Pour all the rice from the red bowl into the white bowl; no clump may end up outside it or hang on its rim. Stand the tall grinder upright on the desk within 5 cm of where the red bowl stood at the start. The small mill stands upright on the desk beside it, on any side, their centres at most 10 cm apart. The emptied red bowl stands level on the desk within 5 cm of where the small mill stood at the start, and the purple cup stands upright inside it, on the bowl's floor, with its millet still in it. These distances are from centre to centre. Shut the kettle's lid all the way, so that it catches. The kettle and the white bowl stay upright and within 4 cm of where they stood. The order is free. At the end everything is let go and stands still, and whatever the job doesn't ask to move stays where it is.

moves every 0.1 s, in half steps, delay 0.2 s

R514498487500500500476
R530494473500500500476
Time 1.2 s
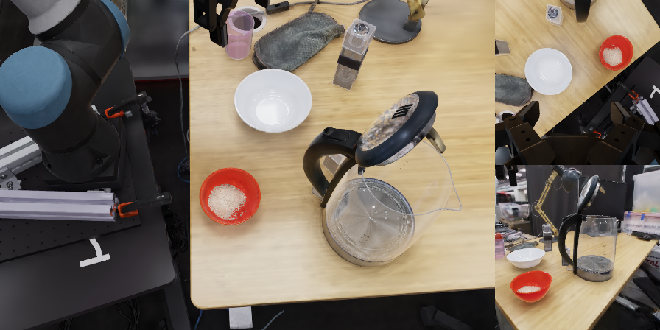C563 R495600358500600498439498421085

R562488443502500501460
R590484417502500501460
R617480392502500501460
R637476376503500499460
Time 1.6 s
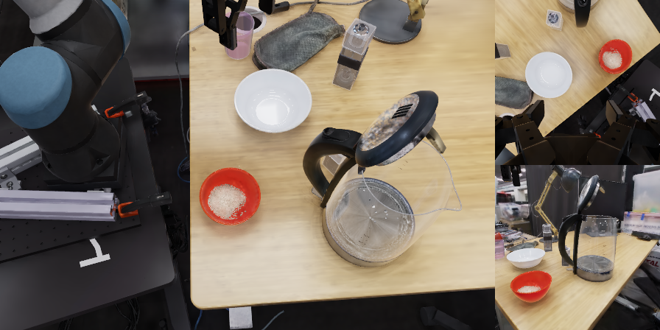C563 R499599355500600498439498421067

R642476370503500499460
R644476366503500499460
R630480379503500499463
R617486395502500501475
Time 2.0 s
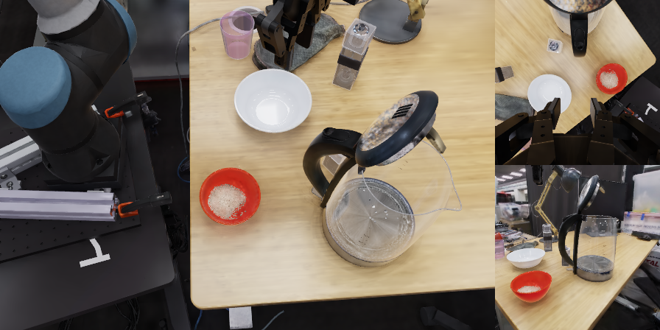C563 R514596341500600499439499421031

R591492419502500501487
R570496442502500501494
R545500463
R526502477
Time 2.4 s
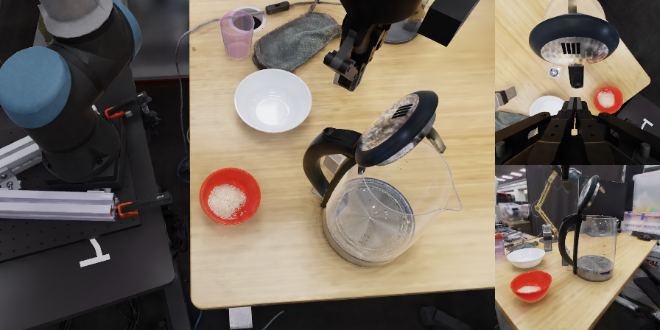C563 R529593328500600500439500421001

R513502489
R506504494
R501502498
hold
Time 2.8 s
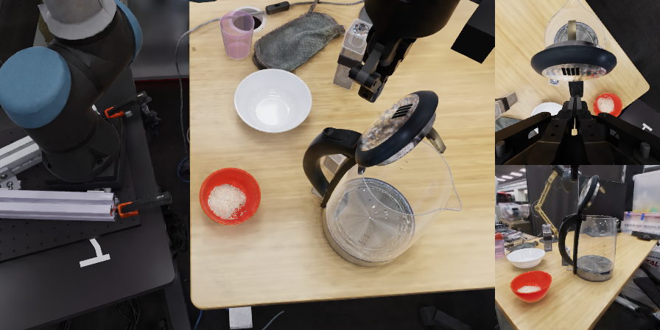C563 R533593325500600500439500421001

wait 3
R510502494
R524502485
R541506474500502500499
R553510465500504500499
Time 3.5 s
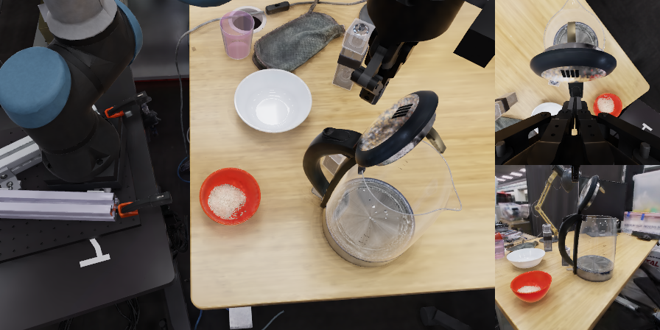C563 R533593324500600500439500421001

R565520455498508499499
R573530448498510499499
R577544446498512499499
R577556446500514500499
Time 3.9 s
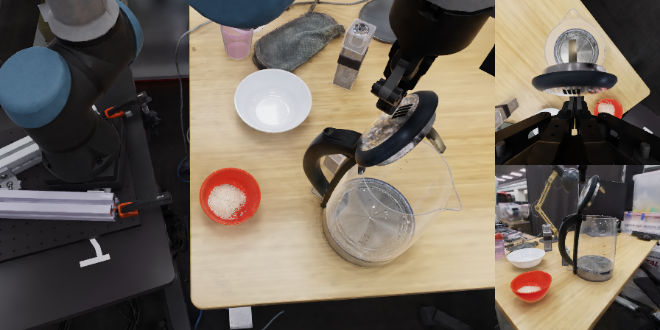C563 R539595321500600500438500422001

R569566451500514500499
R560572455500514500499
R548568465500510500499
R538564471498508499499
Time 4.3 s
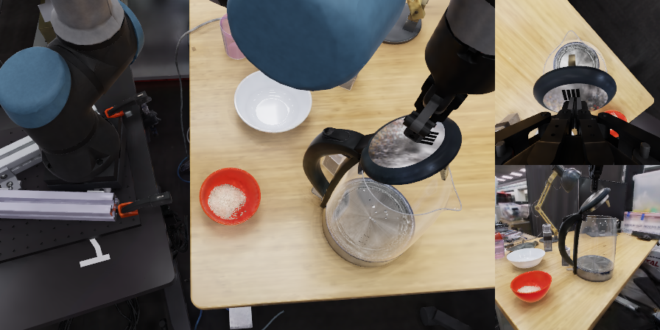C563 R548601315500600500434500425001

R527554478
R519546485
R512534490
R507524495
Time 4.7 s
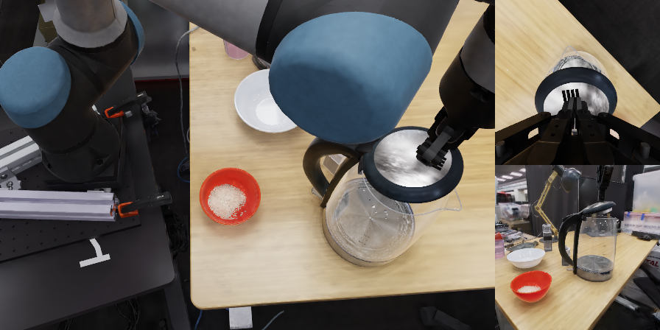C563 R553608311500600500431500428001

R504516497
R501512498
R500508500
R500506500
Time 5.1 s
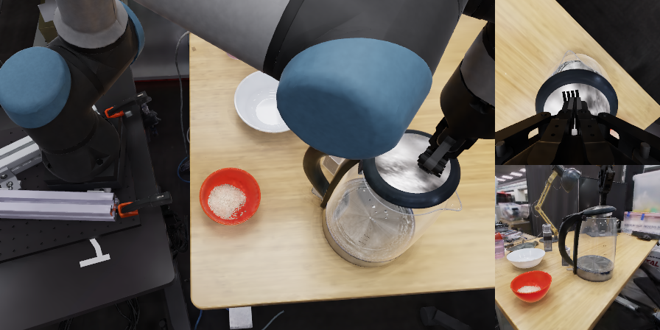C563 R554611310500600500431500428001

R498504499
R498504499
R500508500
R500510500
R501514498
R501514498
R501514498
R500512500
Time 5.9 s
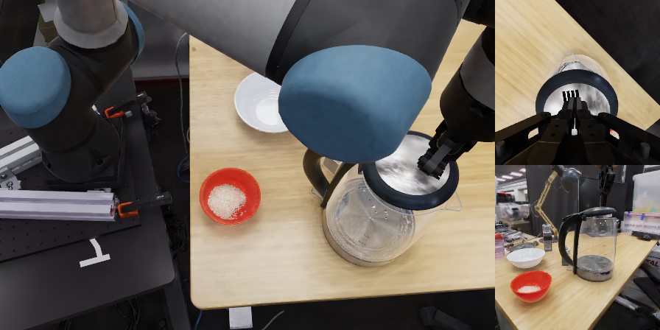C563 R554612310500600500431500428001

R500512500
R500512500
R500512500
R500512500
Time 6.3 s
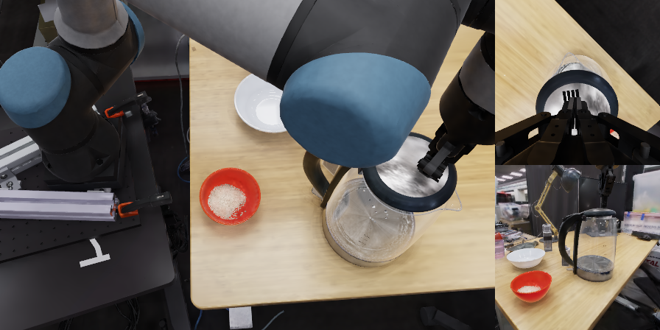C563 R555613310500600499431500428001

R500510500
R500510500
R500510500
R500510500
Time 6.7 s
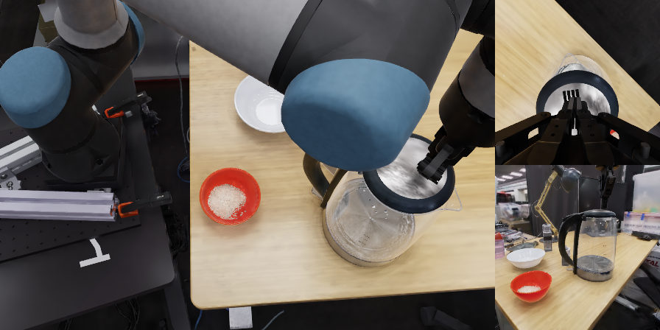C563 R555614309500600499431500428001

R498512499
R498512499
R498514499
R500500500500500500499
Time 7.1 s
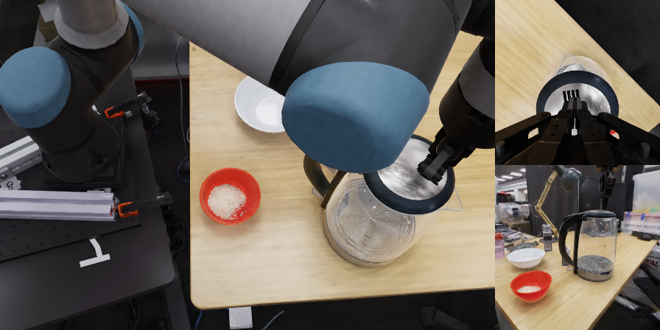C563 R555614309501600499431500428001

hold
hold
hold
R489490512500500500514
R481480524
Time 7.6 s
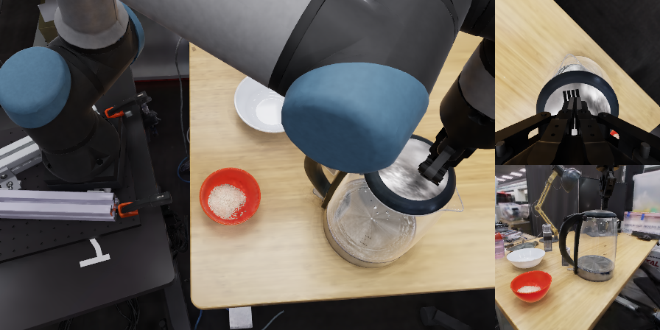C563 R555614309501600499431500428001

R458466557494502494523
R440454586486502488523
R426464621469506472540
R417478646455508458540
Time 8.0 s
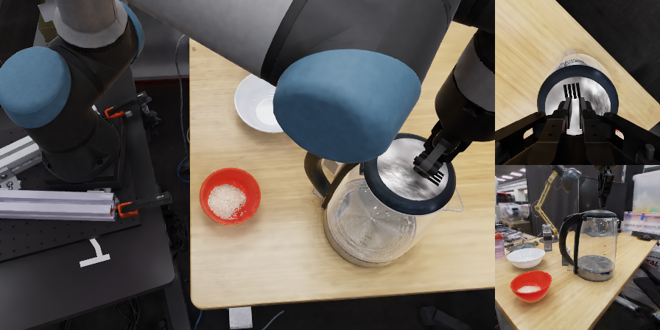C563 R553612312502600498430500428012

R414502661442512447540
R414522669434512437540
R419556661435512438540
R422584651437512439536
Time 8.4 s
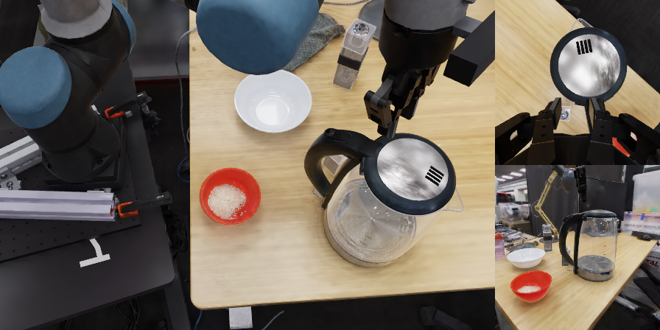C563 R544610328515597481428498431042

R436622620449510450526
R448648593461508459522
R463664560474506472514
R475672534484504483500
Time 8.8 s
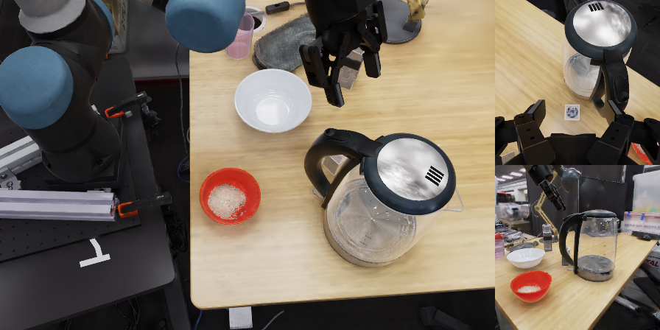C563 R536620345536583456424498435077

R484658517491502491500
R490642506
R495610502
R496582500
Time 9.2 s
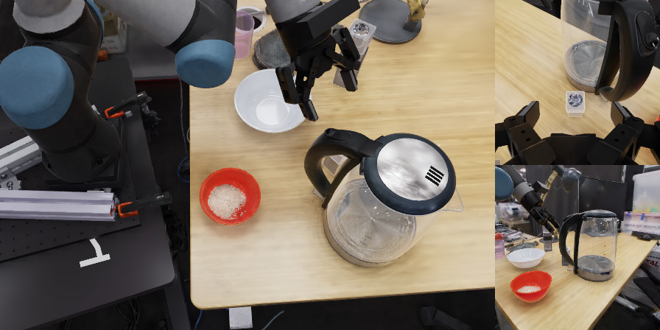C563 R533640350542575449423500436085

R497552501
R497530501
R497516501
R497508501
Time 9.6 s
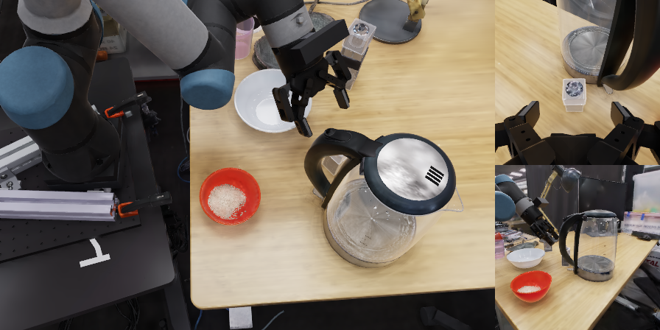C563 R533651350542574448423500437085

hold
hold
hold
hold
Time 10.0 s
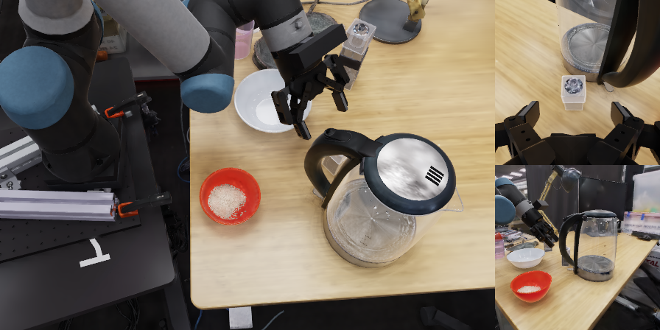C563 R533653350542574448423500436085

hold
hold
R502496501
R502496501
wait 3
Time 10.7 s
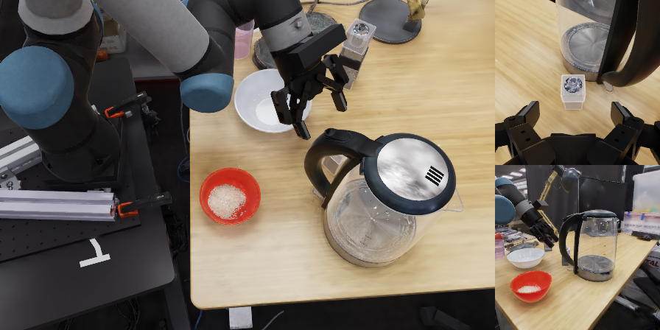C563 R532653351542574448423499436085

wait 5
R509516491500496500495
R517530484500492500495
R529550470502492501485
R535564460502494501485
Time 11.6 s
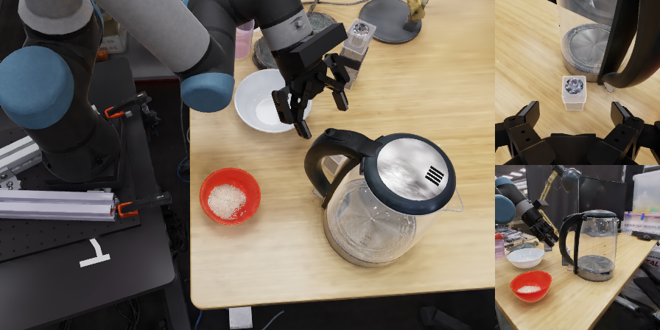C563 R533653350543574448423500436085

R532562461502496501478
R528554465500498500480
R518538475500498500460
R510524485499500502460
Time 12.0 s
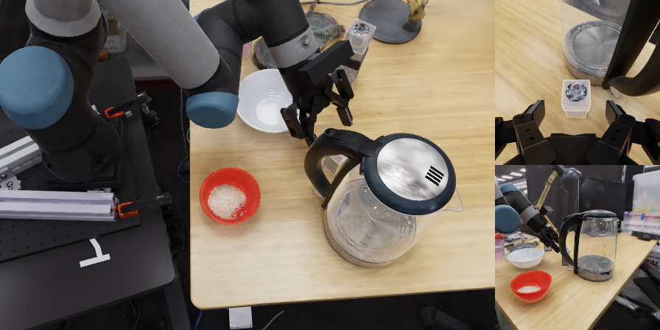C563 R537659347544574450425500434071

R505514491499500502460
R501508494499500502460
R500506496500500500460
R499504497500500500465
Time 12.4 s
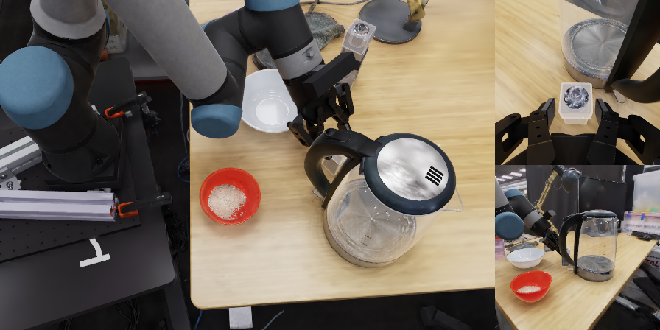C563 R539662345545574450425500434042

R499504497502500501465
R496504498501500503465
R496504498
R496504500
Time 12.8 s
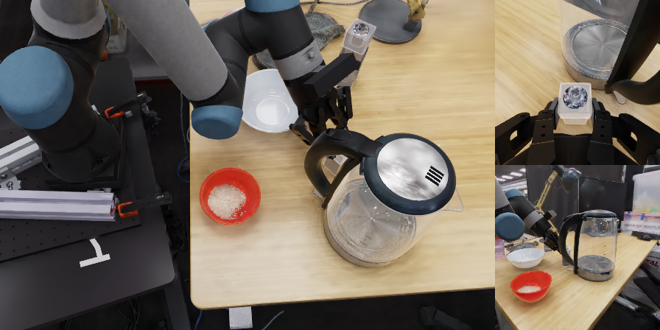C563 R539662344545574450425500434035

R496504500
R497504501
R497504501
R496486498
R496468495
R478460507500512500490
R462456516500522500490
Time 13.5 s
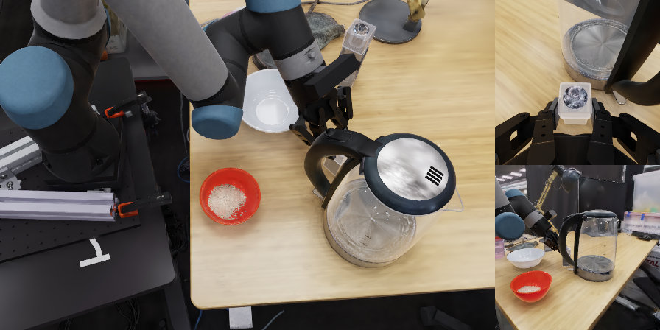C563 R539662344544574450425500434035

R429464528500548500490
R401476538500570500490
R379480519498590499490
R366482496498602499490
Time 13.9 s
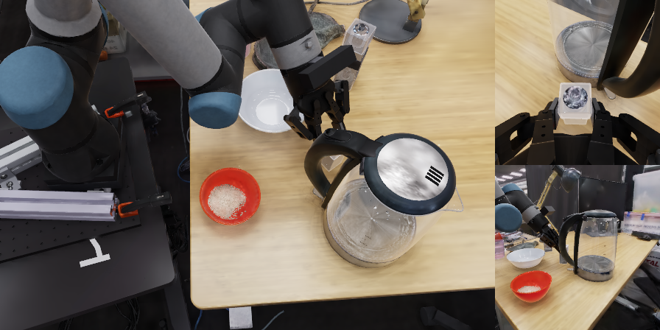C563 R535658345539575446419499441035

R375480463496598498490
R387478435496592498490
R412492431496572498490
R432506432496556498490
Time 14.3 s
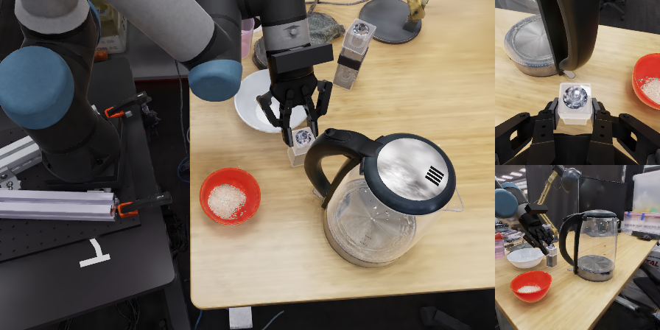C563 R520656345514576436403499477035

R454516450496536498490
R470524468499522497490
R482520483498512499490
R489516492
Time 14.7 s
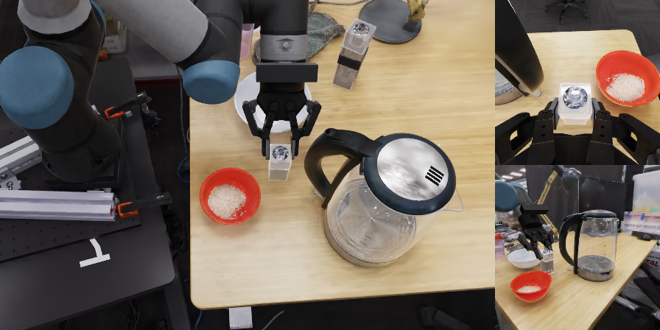C563 R511657338498575433400499502035

R493510496
R494506499
R496502500
R496502500
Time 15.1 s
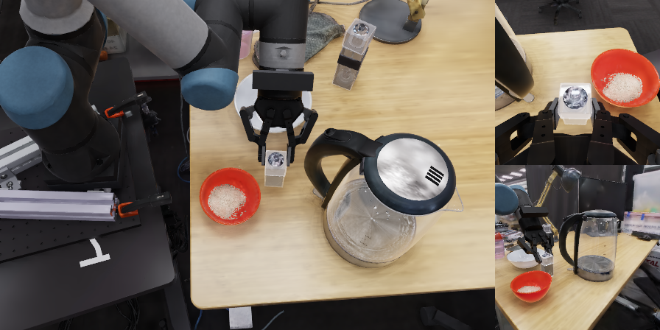C563 R510659336496574433400500506035

hold
hold
hold
hold
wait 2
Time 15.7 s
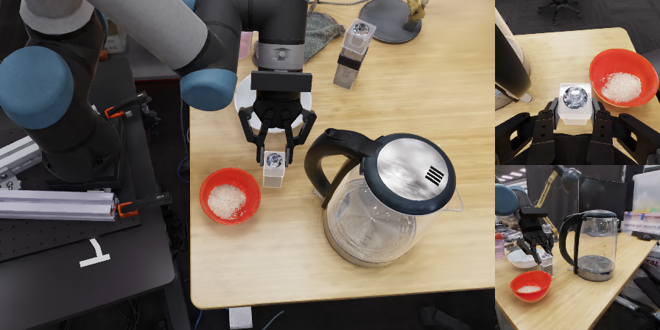C563 R509659336495574433400500506035

hold
R502506501
R504514502
R504516500
R504518500
R504516502500500500525
R502512501500500500525
R502508501500500500525
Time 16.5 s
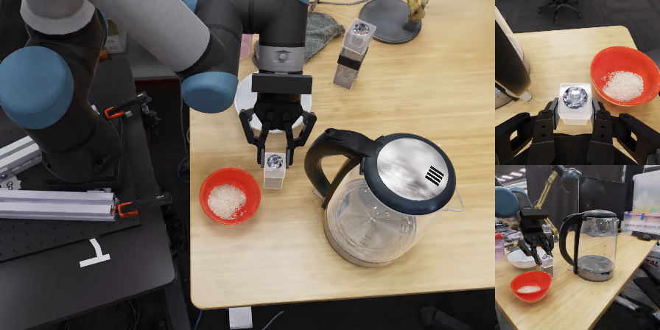C563 R509661336496574433400500506035

R500506500500500500525
R500504500500498500523
R499502502500498500508
hold
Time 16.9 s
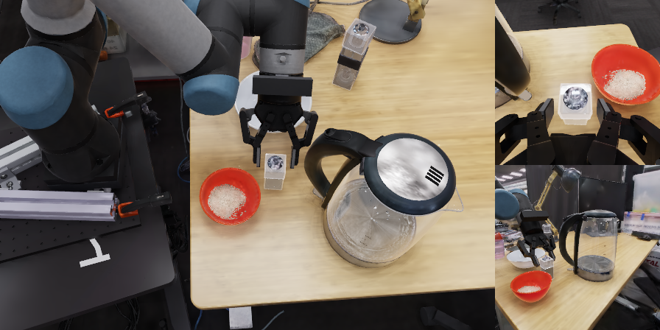C563 R510662336496574433400500506056

hold
hold
hold
hold
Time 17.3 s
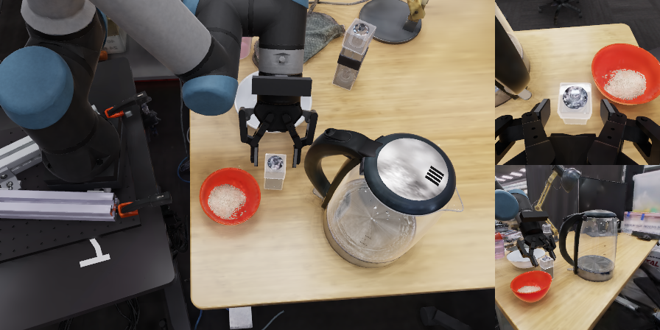C563 R509662336496574433400500505060

R501482507
R501466514
R495430527502514496500
R491398538502524492500
R472396535503552481490
R457404529505574473490
R444432516504594466480
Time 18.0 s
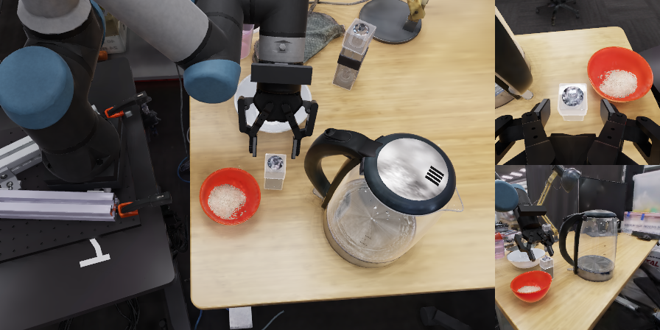C563 R508656339494575434400500510060

R436458505506606463480
R433480494505612462487
R432496487506616460490
R431506481506618460500
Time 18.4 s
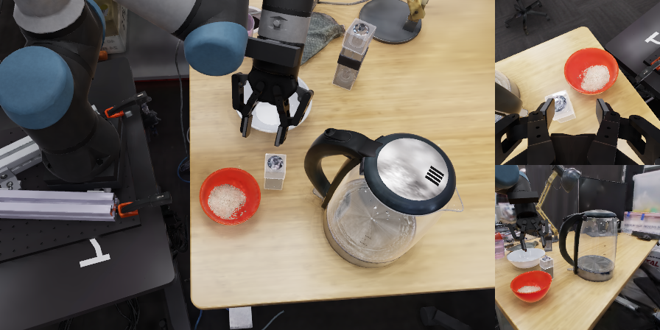C563 R502647342481578440411511543047

R432510479506618460500
R440522481505606464500
R446534482504592471500
R461540488504566480500
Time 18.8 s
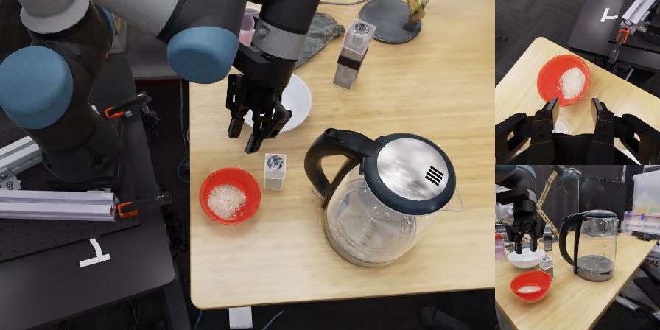C563 R494648340468583455444522580040

R472540492503544486500
R485530494502524492500
R493518496500514496500
R496510498499506497500
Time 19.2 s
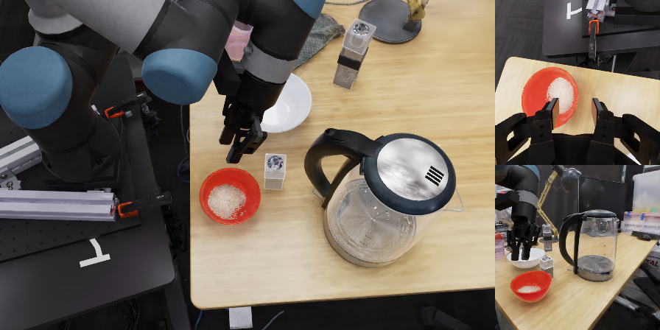C563 R489652338464587466473525593040

R498506499
hold
hold
hold
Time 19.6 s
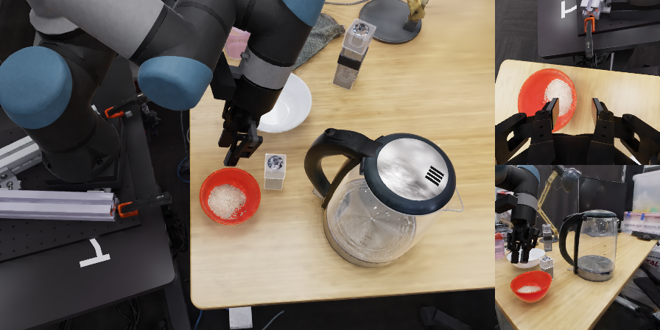C563 R488654338465588468476525594040

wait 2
R498518495
R496536491
R492560485502500501490
R489576478502500501490
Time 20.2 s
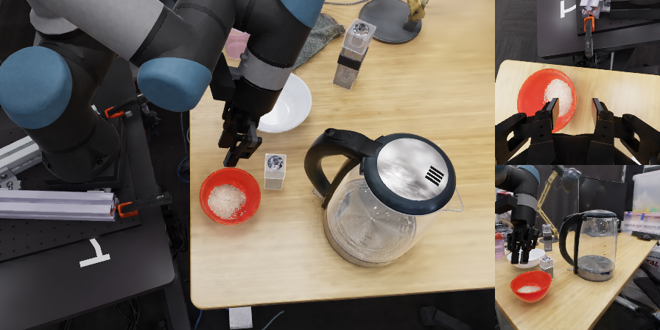C563 R488655338465588468477525594040

R488572480502500501490
R490564481
R493542487500500500467
R495524493500500500470
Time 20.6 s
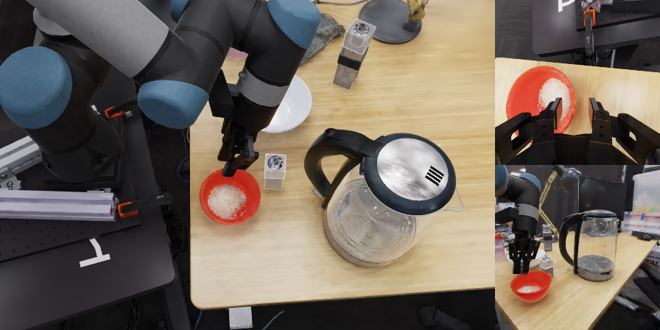C563 R487663336464588468477525594032

R497512496500500500470
R498504499500500500470
R500502500500498500481
R500500500500498500495
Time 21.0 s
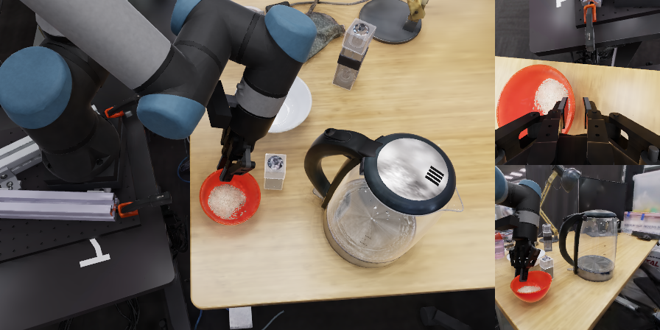C563 R486667335464588468478525594012

R500500500500498500495
R500500500500500500495
hold
R494482503
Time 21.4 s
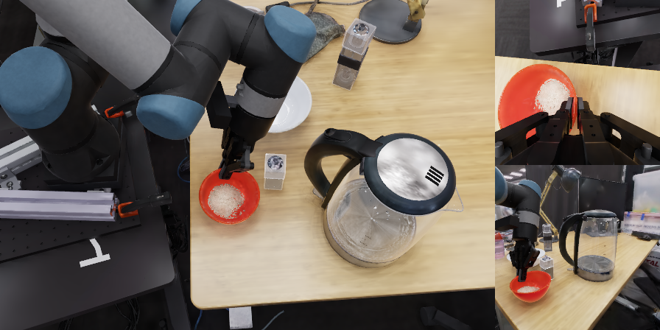C563 R486667334465588468477525594005

R487464507
R477428517503498499495
R470396527503496499495
R476384553507488495495
R484382577513480493495
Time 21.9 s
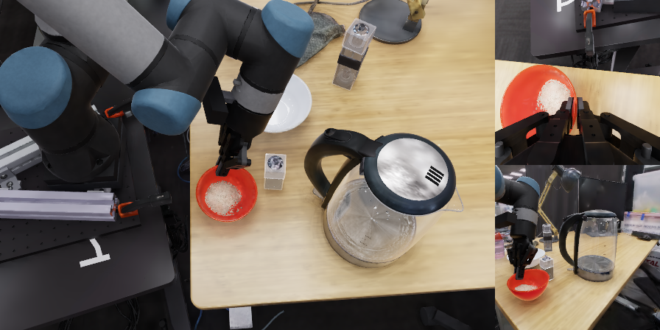C563 R484663335464588468477525594005

R503406608519470490495
R521428631523464487495
R535448648528458486495
R542462659530454482495
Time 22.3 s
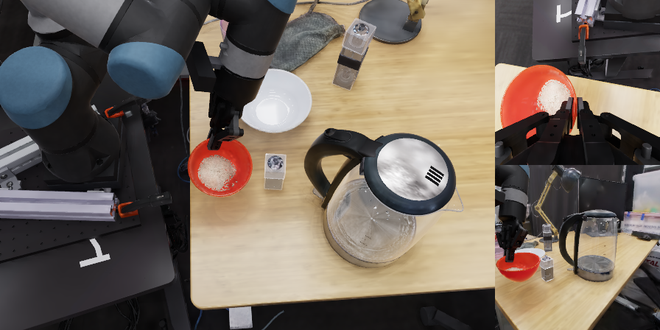C563 R482651343468590470471521594005

R548470664533450481496
R554476667533448481496
R558478667534448482496
R563482667535446480496
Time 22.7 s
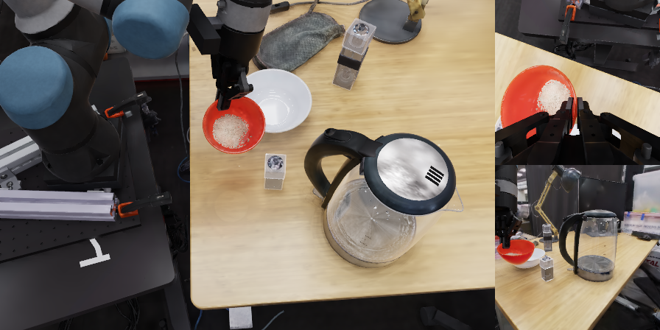C563 R486646362479595477456512589005

R566486665535446480496
R568490661535446480496
R565492646533450481496
R560494630529454484496
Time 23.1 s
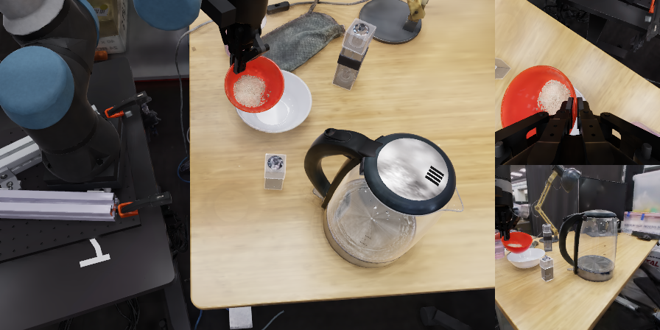C563 R493645381490599487438504578005

R546496597523464487496
R530496571516474491496
R519496544513484493496
R511496526507490495496
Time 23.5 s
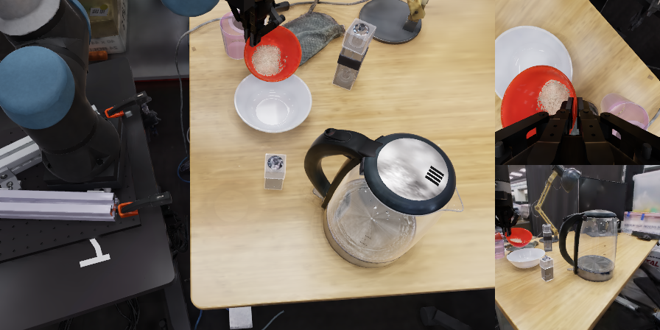C563 R500645396498600498425499566005

R508494515504494497496
R504494509
R503496506
R504496505
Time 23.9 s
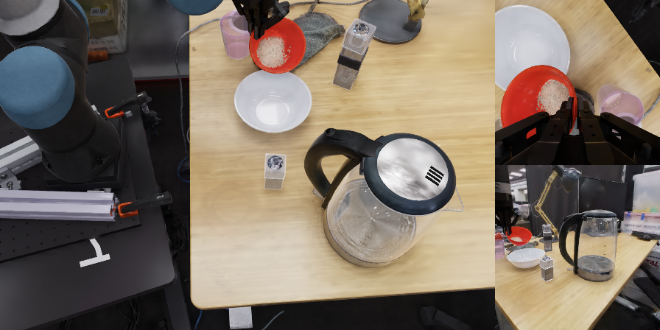C563 R502645400500600502422499562005

R503496504
R503496504
hold
hold
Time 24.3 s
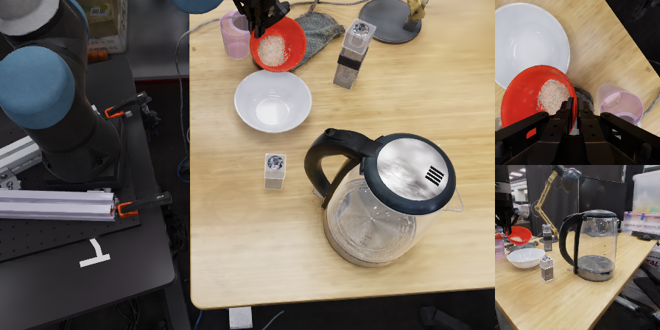C563 R502645401500600502421499561005

hold
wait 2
R498502492514500499496
R497500485531500496496
R495500475550500495496
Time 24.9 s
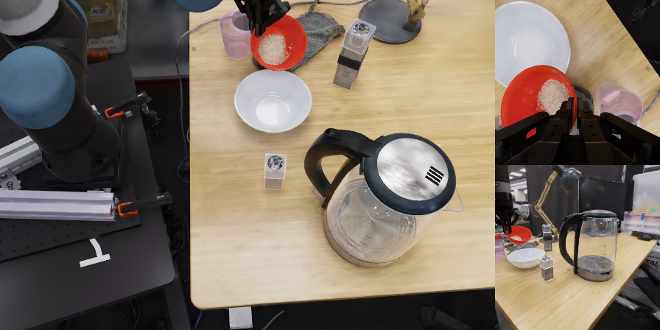C563 R502644401500600502421499561005

R495498468566500492496
R494498460575502490496
R494496456581502489496
R493496453585502489496
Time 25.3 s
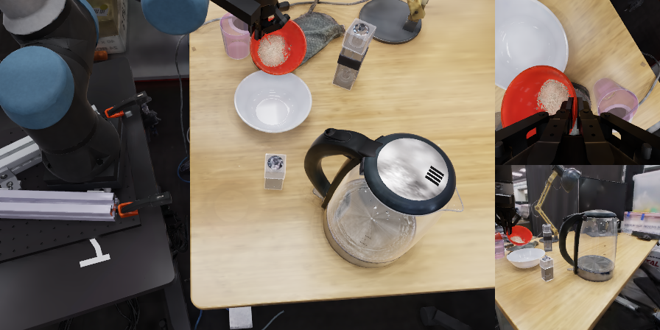C563 R502644399501598520421488560005

R494494452586502487496
R494494452584502488496
R496494452581504489496
R497494455572504489496
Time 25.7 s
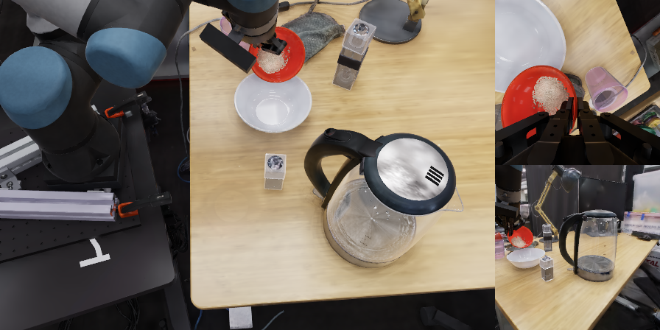C563 R501644393504585553420471552005

R497496460566504492496
R497498462558504493496
R496498464556502493496
R496498464554502492496
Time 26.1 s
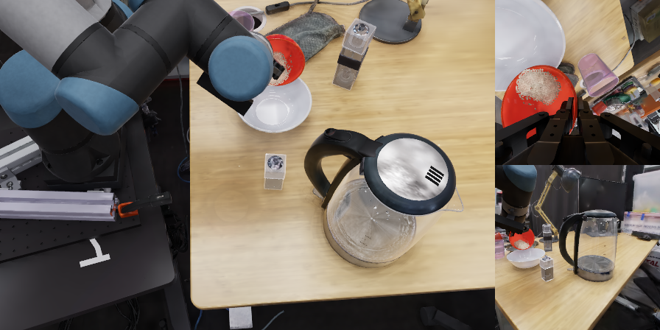C563 R500643388507564576419460542005

R497496462551502493496
R497498460551502493496
R497498460551502493496
R497498462544502494496
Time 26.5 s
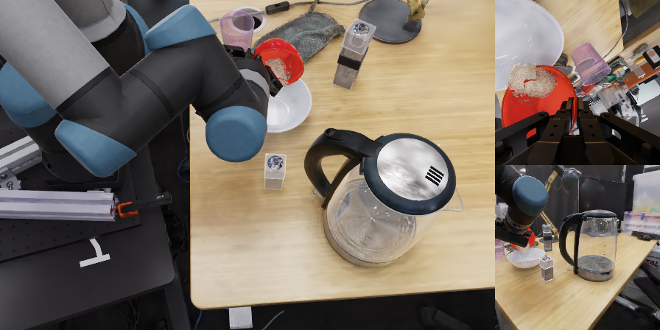C563 R500643384509545589418453532005

R497498467540502494496
R499500477527502496496
R500500484517502498496
R500500491510502498496
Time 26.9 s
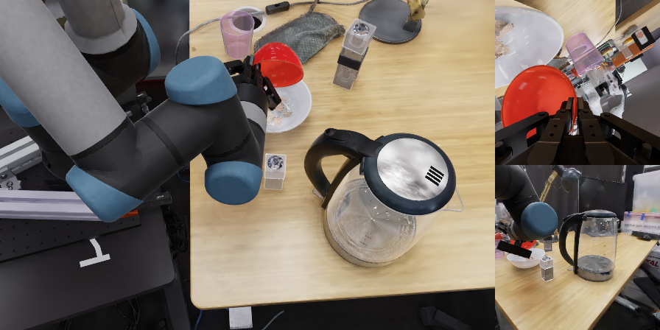C563 R499643380510527596417450523005

R501500494
R500500496
hold
hold
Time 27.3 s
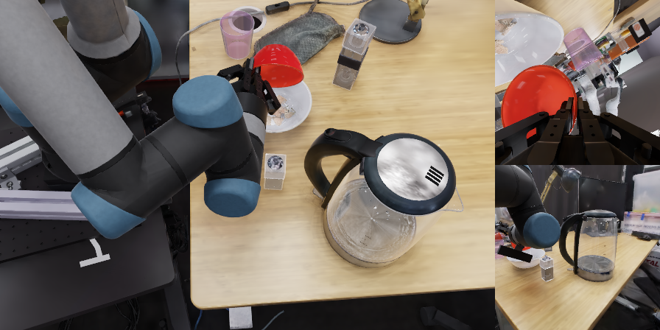C563 R499643378511522597417449521005

hold
hold
hold
hold
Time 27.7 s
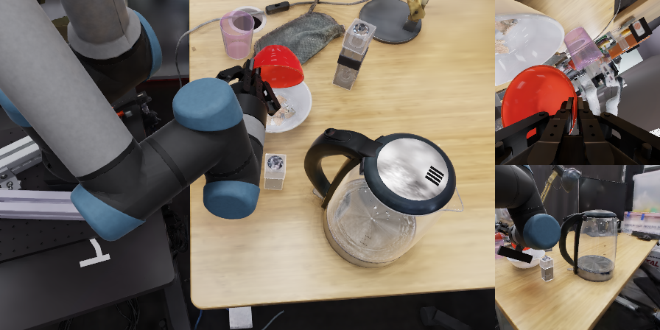C563 R499643378511521597417449521005

hold
R503496504487506511496
R509490505474512520496
R516482508452522538496
R520474513434532551496
R541470517425538560496
R557468521419544563496
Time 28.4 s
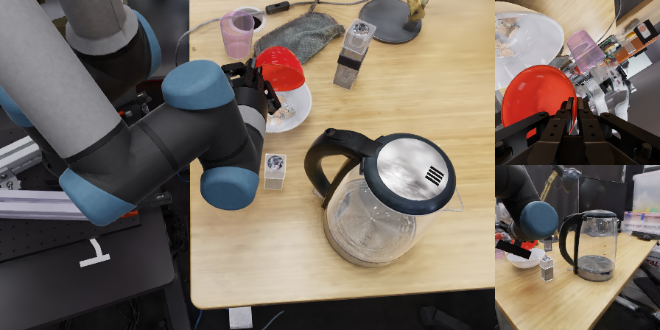C563 R501642378513532594422445530005

R594472507415546566496
R626476493409550569496
R655482469406552570496
R678486450403552571496
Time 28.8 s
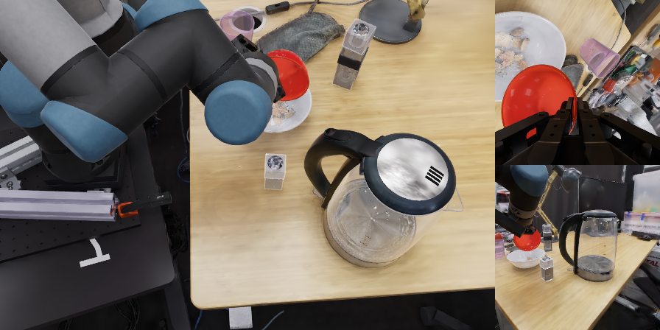C563 R505640379513562578442441556005

R685500438402552568496
R684512431406550565496
R656548433407550564496
R623580439409548565496
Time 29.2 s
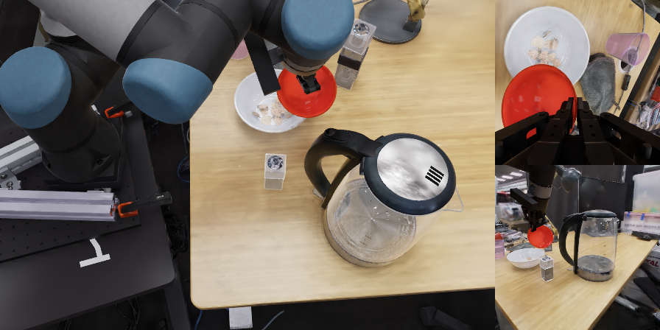C563 R522639374502587549470454584005

R585604448415544561496
R555620457420540557496
R532618465430532551496
R519612474438528544496
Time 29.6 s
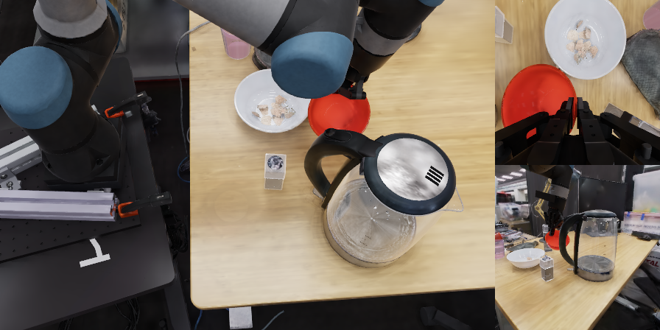C563 R538647366482597515498485599005

R510596481451522537496
R506582485459518530496
R503562490470514522496
R501546494477510517496
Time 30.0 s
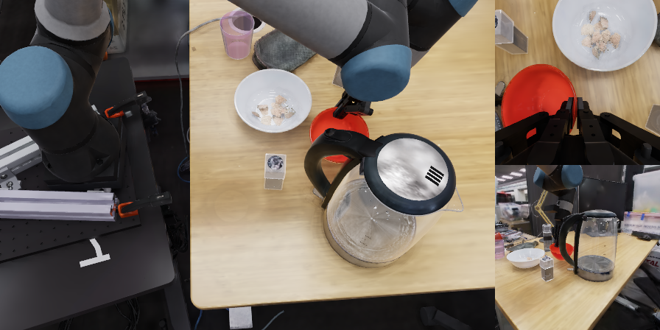C563 R541660362464593493511512599005

R499530497485506510496
R500518500492504507496
R499512502496502503526
R499510502499500502526
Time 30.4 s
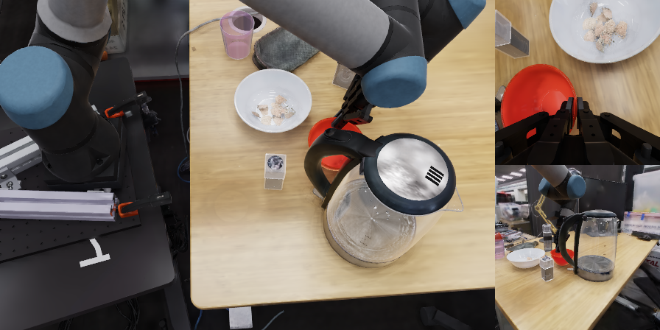C563 R541666361456589485515524596005

R498508504499500502526
R498506504499500502526
R498506504499500502517
R498504504
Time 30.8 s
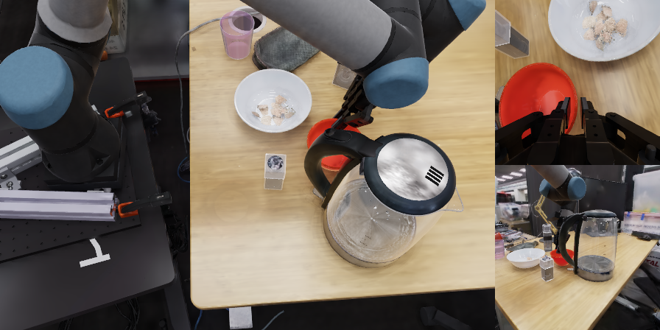C563 R541667360455588484515525596021

hold
hold
hold
hold
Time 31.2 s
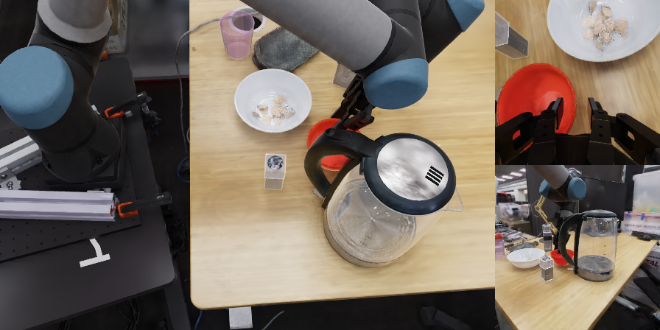C563 R541667361455588484515525596030

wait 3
R503480499
R504462502
R507422504
R511384506
R513348509501500498514
R516324513502502496514
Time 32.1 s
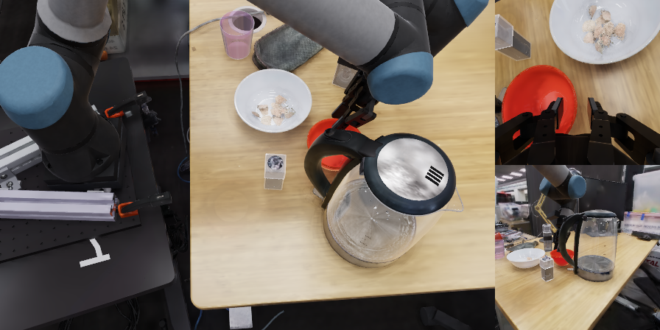C563 R541664361454587484515525596030

R520318535502508488534
R523318555504514480534
R526352596506528460540
R531388628509538446540
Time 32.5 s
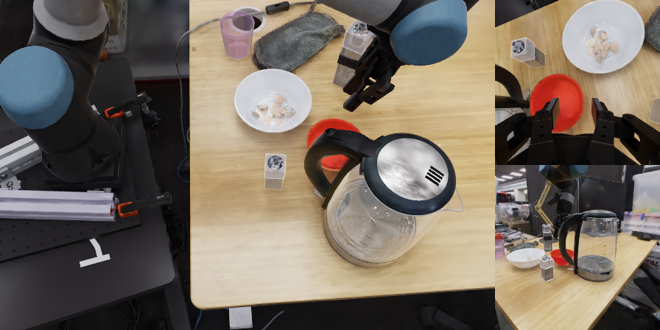C563 R543645363455588485516525596042

R531436646509546437530
R530474652511548433521
R524500638510544439510
R519514621510538447500
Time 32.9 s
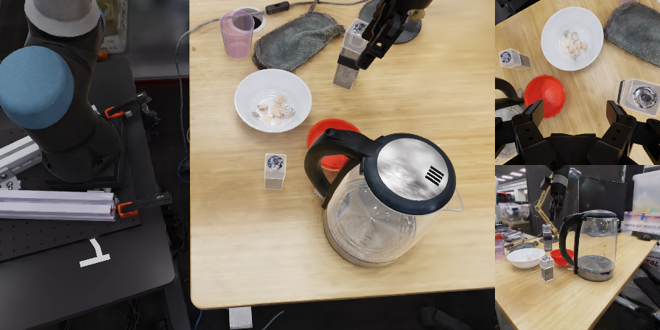C563 R547631376472596492534518593079

R516516593508528459500
R513514568506520472500
R509508543505512482500
R505504525503508490500
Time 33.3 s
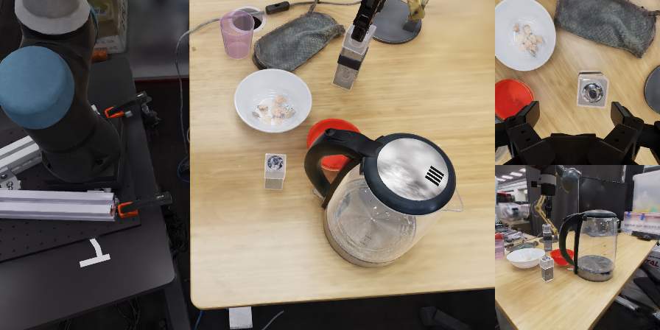C563 R551631391494600498551505586085

R500502513501504494500
R499500506
R496500503
hold
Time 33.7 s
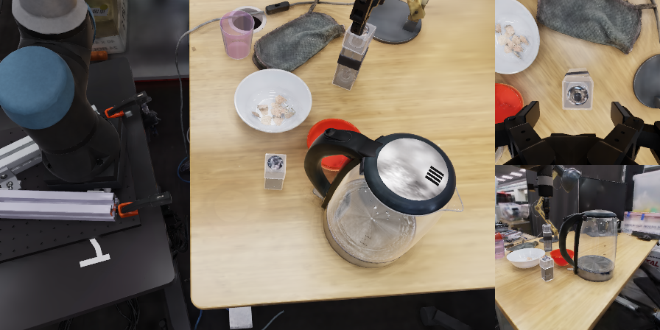C563 R552632395499600500555501584085

hold
hold
hold
hold
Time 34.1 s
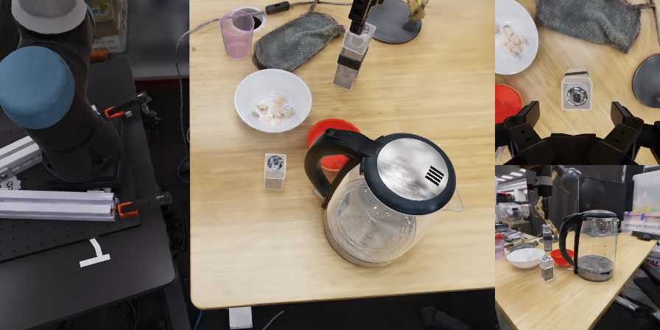C563 R551632395500600500555500584085

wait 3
R503520504500502500494
R503538506502504501494
R503564506502504501483
R502586505502504501483
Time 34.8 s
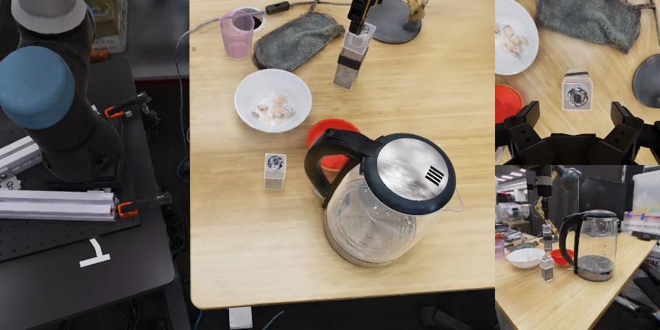C563 R551633395501600500555500584085

R500582504500502500487
R499574502499502502489
R499552502499500502460
R499532502499500502460
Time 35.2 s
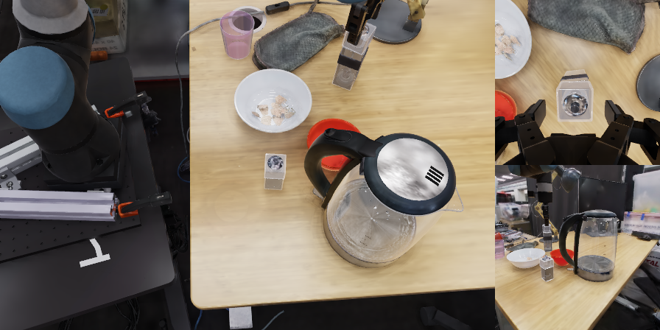C563 R552641396501600500556500583069

R499518502500500500460
R500510500500500500460
R500508500500500500460
R500506500500500500460
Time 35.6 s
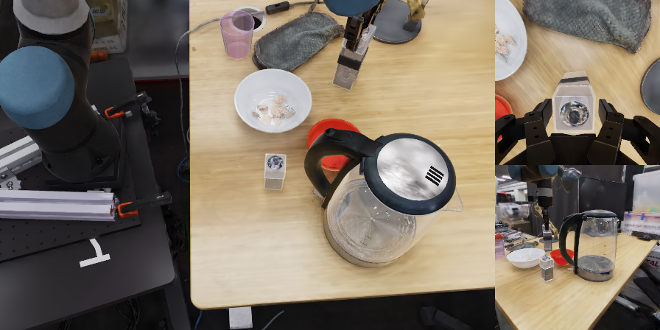C563 R551645396501600500556500583049

R500506500501500503460
R499506502501500503460
R497506501
R500506500
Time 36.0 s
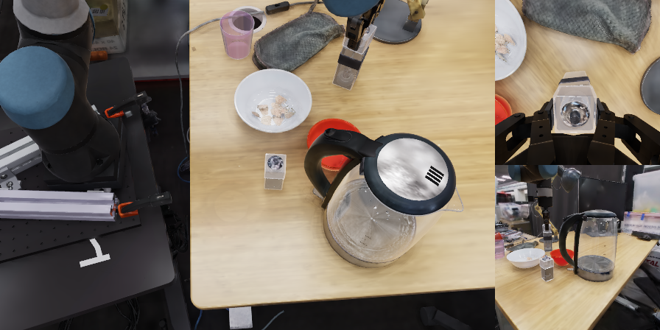C563 R552645396501600500556500583042

R492492489
R486476479
R469442456
R455410435
R438388412
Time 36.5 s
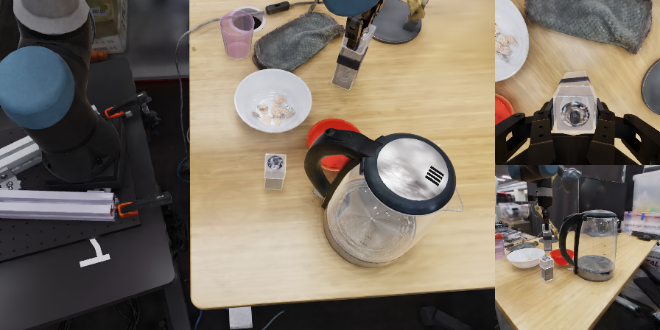C563 R551644395500600500556500583042

R423374393
R406386375
R393404361
R382424351
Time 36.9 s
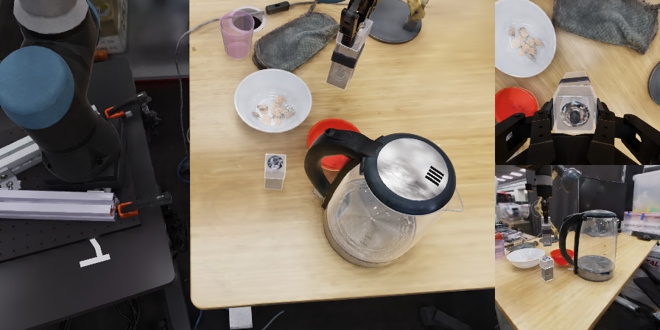C563 R544632386500600500556500583042

R377440344
R375450340
R372458336
R373464335
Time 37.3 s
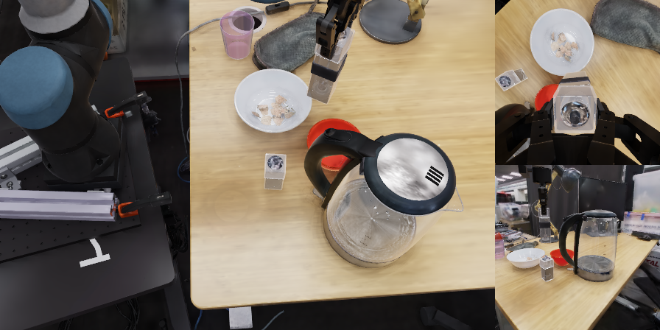C563 R531621368500600500556500583042

R372470332
R375476331
R377482332
R389490343
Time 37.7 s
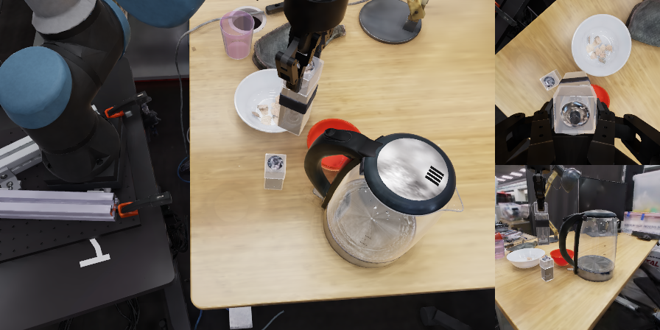C563 R516616348500600500556500583042

R398494355
R416528389
R430562419
R447604458
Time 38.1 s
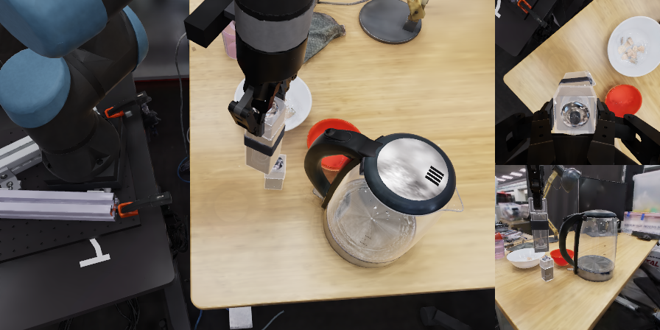C563 R502615329500600500556500583042

R461636488
R471640507
R478636516
R484610517
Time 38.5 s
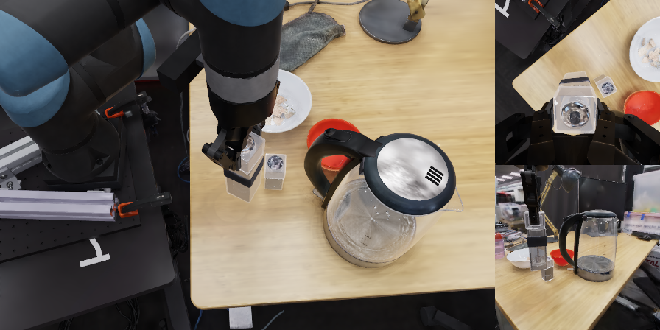C563 R495625322500600500556500583042

R488584514
R493554510
R497532505
R498518504
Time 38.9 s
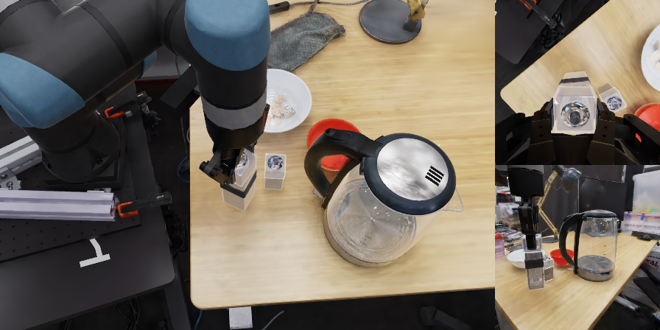C563 R493639324500600500556500583042

R500510500
R500506500
hold
hold
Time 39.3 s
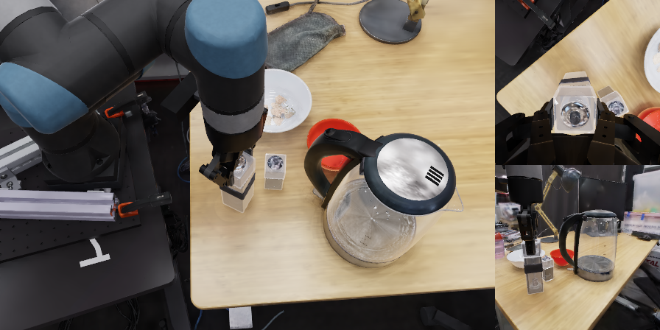C563 R493642324500600500556500583042

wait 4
R502506501
R502512501
R502516501
R502518501
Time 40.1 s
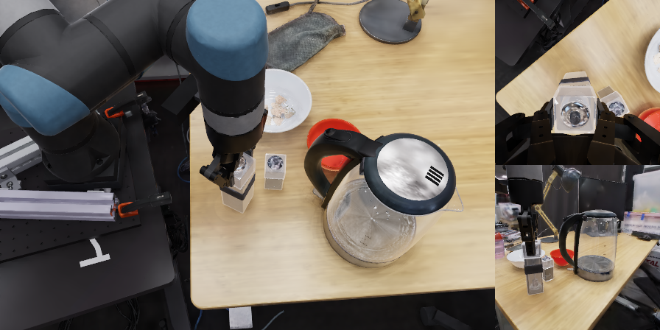C563 R493642324500600500556500583042

R502514501500500500526
R500512500500500500526
R500506500500500500526
R500504500500500500526
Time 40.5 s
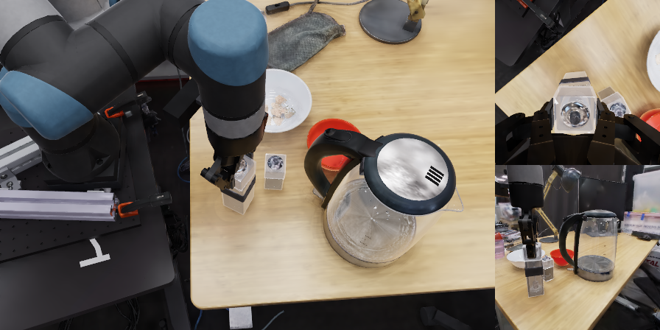C563 R493644324500600500556500583042

R500502500500500500524
R500502500500500500509
hold
hold
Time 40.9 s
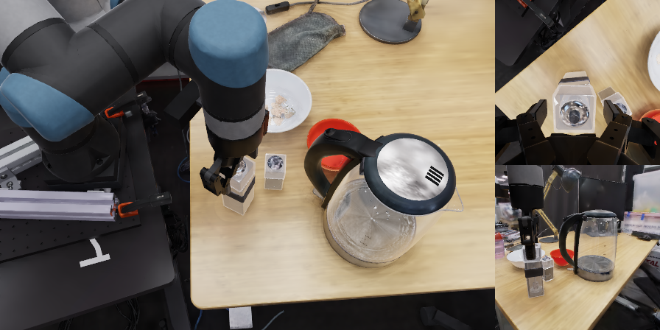C563 R493645324500600500556500583068

R489484503
R480468508
R468444526500502500500
R460424542498506499500
R476436578498514499507
R495452611499522497507
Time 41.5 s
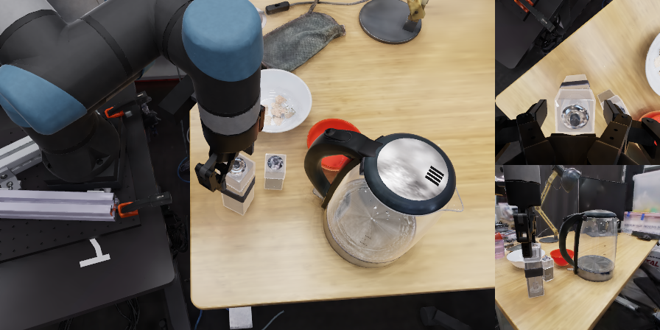C563 R491642326499600500557500582068

R516476644499532497507
R532494669498538499507
R539506686500542500500
R542514697500546500500
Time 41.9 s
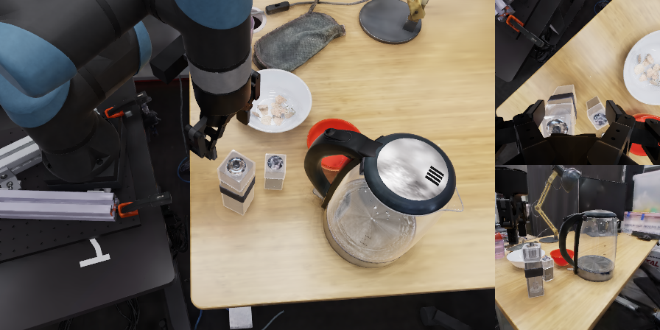C563 R489637338500600500563500577074

R539520702500548500500
R538524704498550499500
R535528707498554499510
R532530708499556497510
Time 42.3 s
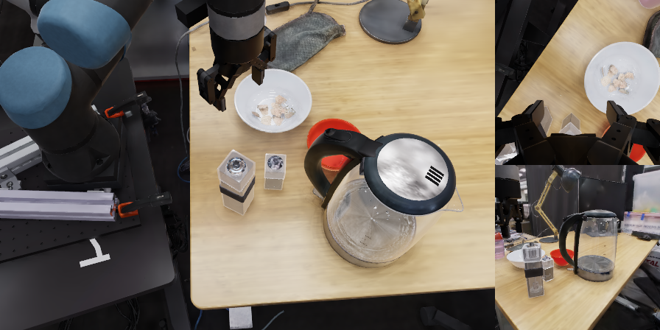C563 R494639361499600500577500564075

R525536708499558497510
R519540707499560497510
R508542697501562498500
R501544684501562498500
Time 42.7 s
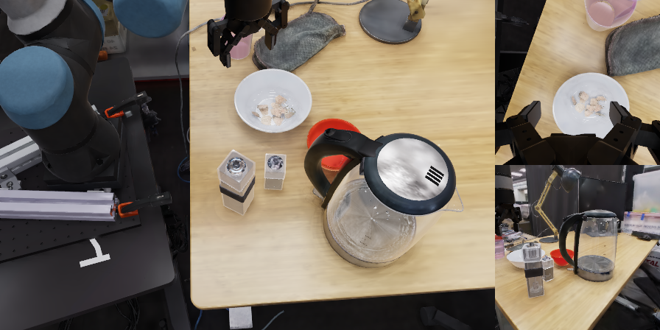C563 R498643385500600500590500545083

R482536656500552500500
R466526632500542500500
R462516597500530500500
R464506572501520498500
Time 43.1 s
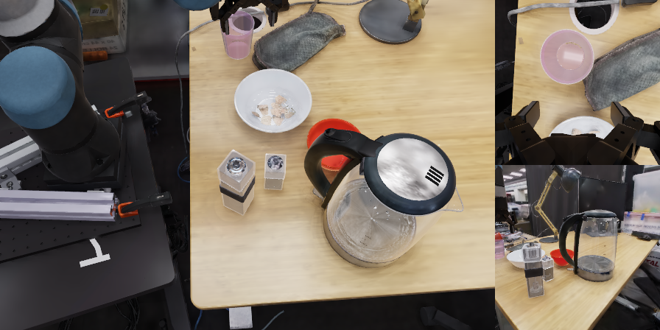C563 R498648407500600500598500521084

R476502546501512498500
R486498526501506498500
R492498514
R496498507
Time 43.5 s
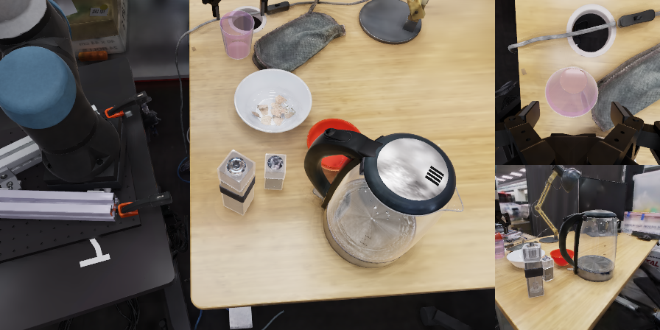C563 R493650417500600500599500511084

R498498504
hold
hold
hold
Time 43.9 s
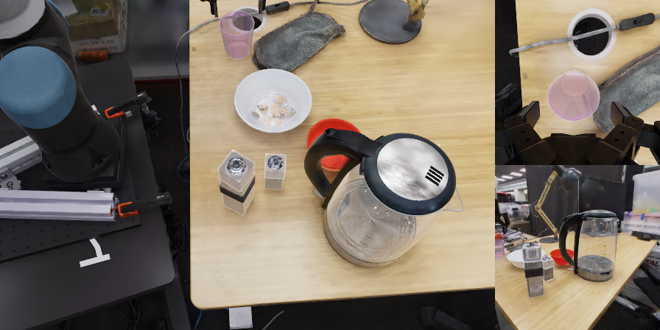C563 R492650418500600500599500510084

hold
R499516502
R496534503
R496558503
R496576500
R496574500
R496564498
R498544499499500502460
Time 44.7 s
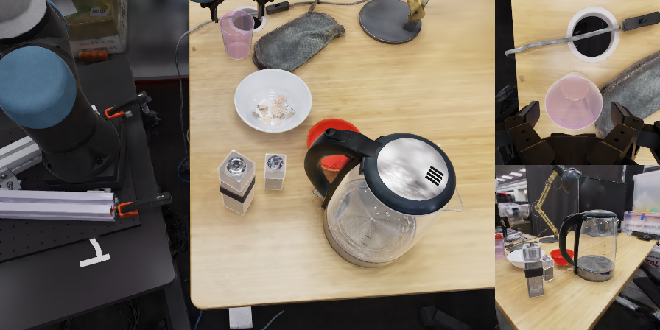C563 R492655419500600500599500510084

R498526499499500502460
R498514499499500502460
R498508499
R498506499500500500460
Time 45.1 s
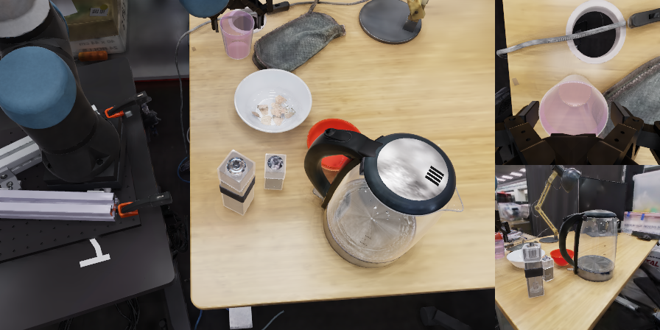C563 R492661419500600500599500510079

R498504499500500500460
R498504499500500500460
R498504499500500500460
hold
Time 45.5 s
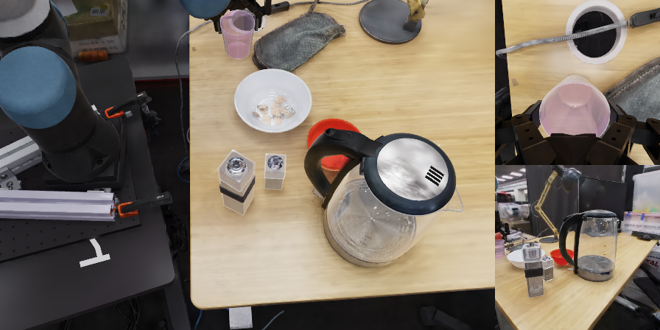C563 R492662419500600500599500510072

hold
hold
hold
hold
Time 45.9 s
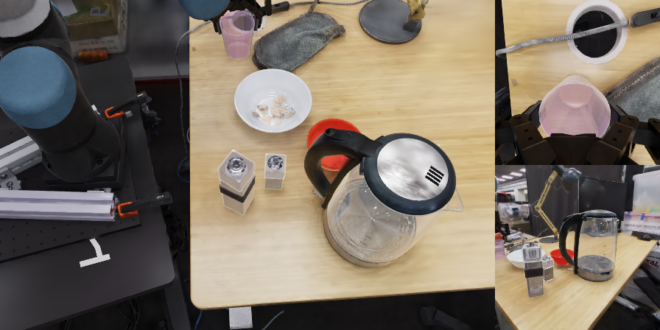C563 R492662419500600500599500510071

R501478498
R501456498
R512414482
R525376466
R554372424
R579380390
R600406359
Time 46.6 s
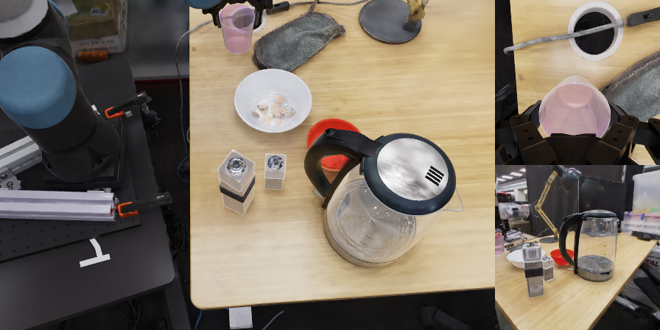C563 R493655417499600500599501510071

R614430337
R621448324
R625458317
R627464314
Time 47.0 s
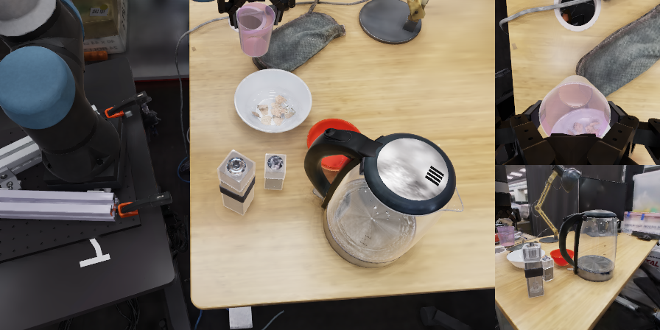C563 R503643402499600500599501510071

R629468310
R629470310
R630470308
R621492320
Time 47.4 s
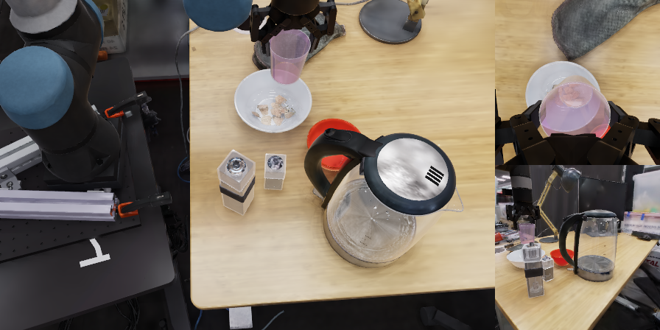C563 R518640380500600500599500510071

R613512331
R589546368
R566572402
R543572437
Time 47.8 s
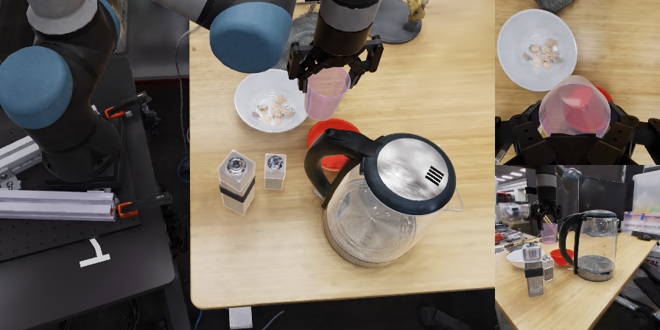C563 R532639359499600500599501510071

R527566462
R516544479
R508526489
R504512493
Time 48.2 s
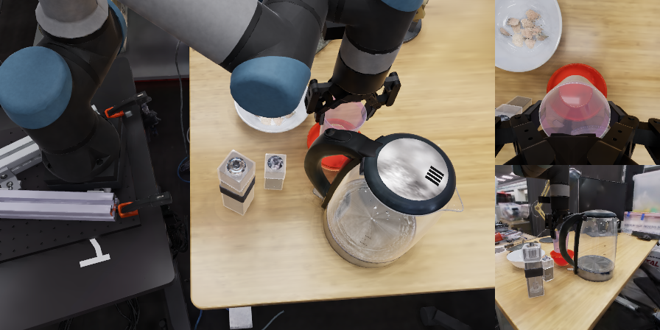C563 R539647350500600500599500510071

R502504496
hold
hold
hold
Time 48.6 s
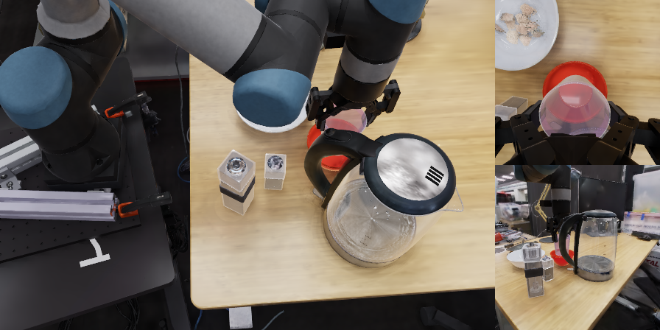C563 R539650349500600500599500510071

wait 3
R498514499
R498528499
R498544499
R498556499
R498554499
R498550499
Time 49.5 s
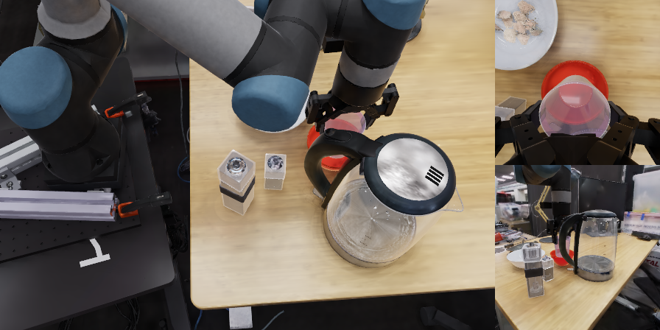C563 R539653349500600500599500510071

R498540499
R498530499
R498520499
R498512499
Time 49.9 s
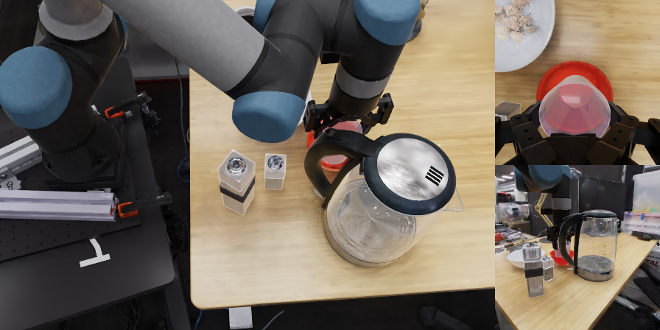C563 R539658349500600500599500510071

R499508502
R499506502
R499504502500500500514
R499504502500500500514
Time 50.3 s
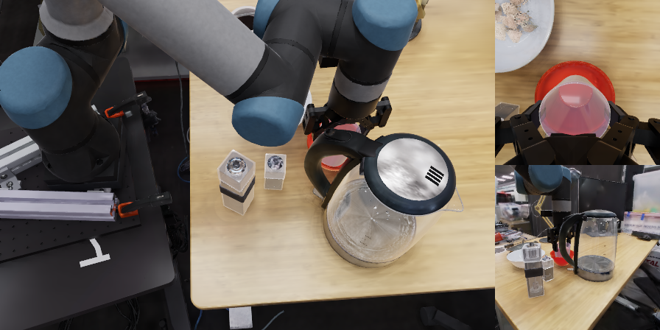C563 R539660348500600500599500510071

R500502500500500500514
R500502500500500500514
R500502500500500500513
hold
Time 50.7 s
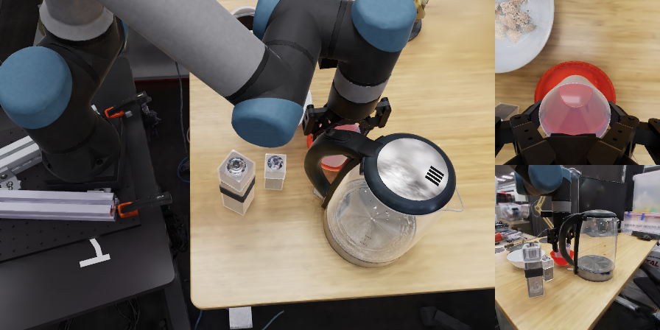C563 R539661348500600500599500510078

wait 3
R500480500
R500462500
R500424500
R503392499
R503378499
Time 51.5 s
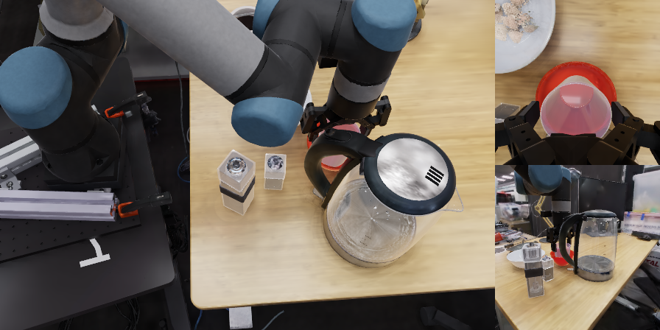C563 R538660349500600500599500510085

R503374499
R503394499
R503414499
R503442499
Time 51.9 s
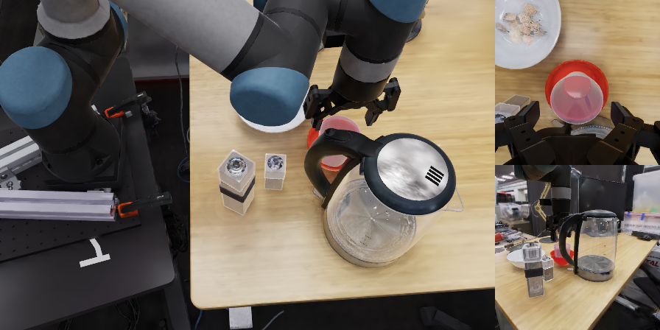C563 R538647349500600500599500510085

R503462499
R503476499
R503484499
R504488500
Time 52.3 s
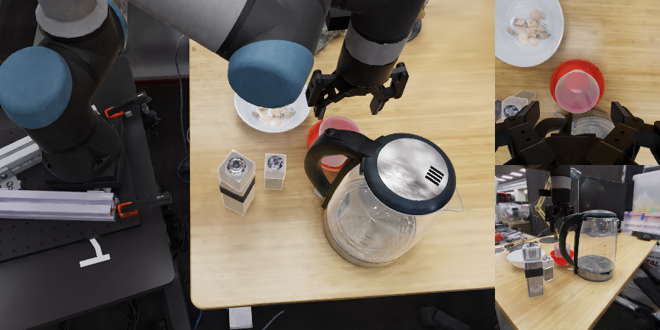C563 R538640349500600500599500510085

R504490500
R503494499
R503496499
hold
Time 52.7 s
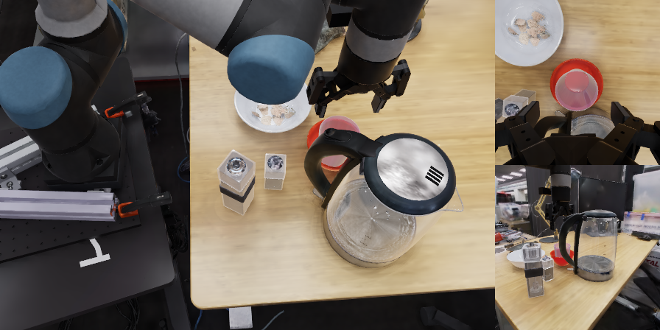C563 R539639348500600500599500510085

hold
hold
hold
hold
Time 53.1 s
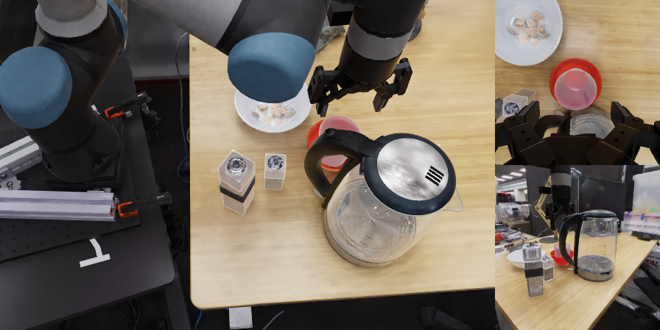C563 R539638348500600500599500510085

hold
hold
hold
hold
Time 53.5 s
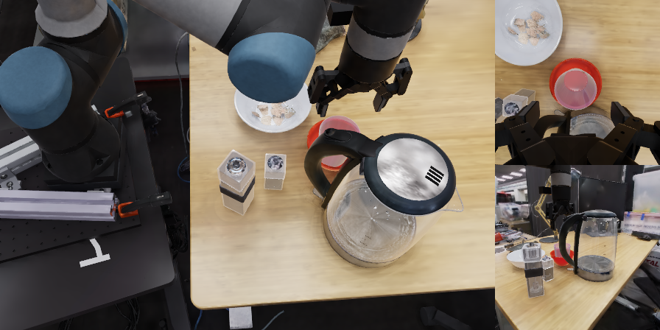C563 R539638348500600500599500510085

hold
hold
hold
hold
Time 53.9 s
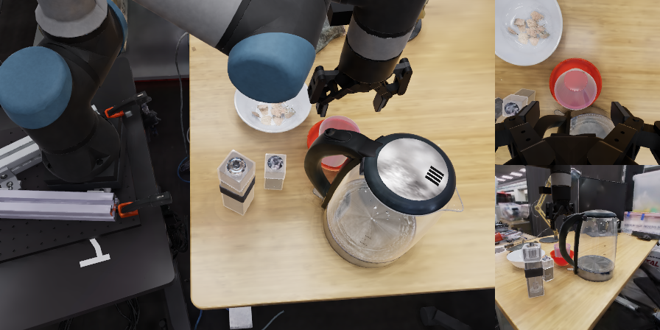C563 R539638348500600500599500510085

hold
hold
hold
hold
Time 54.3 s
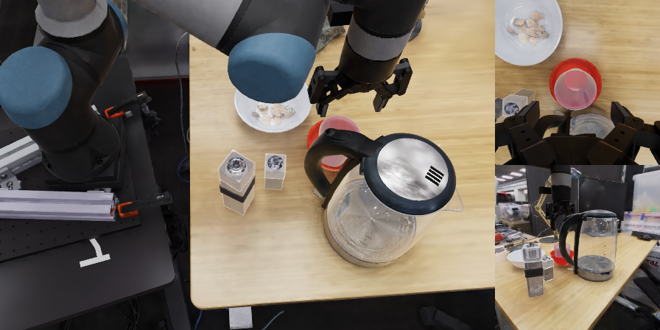C563 R539638348500600500599500510085

done
